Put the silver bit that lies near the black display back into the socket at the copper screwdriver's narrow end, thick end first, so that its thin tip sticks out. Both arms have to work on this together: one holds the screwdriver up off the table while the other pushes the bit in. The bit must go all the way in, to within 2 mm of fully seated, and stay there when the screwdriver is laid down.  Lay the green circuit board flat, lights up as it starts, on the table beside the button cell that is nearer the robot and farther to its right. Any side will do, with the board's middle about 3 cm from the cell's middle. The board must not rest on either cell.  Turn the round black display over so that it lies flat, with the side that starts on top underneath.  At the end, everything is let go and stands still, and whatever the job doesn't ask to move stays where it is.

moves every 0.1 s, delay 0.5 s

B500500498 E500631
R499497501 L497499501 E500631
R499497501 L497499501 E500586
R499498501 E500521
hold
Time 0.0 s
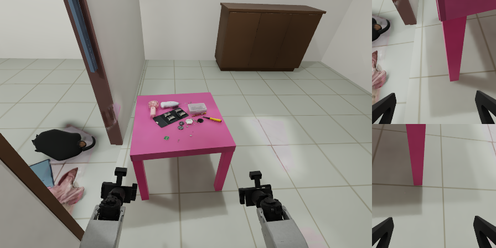C539 R576687365506565576599486504089e574653215 L433683367487559579598518503089e446653215 E500550

R500492500e500493500 L500493501e500493501
R500486500e500486500 L500486500e500486500
R500479500e500480500 L500479500e500480500
R500477500e500479500 L500478500e500479500
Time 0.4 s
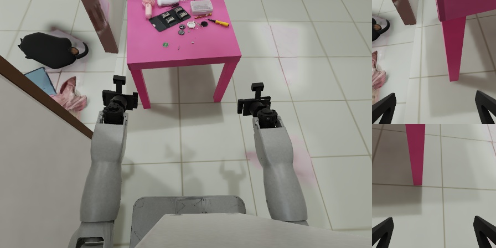C567 R575686359506565576599486504089e572651209 L432681362488559579598518502089e444651210 E500567

R500477500e500478500 L500477500e500478500
R500477500e500477500 L500477500e500477500
R500476500e500477500 L500477500e500477500
R500476500e500476500 L500476500e500476500
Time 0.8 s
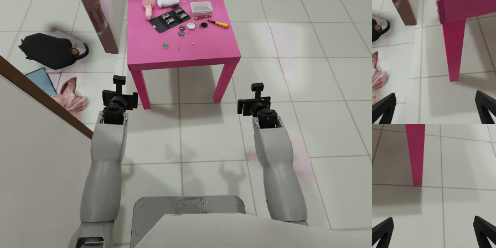C567 R575684359506565576599486504089e572650209 L432679362488559579598518502089e444649210 E500567

R500476500e500477500 L500476500e500477500
R500476500e500477500 L500476500e500477501
R500476501e500477500 L500477501e500477500
R499476501e500477500 L500476501e500477500
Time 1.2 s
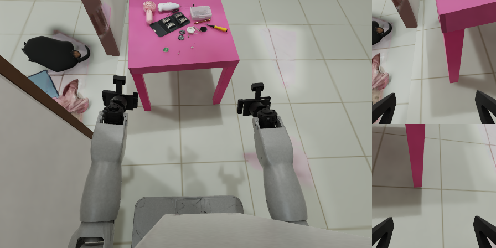C567 R577679361505565576599486506089e577645211 L434674361486559579598518504089e449645209 E500567

R500476500e500476500 L499476500e500476500
R500477499e500476500 L500476500e500476500
R500477500e500477500 L500477500e500477500
R500477500e500477500 L500477500e500477500
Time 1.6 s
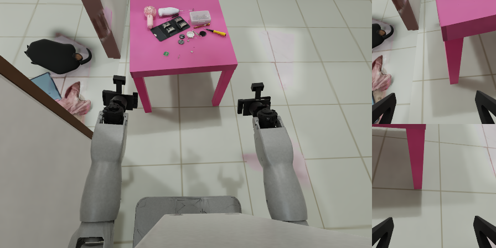C567 R582681360506565576599486504089e581647210 L440676362487559579598518502089e452647210 E500567

R500477500e500477500 L500477500e500477500
R500477500e500477500 L500477500e500477500
R500476500e500477500 L500477500e500477500
R500477500e500477500 L500477500e500477500
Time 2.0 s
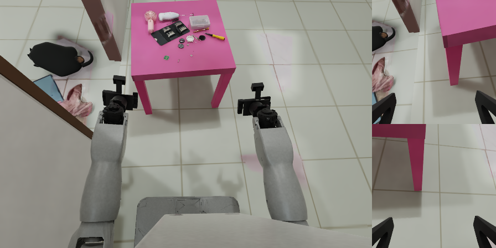C566 R579676360506565576599486504089e577642210 L436671361487559579598518503089e449642209 E500567

R500477500e500477500 L500477500e500477500
R500476500e500476500 L500477500e500476500
R500476500e500476500 L500477500e500476500
R500477500e500477500 L500476500e500477500
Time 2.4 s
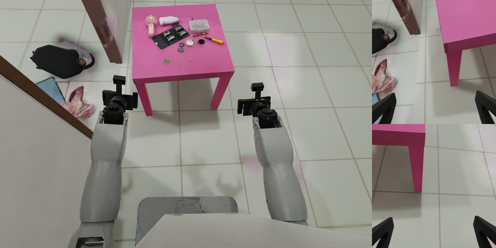C567 R583681357507565576599486503089e579647207 L440676361488559580598518501089e450647209 E500567

R500477500e500477500 L500476500e500477500
R500477500e500477500 L500477500e500477500
R500476500e500477500 L500477500e500477500
R500476500e500477500 L500477500e500477500
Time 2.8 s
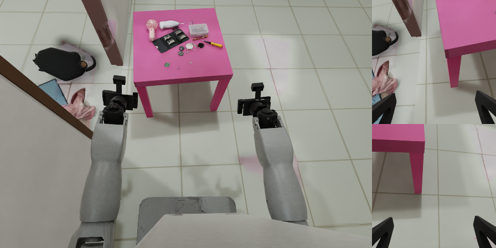C567 R580679359507565576599486503089e577646209 L437675363488559580598518502089e449645210 E500567

R500477501e500477500 L500476500e500477500
R500476500e500476500 L500477500e500477500
R500477500e500476500 L500477500e500476500
R500477500e500476500 L500476500e500477500
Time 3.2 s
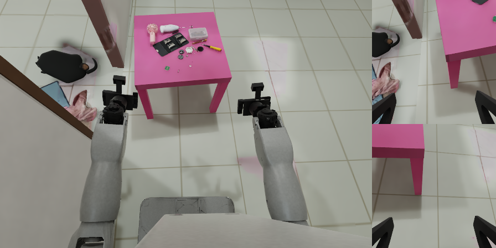C567 R581679358506565576599486504089e579645208 L439675361487559579598518502089e451645209 E500567

R500476500e500477500 L500476500e500477500
R500477500e500477500 L500477500e500477500
R500477500e500477500 L500477501e500477500
R500477500e500477500 L500477500e500477500
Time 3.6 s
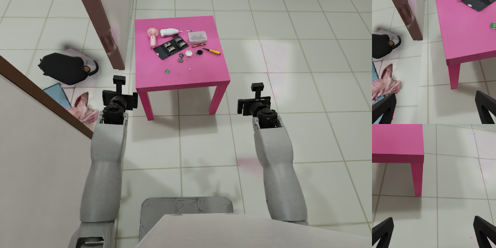C567 R583682354506565576599486504089e581648204 L440678357487559579598518502089e453648204 E500567

R500477500e500477500 L500477500e500477500
R500477500e500477500 L500477500e500477500
R500477500e500476500 L500476500e500476500
R500477500e500476500 L500476500e500476500
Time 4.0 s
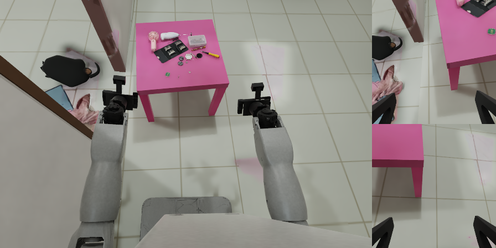C567 R579679359506565576599486503089e576645209 L437675362488559580598518502089e448645210 E500567

R500476500e500477500 L500477500e500477500
R500476500e500477500 L500477500e500477500
R500478500e500478500 L500478500e500478500
R500485500e500485500 L500484500e501485500
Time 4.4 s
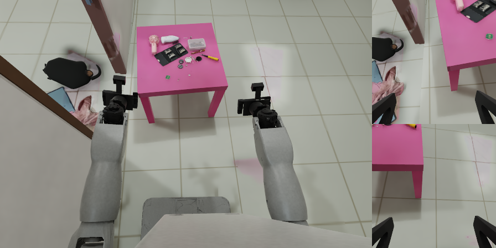C567 R580681359506565576599486504089e577647209 L437676362488559579598518502089e449647209 E500567

R500492500e500491500 L500491500e500492500
R500497500e500496500 L501496500e500496500
R500498500e500498500 Le500498500
R500498500e500498500 Le500498500
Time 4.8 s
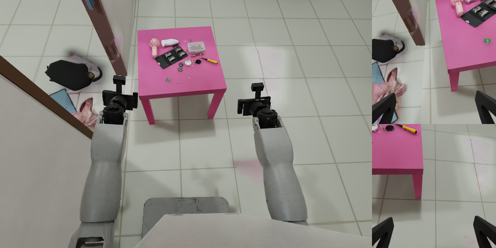C567 R579677357506565576599486504089e576644207 L436672359487559579598518502089e448644207 E500567

R500498500
R500498500
R500498500
hold
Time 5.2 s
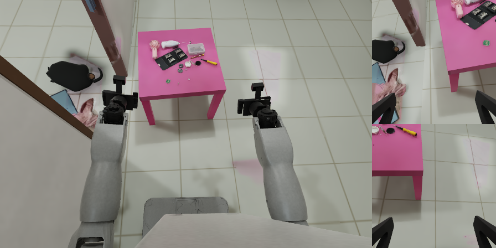C567 R583683359507565576599486503089e580649210 L440679363488559580598518502089e451649211 E500567

R500498500
R500498500
R500498500
R500498500
hold
hold
hold
R500498500
R500498500
hold
R500498500
R500498500
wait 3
R500498500
hold
hold
R500498500
R500498500
hold
B505500499
B510500499
R500498500 B515499500
B519499500
B520499500
R500498501 B520499500
B520498500
R500498500 B520498500
B520498500
B520498500
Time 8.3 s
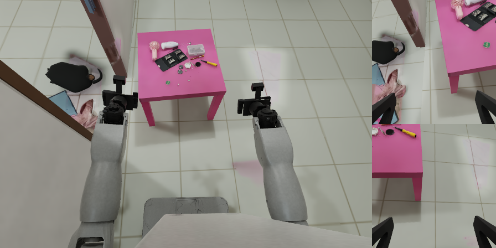C568 R579687356506565576599486503089e577653206 L437682359488559580598518502089e448653206 E500567

B521498500
R500498500 B521498500
R500498500 B521498500
B520498500
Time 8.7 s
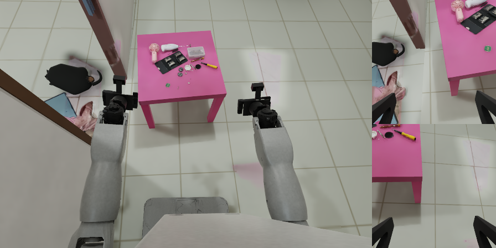C567 R582685364506565576599486503089e579651214 L439680367488559580598518502089e450651214 E500567

R500498500 B520498500
B520498500
B520498500
B520498500
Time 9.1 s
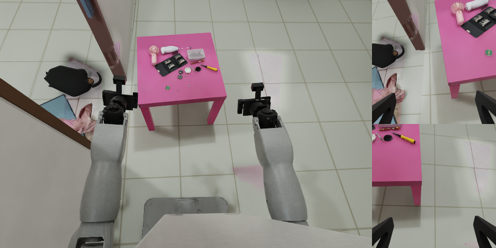C567 R583681360506565576599486503089e580647210 L440676363488559580598518502089e452646211 E500567

B520498500
B520498500
R500498500 B520498500
B520498500
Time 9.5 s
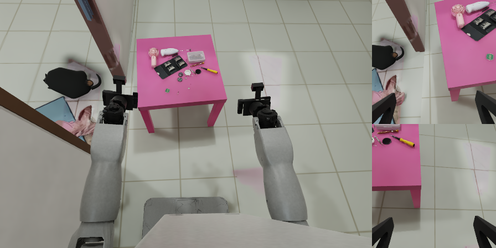C567 R580683361506565576599486504089e578649211 L437679364487559579598518502089e449649211 E500567

B520498500
B520498500
B520498500
B521498500
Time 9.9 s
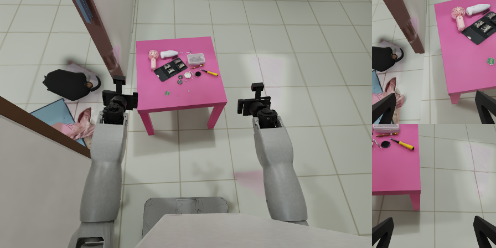C567 R584684360506565576599486504089e583650210 L442680362487559579598518503089e455650209 E500567

B521497500
B521497500
B520497500
B520498500
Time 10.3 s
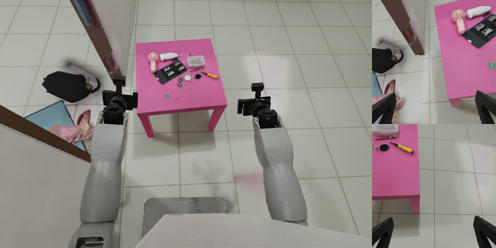C567 R580681361507565576599486503089e577647211 L438676364488559580598518502089e449647212 E500567

B520498500
B520498500
B520498500
B520498500
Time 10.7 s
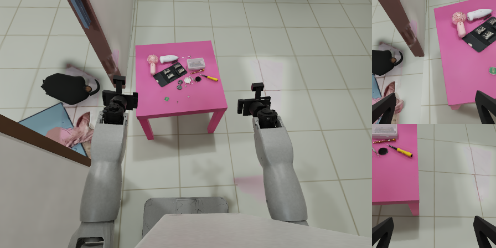C567 R583681361506565576599486504089e580647211 L440677364487559579598518502089e452647211 E500567

B520498500
R500498500 B520498499
B520498500
B520498500
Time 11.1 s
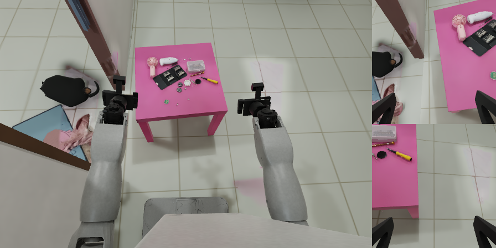C567 R582682361506565576599486504089e579648211 L439677364488559580598518502089e451648211 E500567

B521498500
B521498500
B521498500
R500498500 B520498500
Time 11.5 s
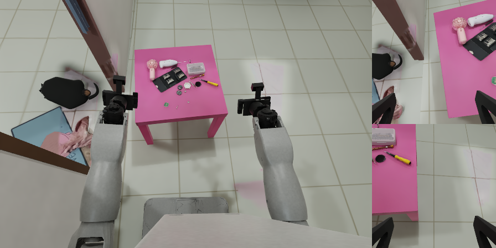C567 R580683359508565576599486502089e574649209 L437678365489559580598518500089e446648212 E500567

B520498500
B520498500
B520498500
B520498500
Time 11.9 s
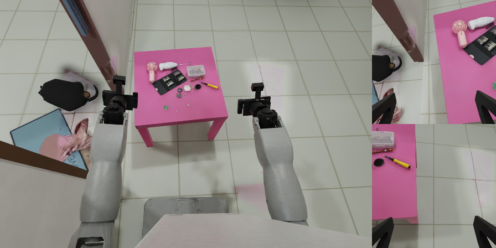C567 R583682361506565576599486503089e580648211 L440678364488559580598518502089e452648212 E500567

B520498500
B520498500
B520498500
B520498500
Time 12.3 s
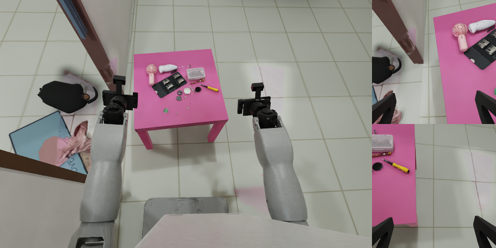C567 R579684362506565576599486504089e577650211 L436679363487559579598518503089e449649211 E500567

B520497500
R500498500 B520497500
R500498500 B520497500
B521498500
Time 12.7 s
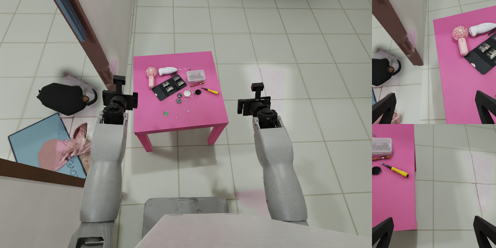C567 R581684361506565576599486504089e578650211 L438679364488559580598518502089e450650211 E500567

B521498500
B521498500
R500498500 B520498500
B520498500
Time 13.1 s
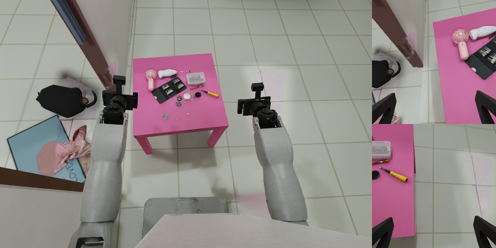C567 R581685358506565576599486504089e579651208 L439681360487559579598518502089e451651208 E500567

B520498500
B520498500
B520498500
B520498500
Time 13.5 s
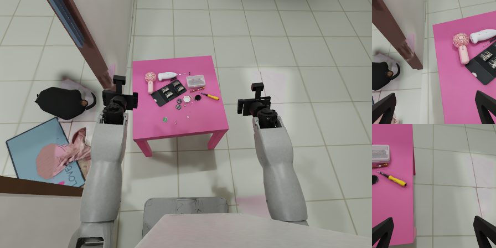C567 R583679362506565576599486504089e581645212 L440675364487559579598518502089e453645212 E500567

R500498501 B520498500
B520498500
R500498500 B520498500
R500498500 B520498500
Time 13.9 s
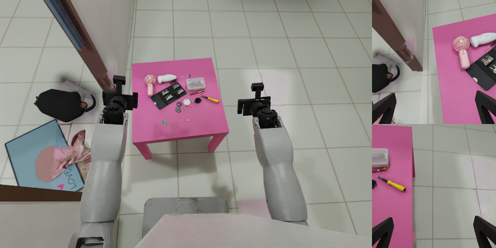C567 R582687364506565576599486504089e580653214 L440682366487559579598518502089e451653214 E500567

R500498500 B520498500
B521498500
B521498500
R500498500 B521498500
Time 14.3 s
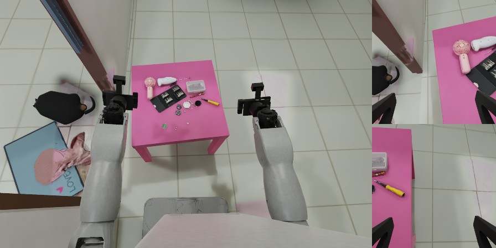C566 R579683361507565576599486503089e575649211 L437678365488559580598518501089e447649213 E500567

B520498500
B520498500
R500498500 B520498500
B520498500
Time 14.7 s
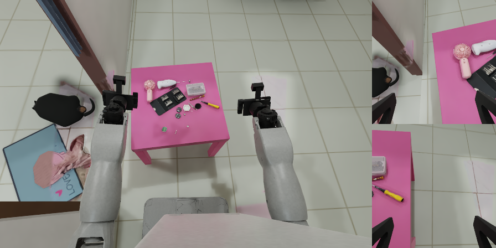C567 R577683361506565576599486504089e575649211 L434678363487559579598518503089e447649211 E500567

B520497500
B520497500
B520497500
B520498500
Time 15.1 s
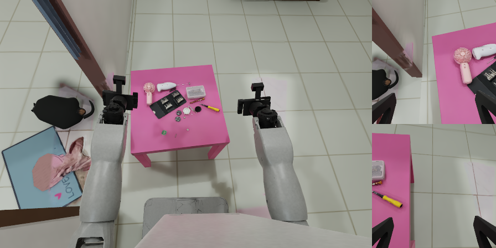C567 R579682364506565576599486504089e577648214 L436677367487559579598518502089e448647215 E500567

B520498500
B520498500
B521498500
B521498500
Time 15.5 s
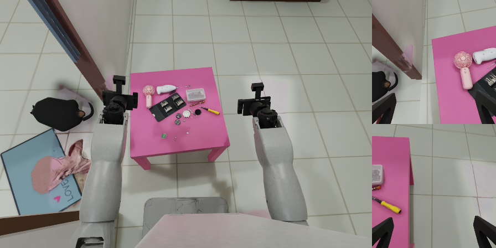C568 R584683357506565576599486504089e582649207 L441678359487559579598518502089e453649207 E500567

R500498500 B521498500
B520498500
R500498500 B520498500
B520498500
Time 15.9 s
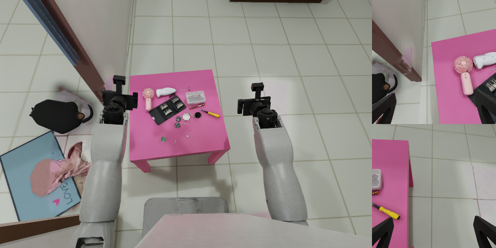C568 R584685360507565576599486503089e580651210 L442680364488559580598518501089e452651212 E500567

B520498500
B520498500
B520498500
R500498500 B520498500
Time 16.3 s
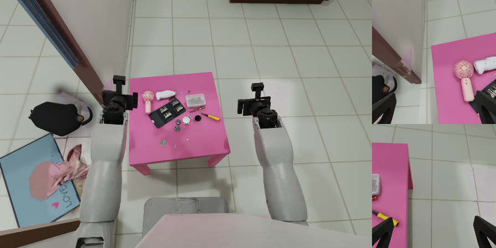C567 R580682360507565576599486503089e577648210 L437678364488559580598518502089e449648211 E500567

B520498500
R500498500 B520498500
R500498500 B520498500
B521498500
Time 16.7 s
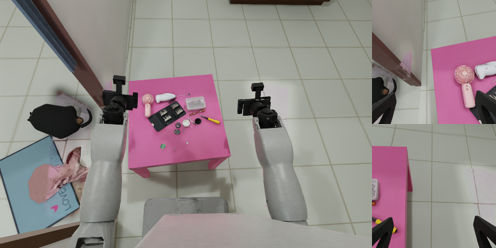C567 R582682361506565576599486504089e580648211 L439677363487559579598518503089e451648211 E500567

R500498501 B521498500
B521498500
B520498500
B520498500
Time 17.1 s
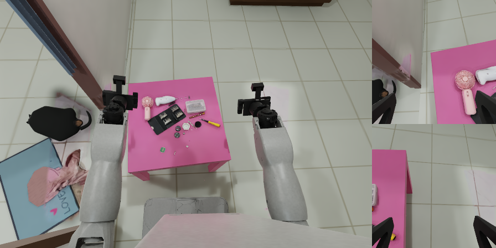C567 R582684361507565576599486502089e577650211 L439679366489559580598518500089e448649213 E500567

B520497500
B520497500
B520497500
B520498500
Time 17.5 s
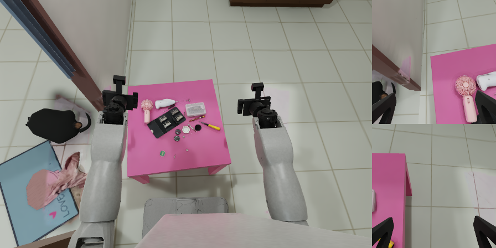C567 R586684359506565576599486504089e584650209 L443680361487559579598518502089e455650209 E500567

B520498500
B520498500
B520498500
B521498500
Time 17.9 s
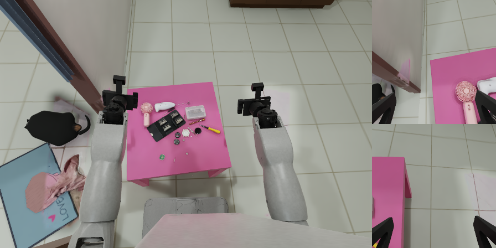C567 R582683358507565576599486503089e578649208 L440679362488559580598518501089e450649210 E500567

B516498500
B511498500
B506499500
hold
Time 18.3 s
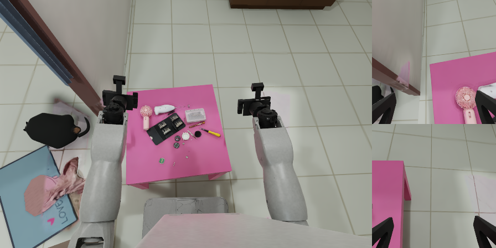C567 R579684359506565576599486504089e577650209 L437679362487559579598518502089e449650209 E500567

hold
hold
hold
R492505497497493498500 L507503499498508502500
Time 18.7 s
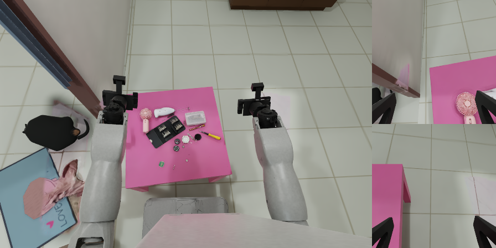C567 R584683358506565576599486504089e581649208 L441678361487559579598518502089e453649208 E500567

R484512495494485497500 L514507498497515504500
R482515494493481496500 L512509497496518506500
R492515496493483494500 L509509497497518506500
R492513497494483494500 L510511497496518506500
R487513498493482495500 L510509498497518506500
R487513497493482495500 L510507500497518506500
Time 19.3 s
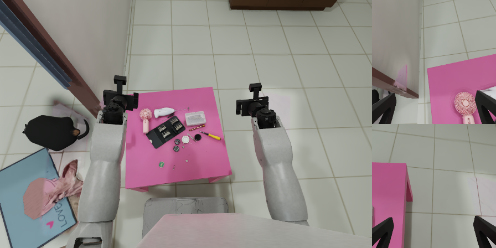C567 R575686356495569573597487519089e587648209 L445679360497561579597520489089e446647208 E500567

R490512499494482494500 L510507500497518506500
R491511500495483494500 L510508500497518506500
R490511500494483495500 L510507500497517505500
R488511499494482495500 L510508500497517505500
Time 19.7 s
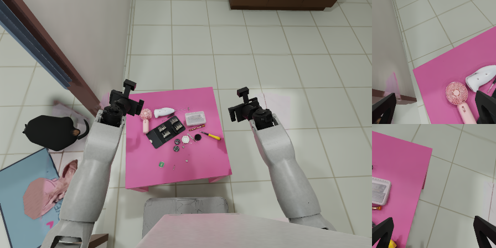C567 R568694353482576562588484544089e601645213 L452685358513566574589524462089e431644210 E500567

R487511500494482495500 L511508500497518506500
R489510502495483495500 L511507500497518506500
R488510502495483495500 L510506501497518506500
R487510502494482496500 L509506501497517505500
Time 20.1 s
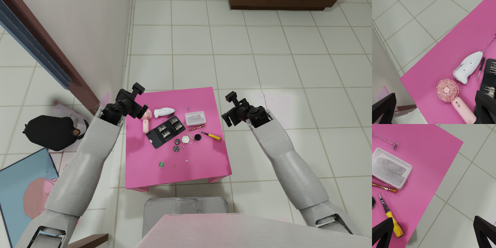C567 R562700350474582550575485564089e609641221 L458688357526570567577527442089e422640215 E500567

R487510502494482496500 L510506500497517505500
R488510503495483495500 L510507497497518505500
R487509503495483496500 L510507495498518505500
R484510502494483496500 L509507494498518505500
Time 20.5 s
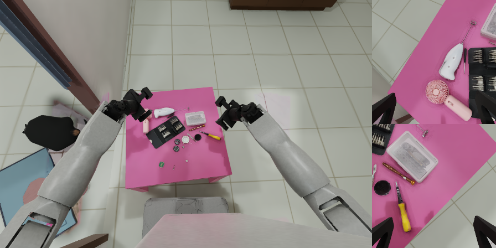C567 R552708346466589532552489585089e614637233 L466694355538576552554527421089e414635223 E500567

R482510502494483496500 L509508492497518505500
R487503505497490498500 L509509489497517505500
R493496507 L509508488497517505500
R501495505 L508509484497518505500
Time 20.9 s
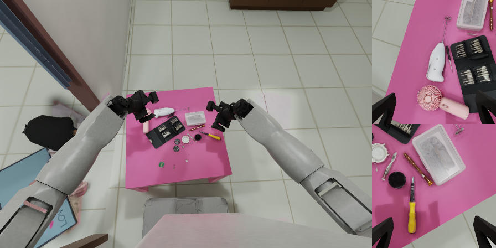C567 R547715344466593514527495596089e613634245 L472698351545581538530526408089e411632231 E500567

R503498501 L507509483497518505500
R503498501 L507509480497518505500
R503498501 L506510479497518505500
R503498500 L506510476496518505500
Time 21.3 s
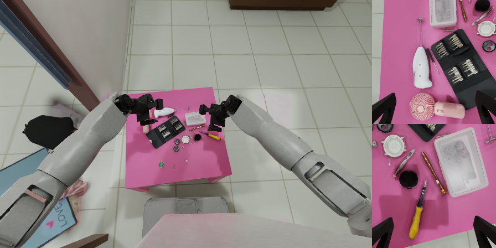C567 R541717345467594506515499599089e610632252 L477703345548585521504522403089e409629237 E500567

R502498500 L506511475496518505500
L506510474497518504500
L506510474497518504500
L504506485498510503500
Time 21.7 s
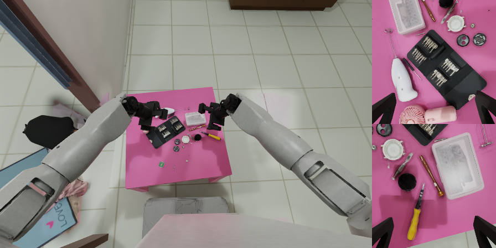C567 R542717345467594506515499599089e610632252 L481708335545589504476516404089e409628240 E500567

L505504487499509503500
L505506484498511503500
L506504485498512502500
L507502491499507501500
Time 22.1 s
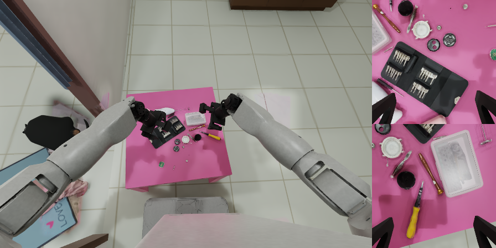C567 R542717345467594506515499599089e610632252 L483713324539591489453509412089e410627242 E500567

R500498501 L505502493499505501500
R500498501 L503502492499506502500
R499498500 L503502492499506502500
R499498500 L504502493499505501500
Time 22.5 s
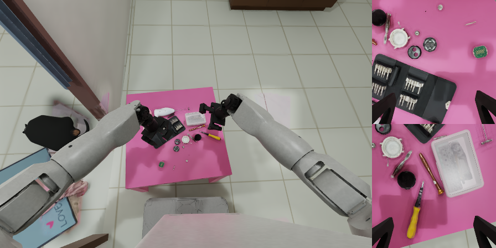C567 R542717345467594506515499599089e610632252 L484715319534592482442506418089e410627243 E500567

R499498500 L504501494499504500500
L503501494499505501500
R500498500 L503502493499505501500
R500498500 L503501495500504501500
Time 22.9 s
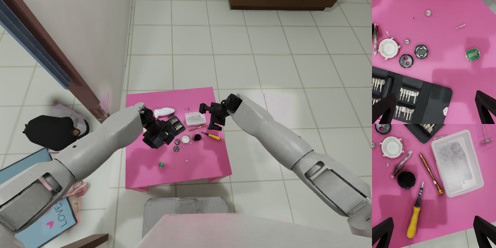C567 R542717345467594506515499599089e610632252 L485717315531593478436503423089e411628244 E500567

R500498500 L503500498
L502499500
L502498500
L502498500
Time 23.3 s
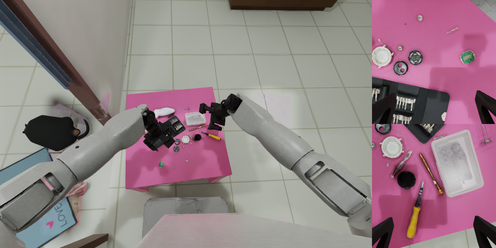C567 R542717345467594506515499599089e610632252 L486718312529593475432502427089e411628244 E500567

L501498500
L501498500
L501498500
hold
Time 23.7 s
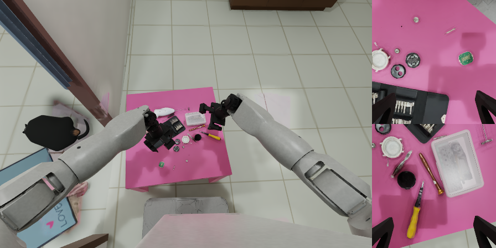C567 R542717345467594506515499599089e610632252 L486718312528593475431502428089e412628244 E500567

hold
hold
hold
hold
hold
hold
hold
R500498500
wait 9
R495503501503495500489 L503502495502507501492
R490507501505491501489 L506505491505514501492
R489509500505489501482 L509507488506516501488
R486509499505488501488 L510505489506516500492
R485508501506488500482 L510505489506516501488
R486506504506489500489 L509504490506516501492
R486505504506489501483 L510504490506516500488
R486506503506489501489 L510505490506517500492
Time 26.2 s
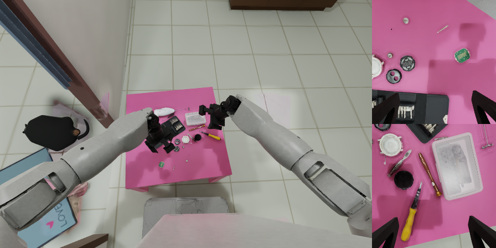C567 R541720344466594507506494600072e609632252 L486721308521595476420502440078e412628245 E500567

R487508502506489501482 L509505489506517501487
R487508502505488500489 L509505489506516501492
R487508502505489500484 L510504490506516500488
R487507503505490501491 L509505489506516501492
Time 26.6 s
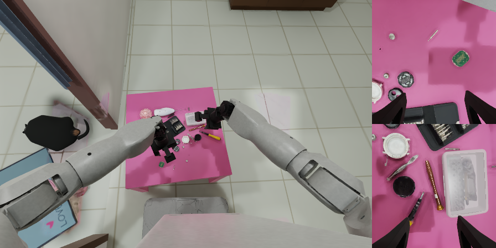C567 R535725344463593509487485598045e606632254 L490725303513597480407505464060e413628245 E500567

R490510503504493501491 L509505489506516501487
R494513502502495500500 L510505489506517500492
R496516501 L510505489506517500488
R496516502 L509504490506516501492
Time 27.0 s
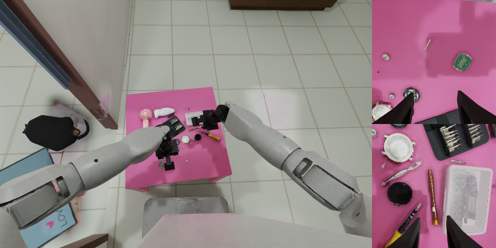C567 R531730344461592510472478593022e603633256 L492729299506599486401505488043e413628245 E500567

R496508502 L509506491505515501489
R496500501 L509508492505513500493
R498497502 L507505495503507500500
R499497502 L503505498e502496507
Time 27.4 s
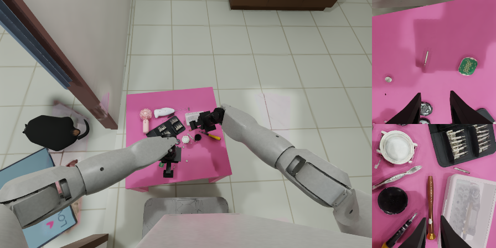C567 R530737344460591510467475591016e599633257 L495732294502600494401502513027e413629245 E500567

R499496502 L502507500e503496508
R498496502 L500506505501500499500
R500497501 L500506503
R500498501 L500506501
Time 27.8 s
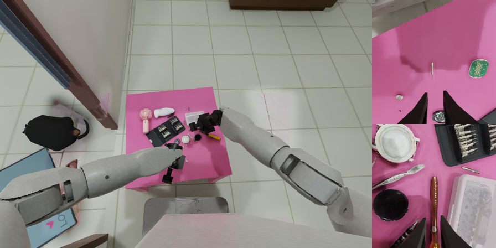C567 R530739344461591510467476591016e597634258 L498736290500600499404501528018e414629246 E500567

L501506500
R500498500 L501506500
R499498500 L502504500
hold
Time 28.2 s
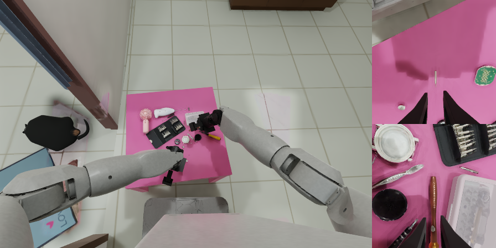C567 R530739344461591510467476591016e597634258 L498739290501600499404501529018e415629247 E500567

Le500496505
R499498500 Le500496504
R499498500
R499498500 L500498503
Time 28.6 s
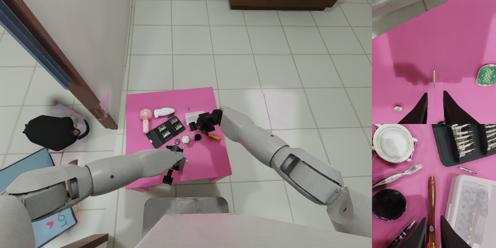C567 R530738344461591510467475591016e597633258 L498741292501600500404501529018e416629248 E500567

L500498501
R500498500
hold
R501498500 L500498500
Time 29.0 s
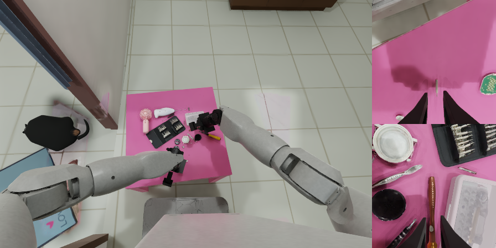C567 R529738344460591510467475591016e596633258 L498742290501600499404501529018e417629248 E500567

R501498500 L500498500
L500498500
R501498500
hold
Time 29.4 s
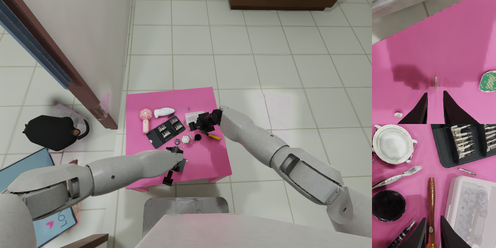C567 R529738344460591510467475591016e596633258 L498742290501600499404501529018e417629248 E500567

hold
hold
hold
hold
L500498500
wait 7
R500502500 L500503500
R500507500 L500507500
R498507500 L500506500
R497506500 L501506499
R496506501 L502508498
R496507502 L501508499
R496508501 L501506499
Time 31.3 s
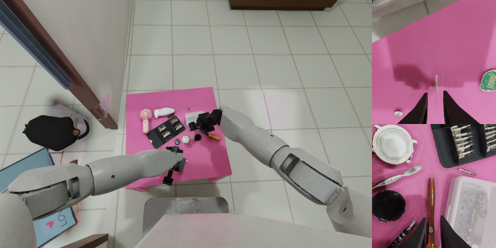C567 R529740344461591510467475591016e595634259 L498743291501600499404501528018e417629249 E500567

R496508501501499500500 L501504499
R496506502 L501504498
R497502502 L501502498
R500502503e497499500 L501500498
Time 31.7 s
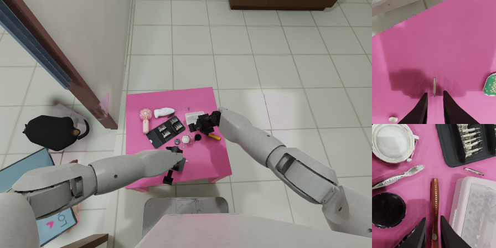C567 R529744344460591510467475591016e592634259 L498746292501600500404501528018e419630249 E500567

R500503500 L501499498
R500502498 L501498498
R499501498 L501498498
R500501498 L500498498
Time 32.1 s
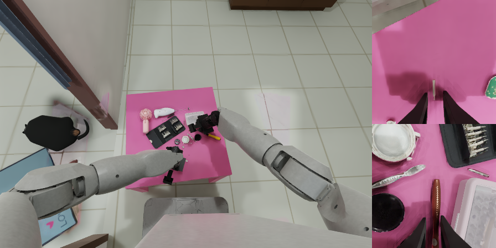C567 R528744345460591511465474590016e590634261 L498746292501600499404501528018e419630249 E500567

R500501497
R500500497 L500499498
R500500497 L500501498
R500500498 L500503498
R500500500 L500500500
L500500500
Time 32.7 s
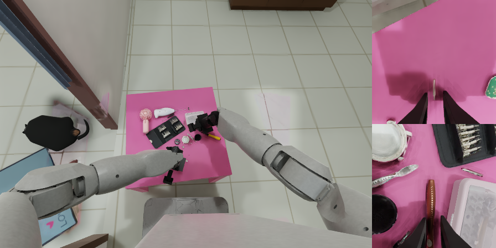C567 R528744346460591512466473590016e590634261 L498746292501600500404501528018e419630249 E500567

R500499500
R501498499
R500498499
R501499499
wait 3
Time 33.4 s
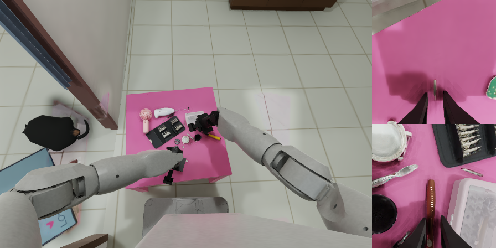C567 R528744346460591511466474590016e590634261 L498746292501600500404501528018e419630249 E500567

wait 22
R500500499 L500501500
R500499500500500500490 L500501500500500500482
R500499500500500500490 L500501500500500500482
R500498502 L498501501501500501495
R500498502 L496501501
R500498502 L496501501
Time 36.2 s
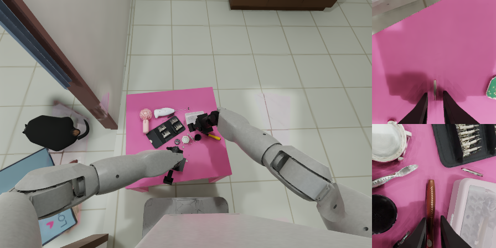C567 R528744346460591511466474590012e590634261 L499746292502600499404502528012e420630249 E500567

R499498502 L495501501
R500498502 L496501501
R500498502 L496501501
R500498502 L496487501
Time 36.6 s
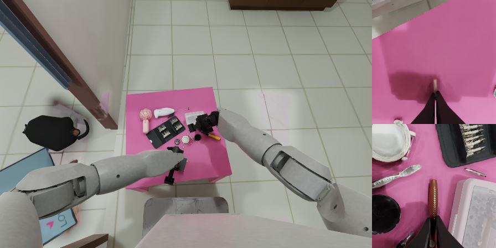C567 R528745345460591510465475590007e590634260 L500746291503600499404504528002e419630249 E500567

R500498502 L496473501
R500498502 L498469502500496498499
R500498502 L501474505500493496499
R500498502 L502484510500489495499
R500498502 L504493510500486493499
R500498502 L506497510500484492499
R500498502 L507499507499484491499
R500498502 L507500507499483491499
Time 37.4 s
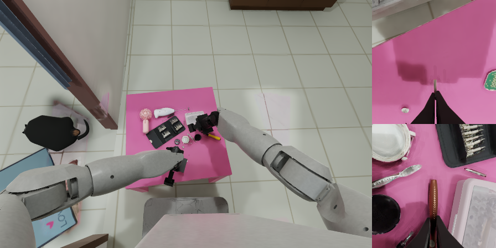C567 R528745345460591510465474590007e590634260 L500738291505600499403505524002e416629248 E500567

R500498502 L505500509500483492499
R500498502 L505499509500483492499
R500498502 L507499508499484492499
R504485496 L507499508499484491499
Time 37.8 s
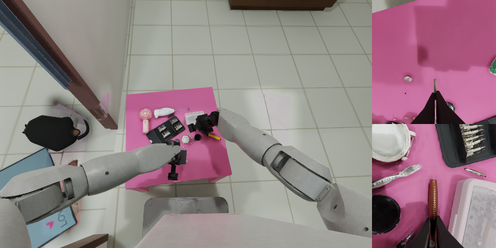C567 R528745345460591510465474590007e590634260 L504735298518598503402518500002e414629245 E500567

R508473491 L507500509499484491499
R514471487498502500500 L510499508499483491499
R520473492497504500500 L510499508499483492499
R519479495493507501500 L511498507500484491499
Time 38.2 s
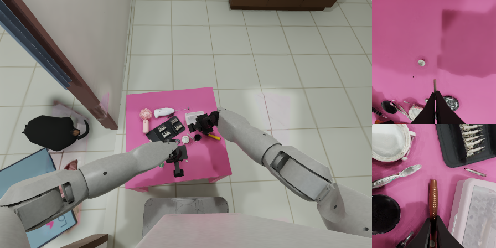C567 R528744345460591511466474590007e593634259 L507735303528596508407529477002e415631241 E500567

R515484496490510502500 L511499508500484491499
R511488496487512502500 L510499508499484491499
R510491494486512502500 L510499508499484491499
R510491495486512503500 L511498508499483491499
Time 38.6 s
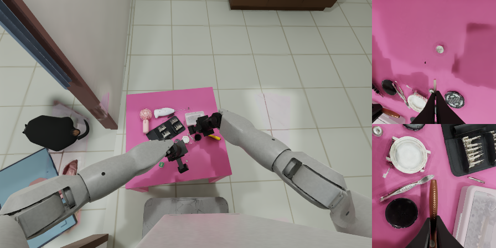C567 R532736338460592508468479592007e601634255 L510734308537591517420540456002e417633237 E500567

R510491496487512503500 L511499508499483491499
R511492496486512502500 L511500507499484491499
R511492495486512502500 L512499507499484491499
R511492496486512502500 L511499508500484491499
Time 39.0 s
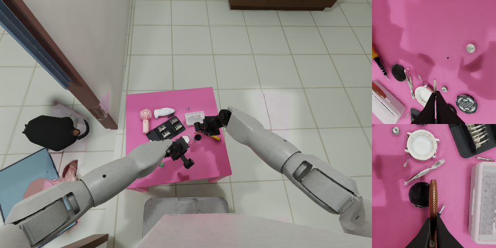C567 R536733335459591498482494598007e605634253 L514733313543587525436549441002e420636233 E500567

R511492496486512503500 L512499508500484490499
R511492495486512502500 L511499507499484490499
R511492495486513502500 L511499507499483491499
R510492494486512502500 L512499508499483491499
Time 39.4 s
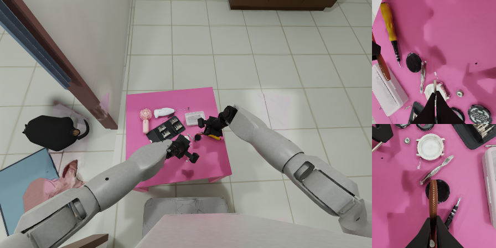C567 R539731331455588486498514599007e605634252 L517732318546581536458556428002e425639228 E500567

R511492495486512503500 L513499508499484490499
R511492495486513503500 L514498508499484490499
R511492496486513502500 L512499508499484491499
R512492494485512502500 L515499504499486492499
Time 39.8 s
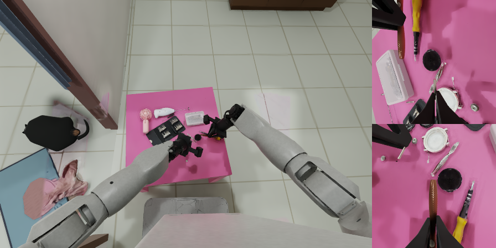C567 R544729327448582475516537591007e605634251 L521731324546574550488561422002e433643222 E500567

R512492495485512502500 L519498500499489493499
R510493497487511502500 L518498494499494496499
R507494497490510502500 L515499492
R504494500494506501500 L508499495
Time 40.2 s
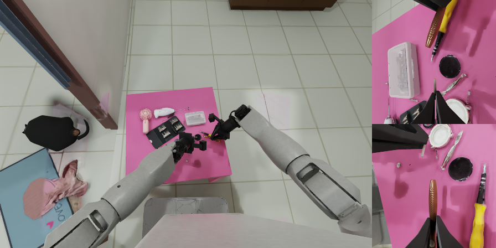C567 R547728323442575469528554580007e605635250 L524731329543568559511561422002e440646219 E500567

R499496501498503501500 L503498497
R495496505 L502498499
R493497505 L502498498
R492497505 L502498498
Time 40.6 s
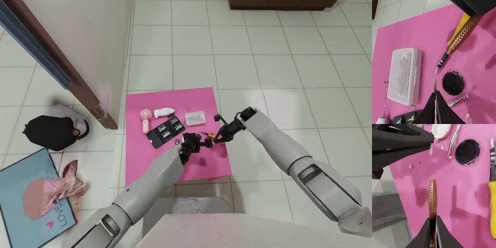C567 R550727320435568465537568563007e606635249 L530730328541566563522559423002e447648216 E500567

R490497505500501500500 L503498499
R492496505 L503498499
R495496505 L502497499
R498496505 L501497500
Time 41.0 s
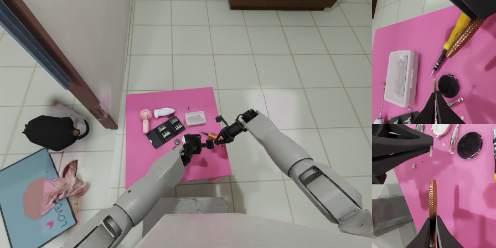C567 R550727319434566464538570560007e605636248 L531731328541566563523559423002e448648215 E500567

R499496506
R499495506
R499495506
R499496505
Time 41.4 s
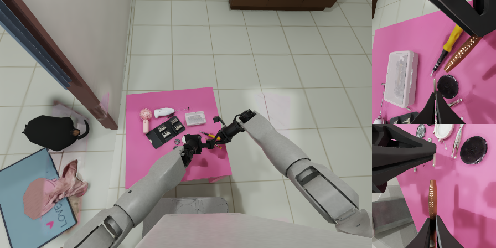C567 R547728318434566464538571560007e604636248 L531731328541566563523559423002e449648215 E500567

R500496504
R500497503
R500497502
R500497502
R500498501
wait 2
R500498500
hold
L502499498
L504498497
L505498496
L506497497
L507496498
L507496498
L506497498
L504499497
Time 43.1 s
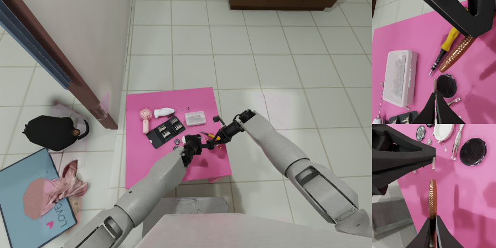C567 R547728319434566465538570560007e604636248 L531731327540567563523559423002e449648215 E500567

L503499498
L502498499
L502497500
L502498500
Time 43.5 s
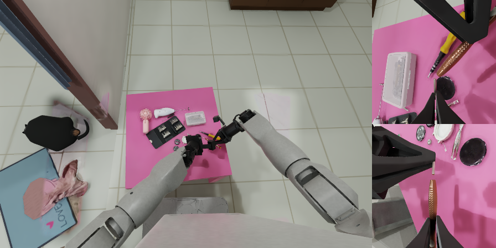C567 R547728319434566465539570560007e604636248 L533731326540567563523559423002e450648214 E500567

L501498500
L501498500
hold
hold
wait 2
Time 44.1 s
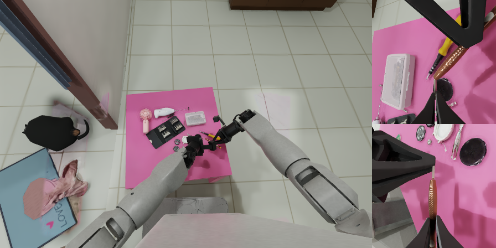C567 R547728319434566465539570560007e604636248 L533731326540566563523559423002e450648214 E500567

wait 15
L501497501503505505499
L501496501507510510499
L501496502508513512499
R499498501 L500495504507513512499
R499498501 L500495504507513512499
R500498501 L501494503507513511499
R500498501 L501493504507513511499
R499498501 L502494504507513511499
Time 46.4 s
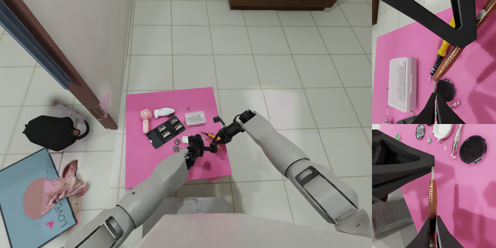C567 R547728318434566464539571559007e604636248 L534731326539566565508567427002e448647217 E500567

R500498501 L503494503507512511499
L502494503507511510499
L502495502504507506499
L502497500502502502499
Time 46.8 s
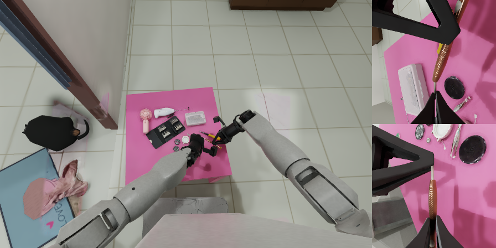C567 R547728318434566465539571559007e604636248 L534729327539566564480574436002e442646224 E500567

L503497499
L504498496
L503498498
L503498499
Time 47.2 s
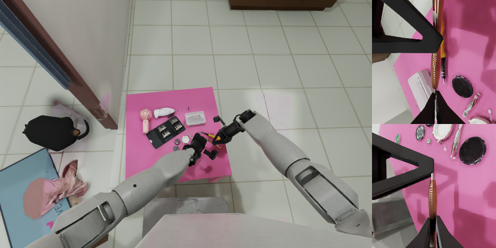C567 R547728319434566465539571559007e604636248 L536728327540566564464575445002e440645227 E500567

L503498499
L503498499
L503498499
L503498499
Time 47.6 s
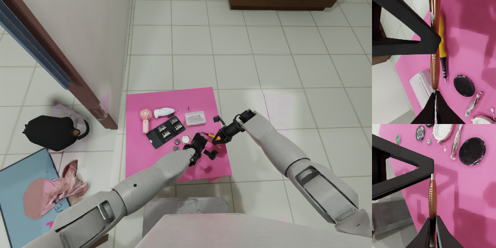C567 R547728319434566465539571559007e604636248 L536728327540566564464575445002e440644228 E500567

L503498499
L502498499
L501498499
L501498499
L501498499
L501498499
L501498499
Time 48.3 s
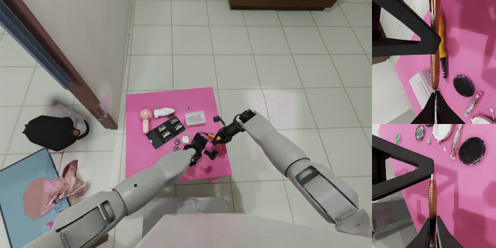C567 R547728319434566465539571559007e604636248 L536728327539566564464575445007e440644228 E500567

L501498499
L501498499
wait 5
L500499500500500500540
L501498500500500500540
L499499501500500500534
L495500503500499501514
L494500503
L496500503
L497499502
L498499501
hold
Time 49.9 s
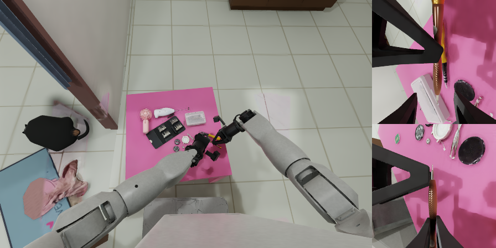C567 R547728319434566465539570559007e604636248 L538728326541566563464575445044e440645228 E500567

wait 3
L497494495
L494489491
R509495512 L481493486495499502500
R518493523 L472502482489498505500
R520490529502499500500 L472505485490497505500
R512491527506496498500 L471503486490497505500
R504496519509494497500 L469503483488497505500
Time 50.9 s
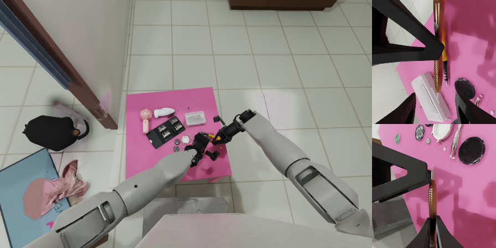C567 R548728319434566465539571559007e604635250 L536725324540566563463575445044e437644227 E500567

R499498511508494497500 L475501486491498504500
R496501507508493496500 L471503487491497505500
R494503508510492496500 L469504483488496506500
R494501508509493497500 L476502487491497504500
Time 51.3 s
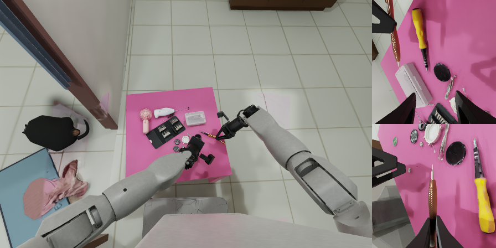C567 R553725329435568466538567563007e603633255 L526728317533578553460562433044e430642225 E500567

R493499510510493497500 L474502488491497505500
R494500511512492496500 L470504483488497506500
R495500509510493497500 L476501486490498504500
R495500508509493497500 L474501489491497504500
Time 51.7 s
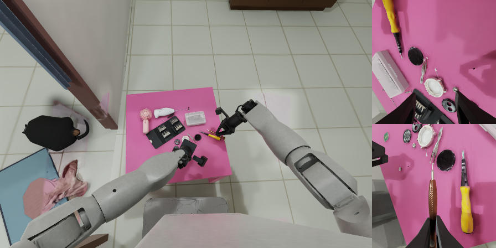C567 R552727331442575468534558574007e602632257 L515730311524587542459548423044e424640224 E500567

R495501510511492495500 L470502485489496506500
R495500509510493496500 L476502487491497505500
R494498509510493497500 L474502488491497504500
R496501511511492496500 L471502485489497505500
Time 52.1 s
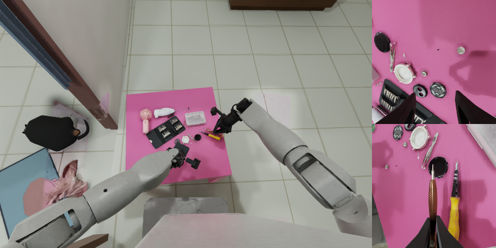C567 R548728333447580473529547583007e602633257 L505732305517593531459536416044e420638223 E500567

R496501508509493497500 L474501488491497505500
R495500510511493496500 L473504490491497505500
R493500513514491495500 L473507487489497505500
R492501512514489495500 L481517491493498503500
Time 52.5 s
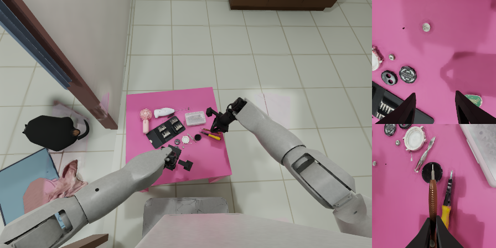C567 R546730337454587481521532592007e602633257 L494734298509598516461518410044e415636223 E500567

R493501511513490496500 L489523497497499502500
R496499509509494497500 L498518498
R496504507507495498500 L506506499
R498509507507495497500 L507499500
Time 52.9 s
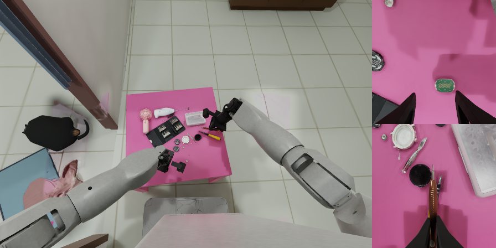C567 R544731340460591489513517598007e602633257 L485735292502600504464504407044e413635224 E500567

R497507506504497498500 L504499500
R498506502 L504499500
R500506503 L503498499
R501506503 L503498499
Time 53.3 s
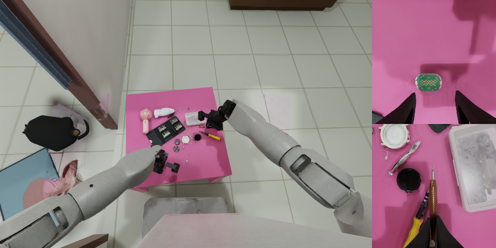C567 R541732343465594498503503600007e601633257 L480743292499600500465500406044e414635224 E500567

R500506502
R499505502
R500505502
R500504502
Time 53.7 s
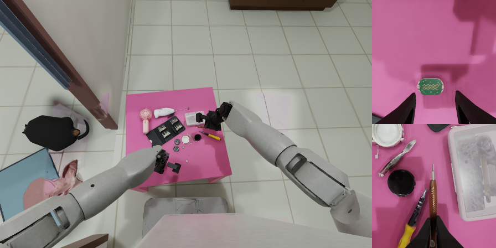C567 R540736344466594500501500600007e598633258 L481742292499600500465500406044e414636224 E500567

R501502502
R501499502
R501498503
R501498503
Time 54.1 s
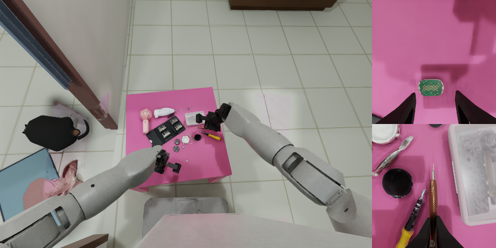C567 R540739343466594500501500600007e597633258 L481742292500600500465500406044e415636224 E500567

R501498502
R500498502
R500498501
R501498501
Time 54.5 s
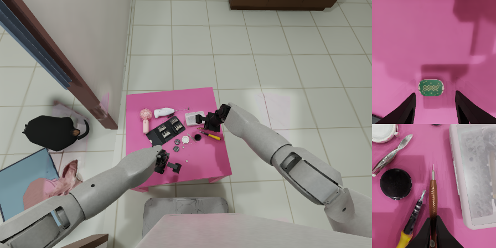C567 R540740344466594500501500600007e596633259 L481742292500600500465500406044e415636224 E500567

R500498501
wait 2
R500502500 L500502500
R500506500 L500506500
R500504500 L500504500
R499503499 L499504500
R500505500 L499505500500499500500
R499504500 L499505500
R499505499 L500505500
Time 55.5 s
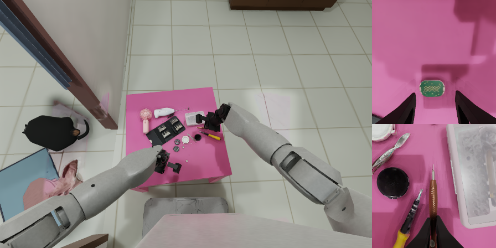C567 R541742344466594501501499600007e595633259 L482743292500600501465501406044e415636224 E500567

R499505499 L500506500
R499504500 L499505500500499500500
L499503500
L499502501
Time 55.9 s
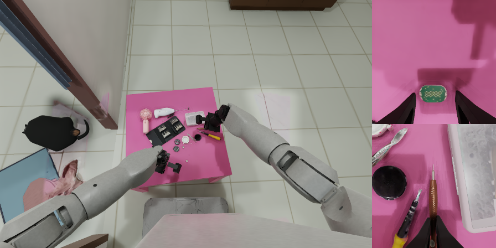C567 R541744344466594501501499600007e593633260 L482746292500600501465501406044e416637225 E500567

R500500498500499500513 L499502500501500500495
R501501498500499500513 L499502501501500500495
R501500498500500500508 L499502500501500501492
L498502499500500501492
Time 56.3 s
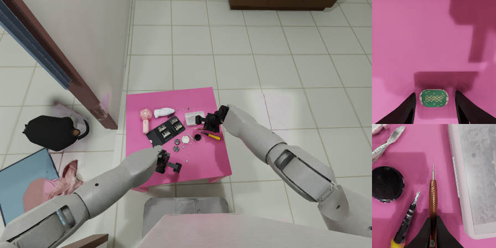C567 R540744345466594501500499600007e591633261 L482746293501600500466500406044e417637225 E500567

L498501499500499501492
L497501499500499501492
L497501498500500500492
L497501498500500500495
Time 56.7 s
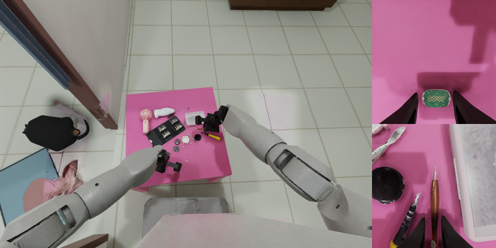C567 R540745344466594501499499600018e591633261 L482746293501600501466501406037e418637225 E500567

L497501499500500501495
L497501498500500501506
L497501498
L498501499
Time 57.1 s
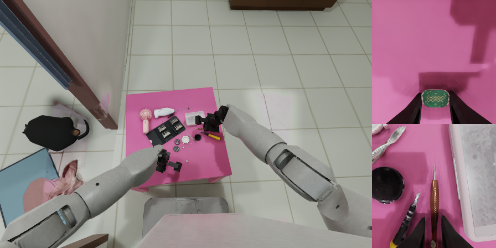C567 R540745344466594501499499600018e591633261 L482746294501600501466502406031e418637225 E500567

L497501498
L497501499
L497501499
L498501498
L497501498
R500484500 L498487498
R501469500 L498473499
R509462500500499500510 L507471501
R520464501500500499510 L515476506
R518474500500500500506 L517484506
R521477498500500500520 L526489507
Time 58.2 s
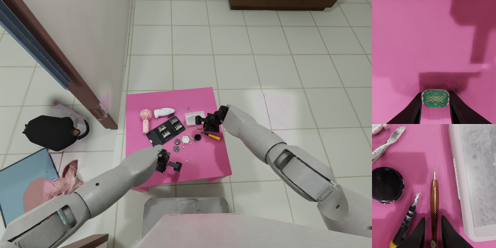C567 R539742345466594502500498600018e595633260 L482745293501600501467501406031e417637225 E500567

R524476496499500500519 L534492507
R526471496499499500511 L540493508
R520481500 L540495508
R511492500 L533497508
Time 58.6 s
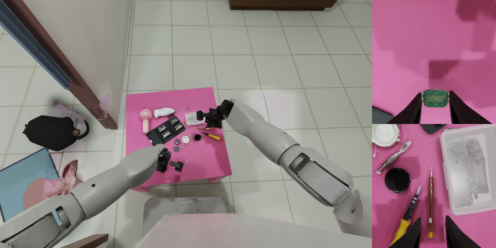C567 R543729346466594503500497600027e604632257 L485738293500600501467501406031e417636225 E500567

R500498499 L525498507
R496499497 L519497506
R496498498 L511502504
R499498499 L505506503
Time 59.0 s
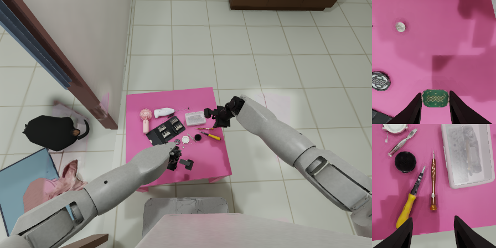C567 R552721345467594503499497600046e612629255 L499737295501600501466502406031e424639229 E500567

L502507502
L501506501
L503505501
L503504501
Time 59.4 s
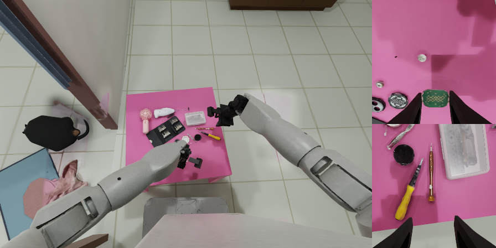C567 R552721346467594502500497600046e614629255 L507738297501600501466502406031e430641231 E500567

L503504501
L503503501
L502500501
L502497501
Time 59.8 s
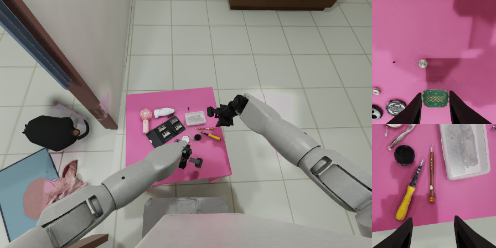C567 R552721345467594502500497600046e614629255 L507741297500600501467501406031e433642232 E500567

L501497501
L501497501
L502497501
L501497501
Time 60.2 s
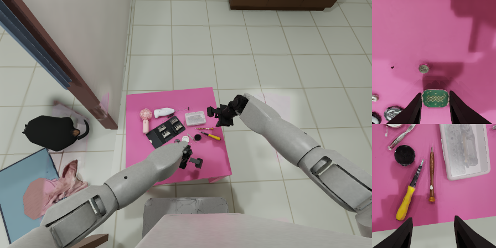C567 R552721345467594502500498600046e614629255 L507743298500600501467501406031e435642232 E500567

L501498500
L501498500
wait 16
L500502500
L500505500
L500505500
L500505500
L500506500
L500506500
L500502500
hold
L500500500500500500514
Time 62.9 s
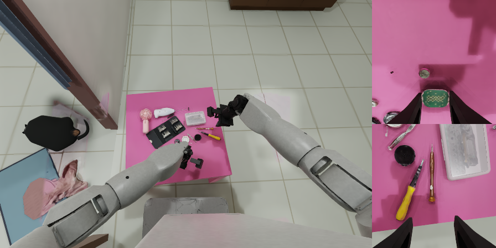C567 R552721345467594502500498600046e614629255 L508745298500600501466501406031e436642232 E500567

L500500500500500500511
L500500501500500499507
L501500504
L500500504
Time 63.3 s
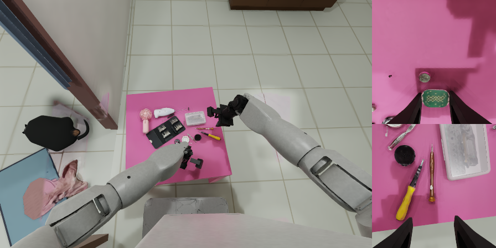C567 R552721345467594502500498600046e614629255 L508746298500600501466501406031e437643232 E500567

L500500503
L500500503
L500500503
L500500503
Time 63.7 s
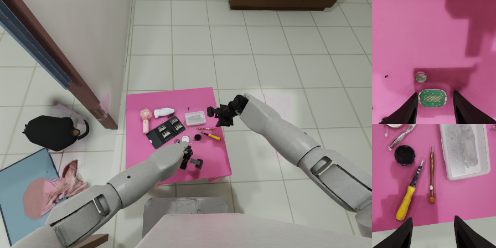C567 R552721345467594502500498600046e614629255 L508746297500600499467499406040e437643232 E500567

L500500503
L500500503
L500500504
L500500503
L501500503
L500486503
L500471504
L497469507502505500500
L491477511501509501500
L488487518501514501500
L486492523501517501500
L486494525501519501500
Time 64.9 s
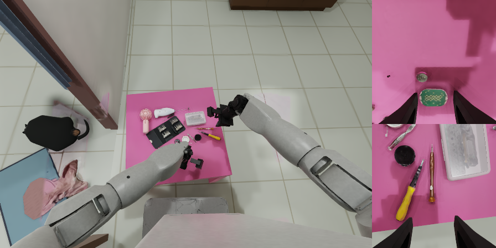C567 R552721345467594502500498600046e614629255 L509742297502600500466501406041e435642233 E500567

L486495525501519501500
L486496524501519501505
L486496524501519501505
L486498523501517501500
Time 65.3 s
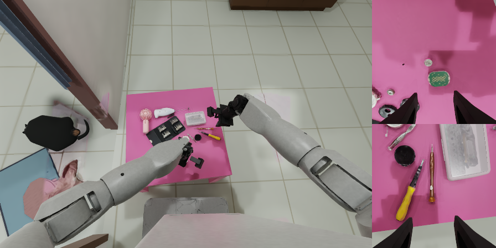C567 R552721345467594502500498600046e614629255 L508736302502600501445502416041e430639238 E500567

L487499522501516501500
L490499515501509501500
L493504508501503501500
L496508504
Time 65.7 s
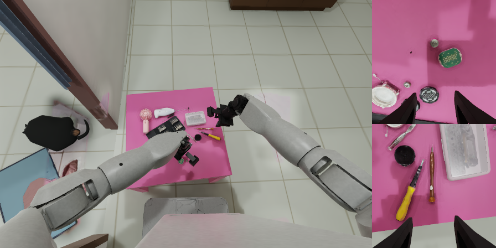C567 R552721345467594502500498600046e614629255 L505735308502600499426501433044e428636245 E500567

L495511500
L500508499
L501507500
L500507501500501500500
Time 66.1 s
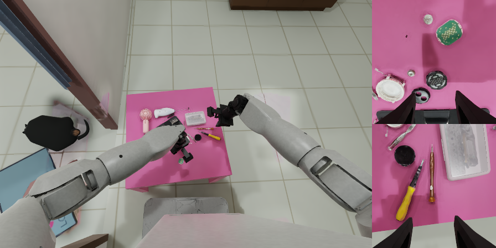C567 R552721345467594502500498600046e614629255 L502735315502600501417502444045e428634249 E500567

L499507500
L498505501
L499502501
hold
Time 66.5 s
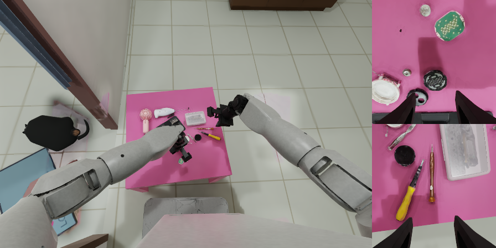C567 R552721345467594502500498600046e614629255 L501740315501600501417501444045e430634250 E500567

hold
hold
L499502500
L500506500
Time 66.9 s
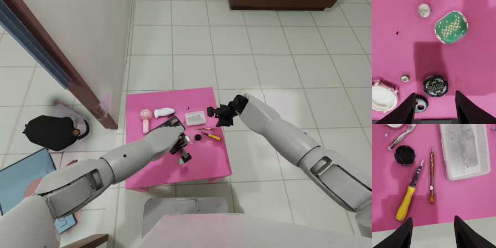C567 R552721345467594502500498600046e614629255 L501742315501600500417501445045e431634250 E500567

L500505499
L501504499
L501505499
L500504499
L500505498
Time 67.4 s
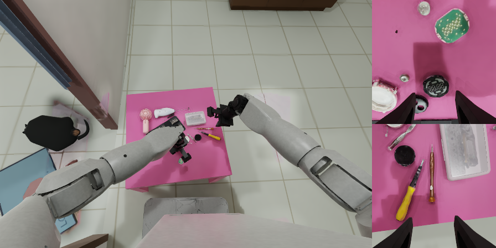C567 R552721345467594502500498600046e614629255 L500743315501600501417501445045e431635250 E500567

L500506498
L500505499
L500502499
hold
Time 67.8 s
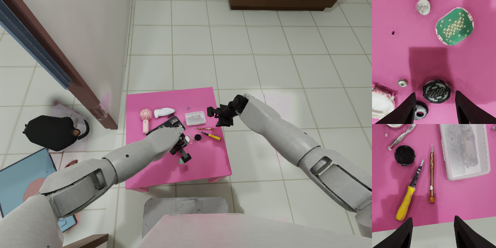C567 R552721345467594502500498600046e614629255 L501745315501600501417501445045e433635250 E500567

L500501499500500500495
L500501499500500500495
L500501498500500500492
L498502497500500500492
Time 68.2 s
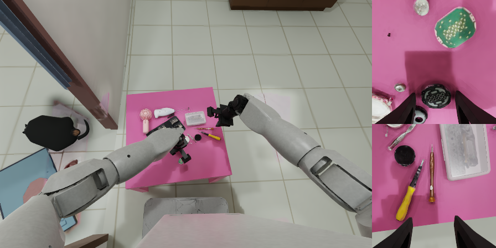C567 R552721345467594502500498600046e614629255 L500746315501600500417501445045e434635250 E500567

L498501497500500500492
L498501498500500500492
L498501497500500500492
L498500496500500501492
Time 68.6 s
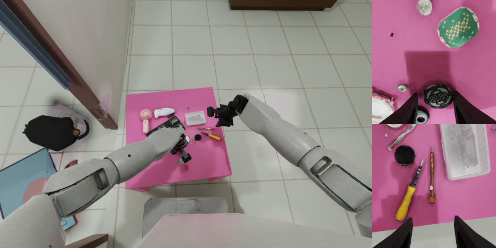C567 R552721345467594502500498600046e614629255 L501746315501600501417501445036e434635250 E500567

L499499497500500500495
L499499497499500500495
L498499497499500500506
L498499497
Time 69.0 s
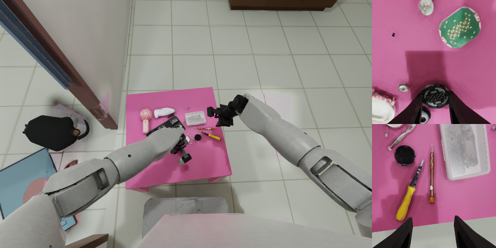C567 R552721345467594502500498600046e614629255 L501746315501600501417502445030e434635250 E500567

L498499497
L498499497
L498500497
L499499498
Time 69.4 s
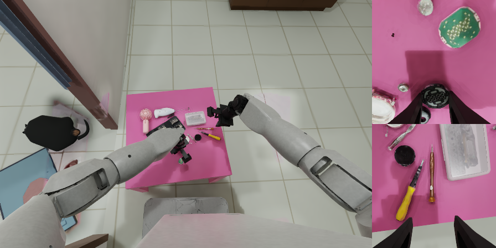C567 R552721345467594502500498600046e614629255 L501746315501600501416502445030e434635250 E500567

hold
hold
R497498494495504505500 L500485499
R494496488490508510500 L500470499
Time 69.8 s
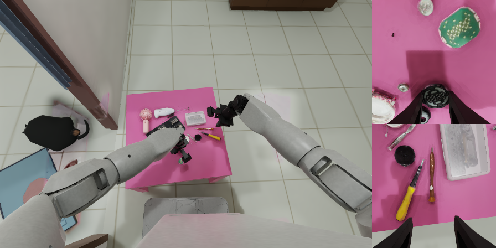C567 R552721345467594502500498600046e614629255 L501746315502600502416502445030e433635250 E500567

R493496484488510511500 L501465502499499497500
R494498483488510510500 L502468506497497494500
R492498482488510511500 L503475506494495490500
R491497483488510511500 L504480504492494487500
R492497483488510511500 L505483502491493486500
R492497483488510511500 L506486498491493486500
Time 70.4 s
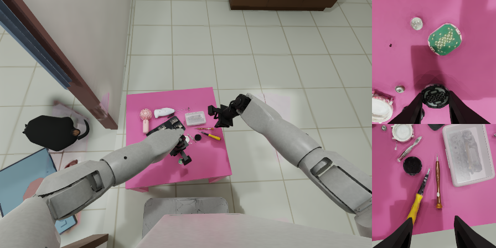C567 R550719341455589494509511599046e613630253 L502739310504600497417501445030e429634249 E500567

R492498483488510511500 L507486499491493486500
R492498482488510511500 L507487499490493485500
R492498482488510511500 L506486500490493485500
R492498482487509511500 L504486502491492486500
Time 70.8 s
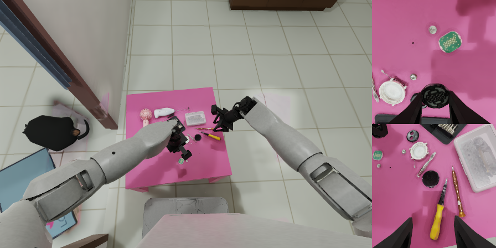C567 R547718336442581488519527594046e613632249 L503732311520597487423507437030e425633248 E500567

R492498483487509511500 L504487500491493487500
R491497484488510511500 L505487499490493486500
R491496484488510511500 L506487499490493486500
R491497482488510511500 L506487500490493486500
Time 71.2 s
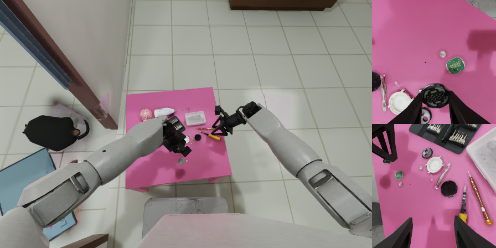C567 R544716329427566485526549583046e611635243 L508726308545586475433514427030e424634244 E500567

R492498482488510512500 L508486499490493486500
R491497482487509512500 L510485499491493485500
R491498482487509511500 L510486499491493485500
R491497483488510511500 L509486499490493486500
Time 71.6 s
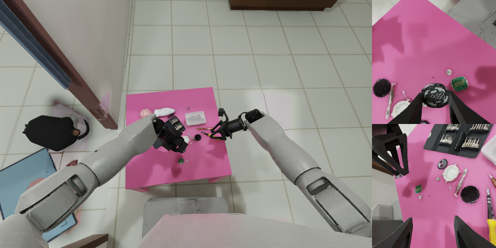C567 R542714324415551486528566570046e609638238 L510722307564570469445515418030e424635242 E500567

R491496482488510512500 L509487499490493486500
R491497481487510512500 L510486499490493485500
R491497482487509511500 L510486499490493485500
R490497482488509511500 L510486498490493486500
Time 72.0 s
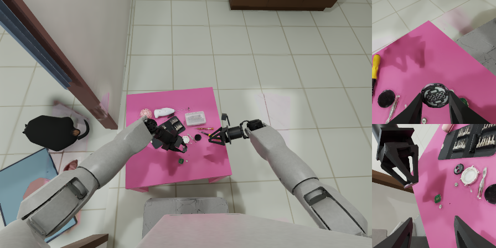C567 R540713318407535491525581553046e606641230 L513717305581550468457513411030e426637239 E500567

R491496483488510512500 L510486499490493486500
R490496482488510512500 L510486499490493485500
R490497481488509512500 L507491500495496491500
R490496482488509511500 L505496501
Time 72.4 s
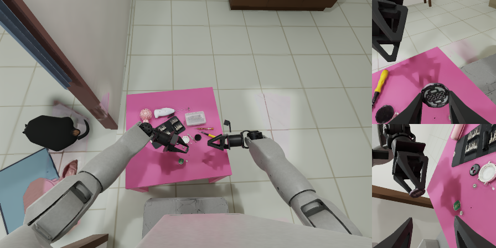C567 R538712312402519500518592534046e602644221 L516711304592527471469506405030e429639236 E500567

R489496485488509510500 L502497503
R487496487489509510500 L501496505
R481497491493506507500e491500486 L502495506
R479497496496503504500e496499494 L502495505
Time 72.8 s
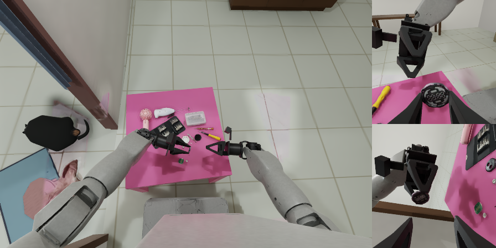C567 R536711307401505511507598519046e598646213 L518708303597509477477499403030e432641234 E500567

R485497499498501501500 L502496503
R494495507 L501498501
R492496505
R490497504e504498506
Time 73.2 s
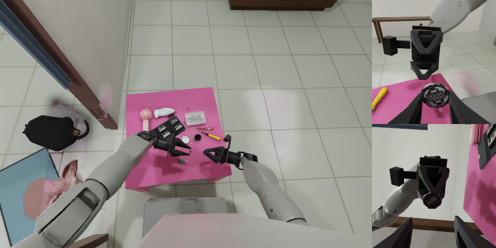C567 R531709302403494523494600503046e593647205 L518709302597509476476499403030e433641233 E500567

R489497503e506498507
R493498504
R499498508
R497497507
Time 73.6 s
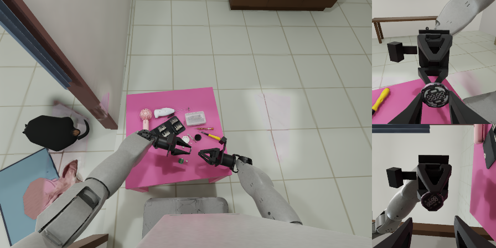C567 R526709302403493525493600502046e592647204 L518708303597509476476500403030e433641233 E500567

R497497504
R499498503e505498505
R499498502e505498505
R500499502
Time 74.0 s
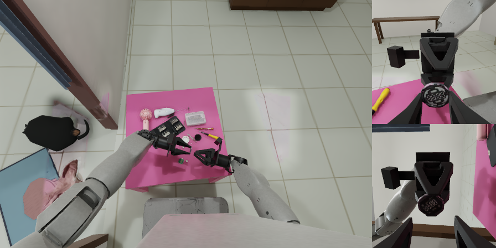C567 R522709302403493524493600501046e592647204 L518708303597509476476500403030e433641233 E500567

R503499503
R503499503
R501499502
hold
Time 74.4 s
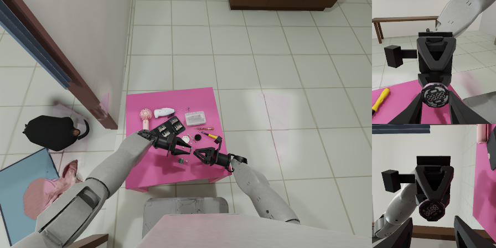C567 R521708302403492524492600501046e592647205 L518708303597509476476500403030e433641233 E500567

hold
hold
hold
R496498500
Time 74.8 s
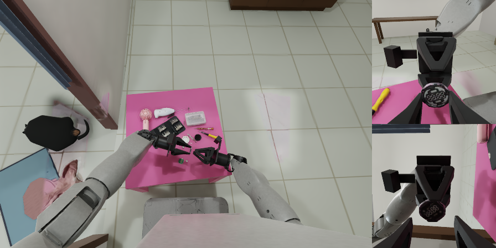C567 R522708303403493524493600502046e593647205 L518708303597509476476500403030e434641233 E500567

R493498501
R491497501
R491496501e504498504
R490496501e505498506
R491496502
R496497504
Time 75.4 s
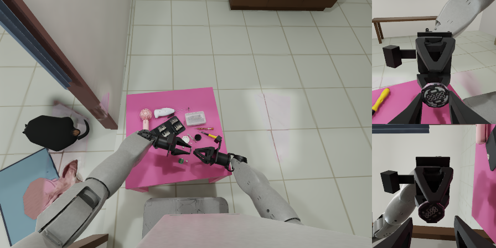C567 R522709303403494524494600502046e593647206 L518708303597509476476500403030e434641233 E500567

R497497502
R498498500
R499498500500500501495
R499498500500500501495
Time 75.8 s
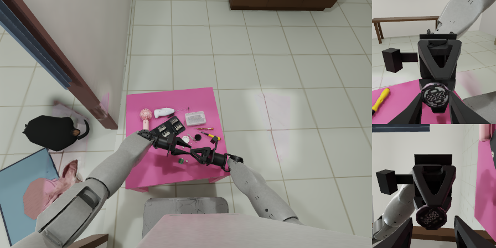C567 R517708303403493524493600502046e593647206 L518708303597509476476500403030e434641233 E500567

R498497500500500501492
R499497501500500501492
R499498500500500500492
R499497500500500500492
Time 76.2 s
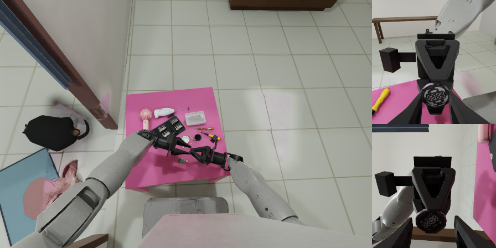C567 R517708303403494524494600502045e593647207 L518708303597509476476500403030e434641233 E500567

R498498499500500500492
R499499499500500500492
R499499500500500500495e503498502
R500499500500500500495
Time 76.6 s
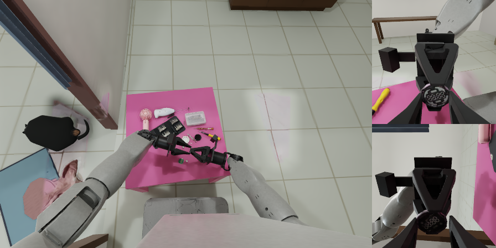C567 R517708304403494524494600502032e593647207 L518708303597509476476500403030e434641233 E500566

R500498500500500500506
hold
hold
hold
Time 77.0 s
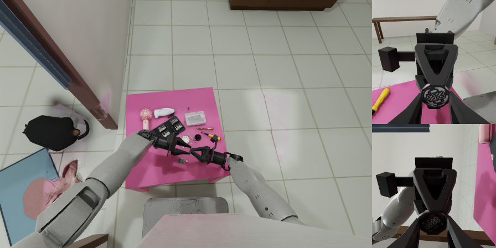C567 R517708304403493524493600502029e593647207 L518708303597509476476500403030e434641233 E500566

L500499500500500500518
L500499500500500500518
L500498500500500500512
hold
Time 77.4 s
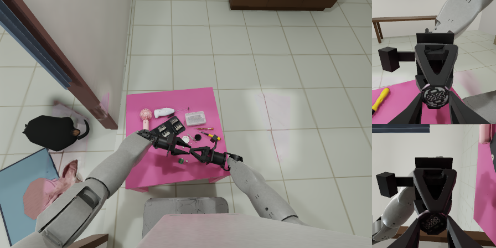C567 R517708304403493524493600502029e593647207 L518708303597509476476500403030e433641233 E500566

hold
hold
hold
R505500499500499500500 L485497504
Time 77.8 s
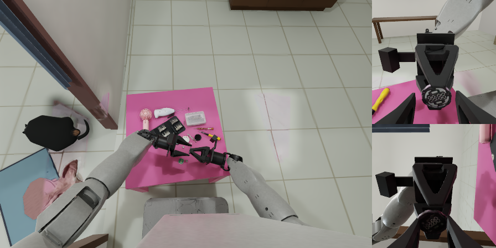C567 R517708304403493524493600502029e593647207 L518708303597509476476500403046e433641233 E500566

R510501497501498499500 L471495509
R512500498 L466496511
R507502500504496496500 L464493517502500506500
R501504500507493493500e517494517 L466489518503501510500
R498502503507493493500e516494519 L471487516503502510500
R502500507507493492500 L472485519504502510500
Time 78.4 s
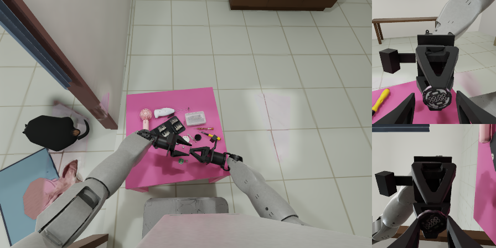C567 R517708303403493523493600502029e595647208 L516707303597508475475500403046e432641234 E500566

R502502507508492491500 L472485520504502512500
R498503503508492492500 L475484518504502511500
R496502503508492493500 L472483520504502511500
R496503503508491492500 L471484520504502512500
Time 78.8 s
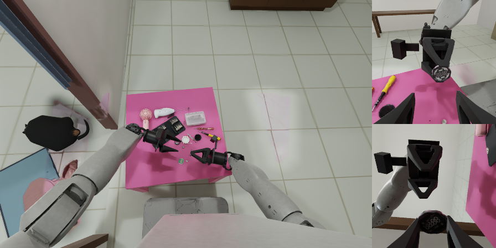C567 R518710302401500514501600509029e599645213 L501704310595519474474500404046e423637236 E500566

R497503503507492493500 L474486518504501511500
R499501506508493493500 L473484520505501511500
R498503504508492491500 L472484519504502513500
R498503502507492492500e508493516 L474485517503502512500
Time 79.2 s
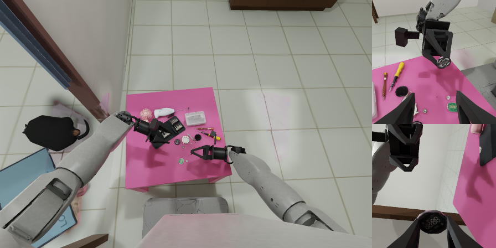C567 R516712303401510503510597521029e603644219 L491698317590535473471501404046e415631239 E500566

R497502504509491492500e508493519 L484488512503501506500
R497503506511489489500 L494495505
R497504507512488488500
R495502508511488489500 L500502496
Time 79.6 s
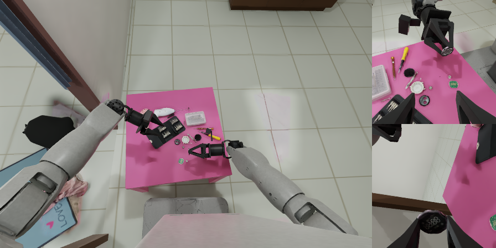C567 R515714304402520494517594531029e604643225 L483694323583548473469500405046e409627242 E500566

R494503506511488489500 L500501498
R494503506511488489500
R495503506511488489500 Le497495503
R496504506512488488500 Le497495503
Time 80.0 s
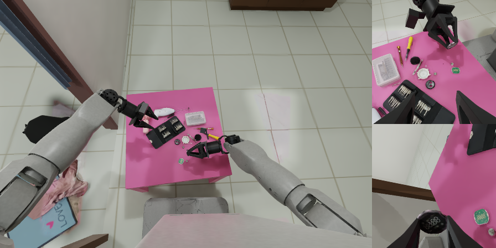C567 R513717304408535483524586546029e606641231 L479691327581553474469502405046e406624244 E500566

R495503507512488489500 L499498500
R494503506511488489500 L497497502
R494503506511488488500 L498497502
R493503506511488489500
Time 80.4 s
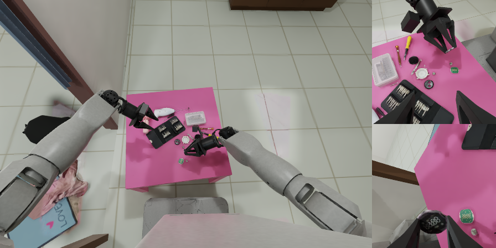C567 R511720304418552474527573563029e606639239 L479692326580553473468501405046e406624244 E500566

R491502506511488490500
R490502506511488489500 L500498501
R490501506511488489500 L500498500
R490501506511487489500
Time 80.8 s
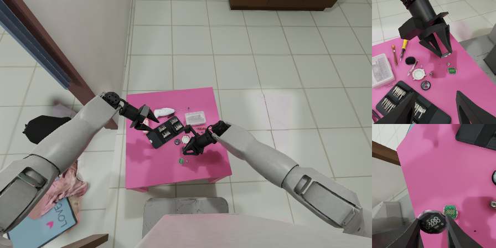C567 R510724306436571471525555580029e606636247 L479692325580553473468500405046e405624244 E500566

R490501506511487489500
R490502507511488489500
R489502507511488489500
R489502506511488489500
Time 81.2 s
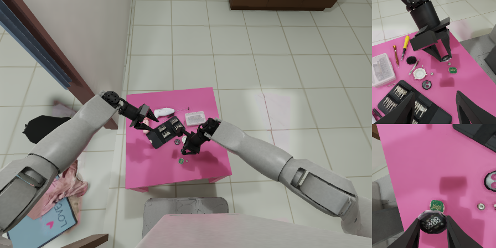C567 R508727306453584473518538591029e603634253 L479692326580553473468501405046e405623244 E500566

R489501506511488490500
R489501506511488490500
R490502506511488489500
R489502506511488489500
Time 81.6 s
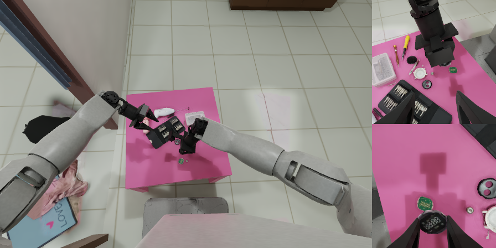C567 R506730308473594480506522597029e599632259 L479692326580553473468501405046e405623244 E500566

R488505506509489491500
R490509506508491492500
R494514505505495495500
R495516502502498498500
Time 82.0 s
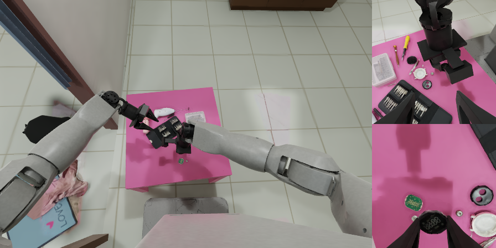C567 R504732308490599492491507599029e593630265 L479692326580553473468501405046e405623244 E500566

R497516500
R498514498e488508489
R497510495e491507489
R496509492
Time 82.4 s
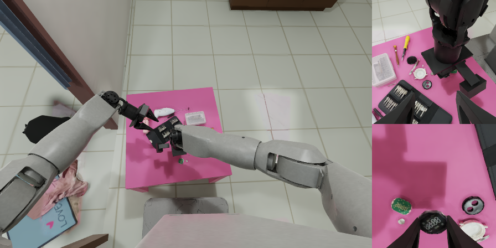C567 R501736310500600501481499598029e587630268 L479692326580553473468501405046e405623244 E500566

R496508492
R497506496
R497506496
R496507497
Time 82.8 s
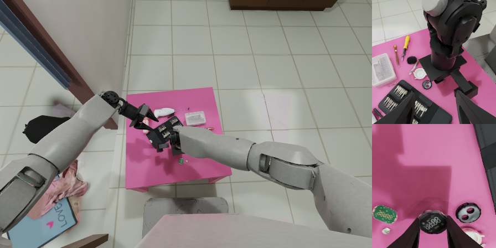C567 R502741313501600503481497598029e583632266 L479692326580553473468501405046e405623244 E500566

R496507497
R496504496
R496500496
R496500497
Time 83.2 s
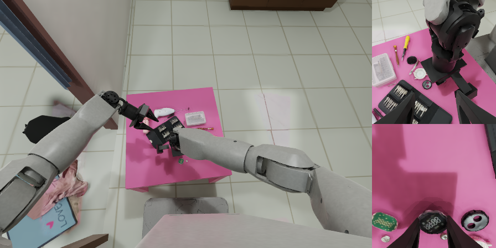C567 R502744312501600502481498598029e581633265 L479692326580553473468501405046e405623244 E500566

R496500497
R496500497
R496500497
R496500497
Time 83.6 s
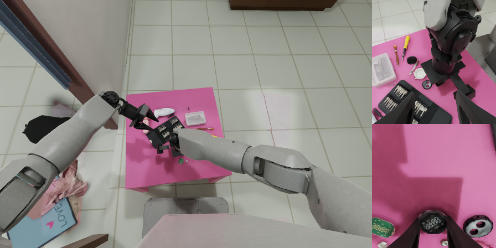C567 R502745312501600502481498598029e580633264 L479692326580553473468501405046e405623244 E500566

R496500497
R496500497
R496500497
R496500497500499500516
R496500497500499500516
R496500495500499501511
R497500493
R499501493
R500502493
R499488493
R497473492
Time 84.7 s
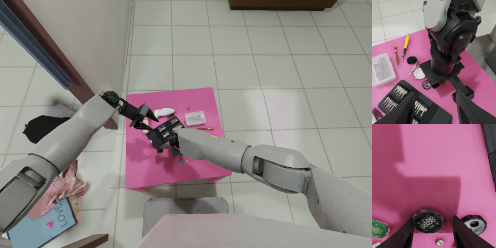C567 R501745314501600504480496598044e580633264 L479692326580553473468501405046e405623244 E500566

R506465495499502503500
R518464504500505505500
R534466510500509509500
R544469509500510512500
R548471505500511514500e564496466
R550472496499511515500e563495459
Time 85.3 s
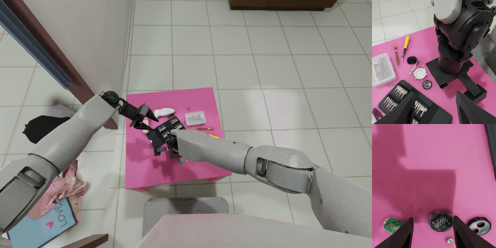C567 R497739307497600501479499598044e586632264 L479692326580553473468501405046e405623244 E500566

R550473493499512515500e561492457
R549470495499512516500e557488459
R535480498499507510500e537490473
R522493500500503502500
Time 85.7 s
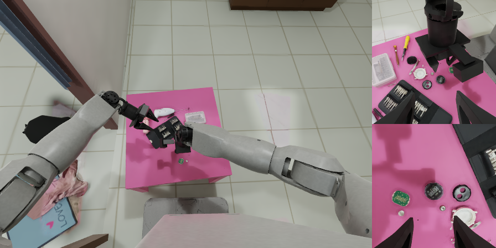C567 R508725312482598502492497600044e604630259 L479692326580553473468501405046e405623244 E500566

R505499499
R496495501
R497495502
R500496503
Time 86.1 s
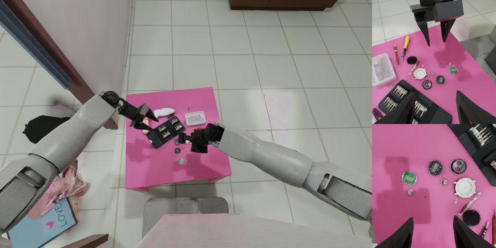C567 R524716311463593503507499600044e621629247 L479692326580553473468501405046e405623245 E500566

R501497503
R501497503
R501497502
R500498501
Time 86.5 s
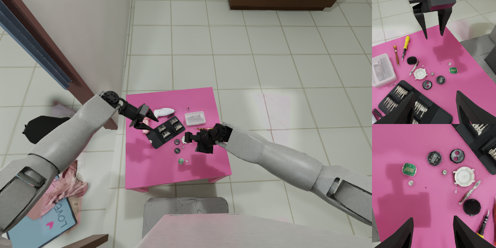C567 R524716310463593503506499600044e624628245 L479692326580553473468501405046e405623244 E500566

hold
hold
hold
hold
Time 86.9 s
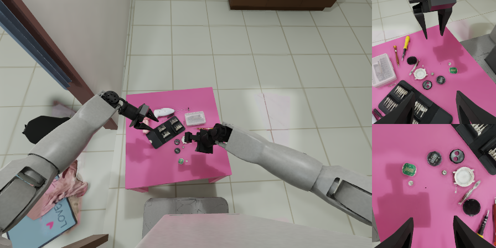C567 R524716310463593503506499600044e624628245 L479692326580553473468501405046e405623244 E500566

hold
hold
hold
hold
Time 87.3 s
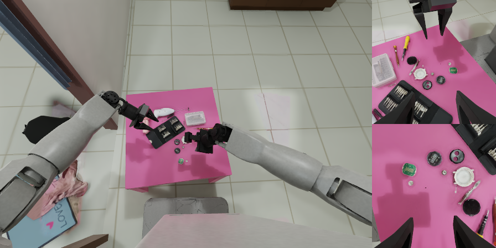C567 R524716310463593503506499600044e624628245 L479692326580553473468501405046e405623244 E500566

hold
hold
hold
hold
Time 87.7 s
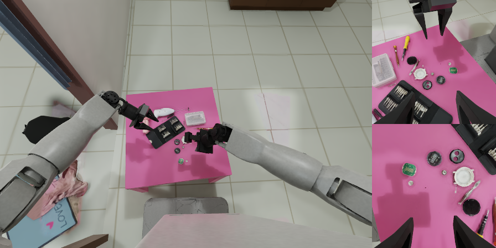C567 R524716310463593504506499600044e624628245 L479692326580553473468501405046e405623244 E500566

done
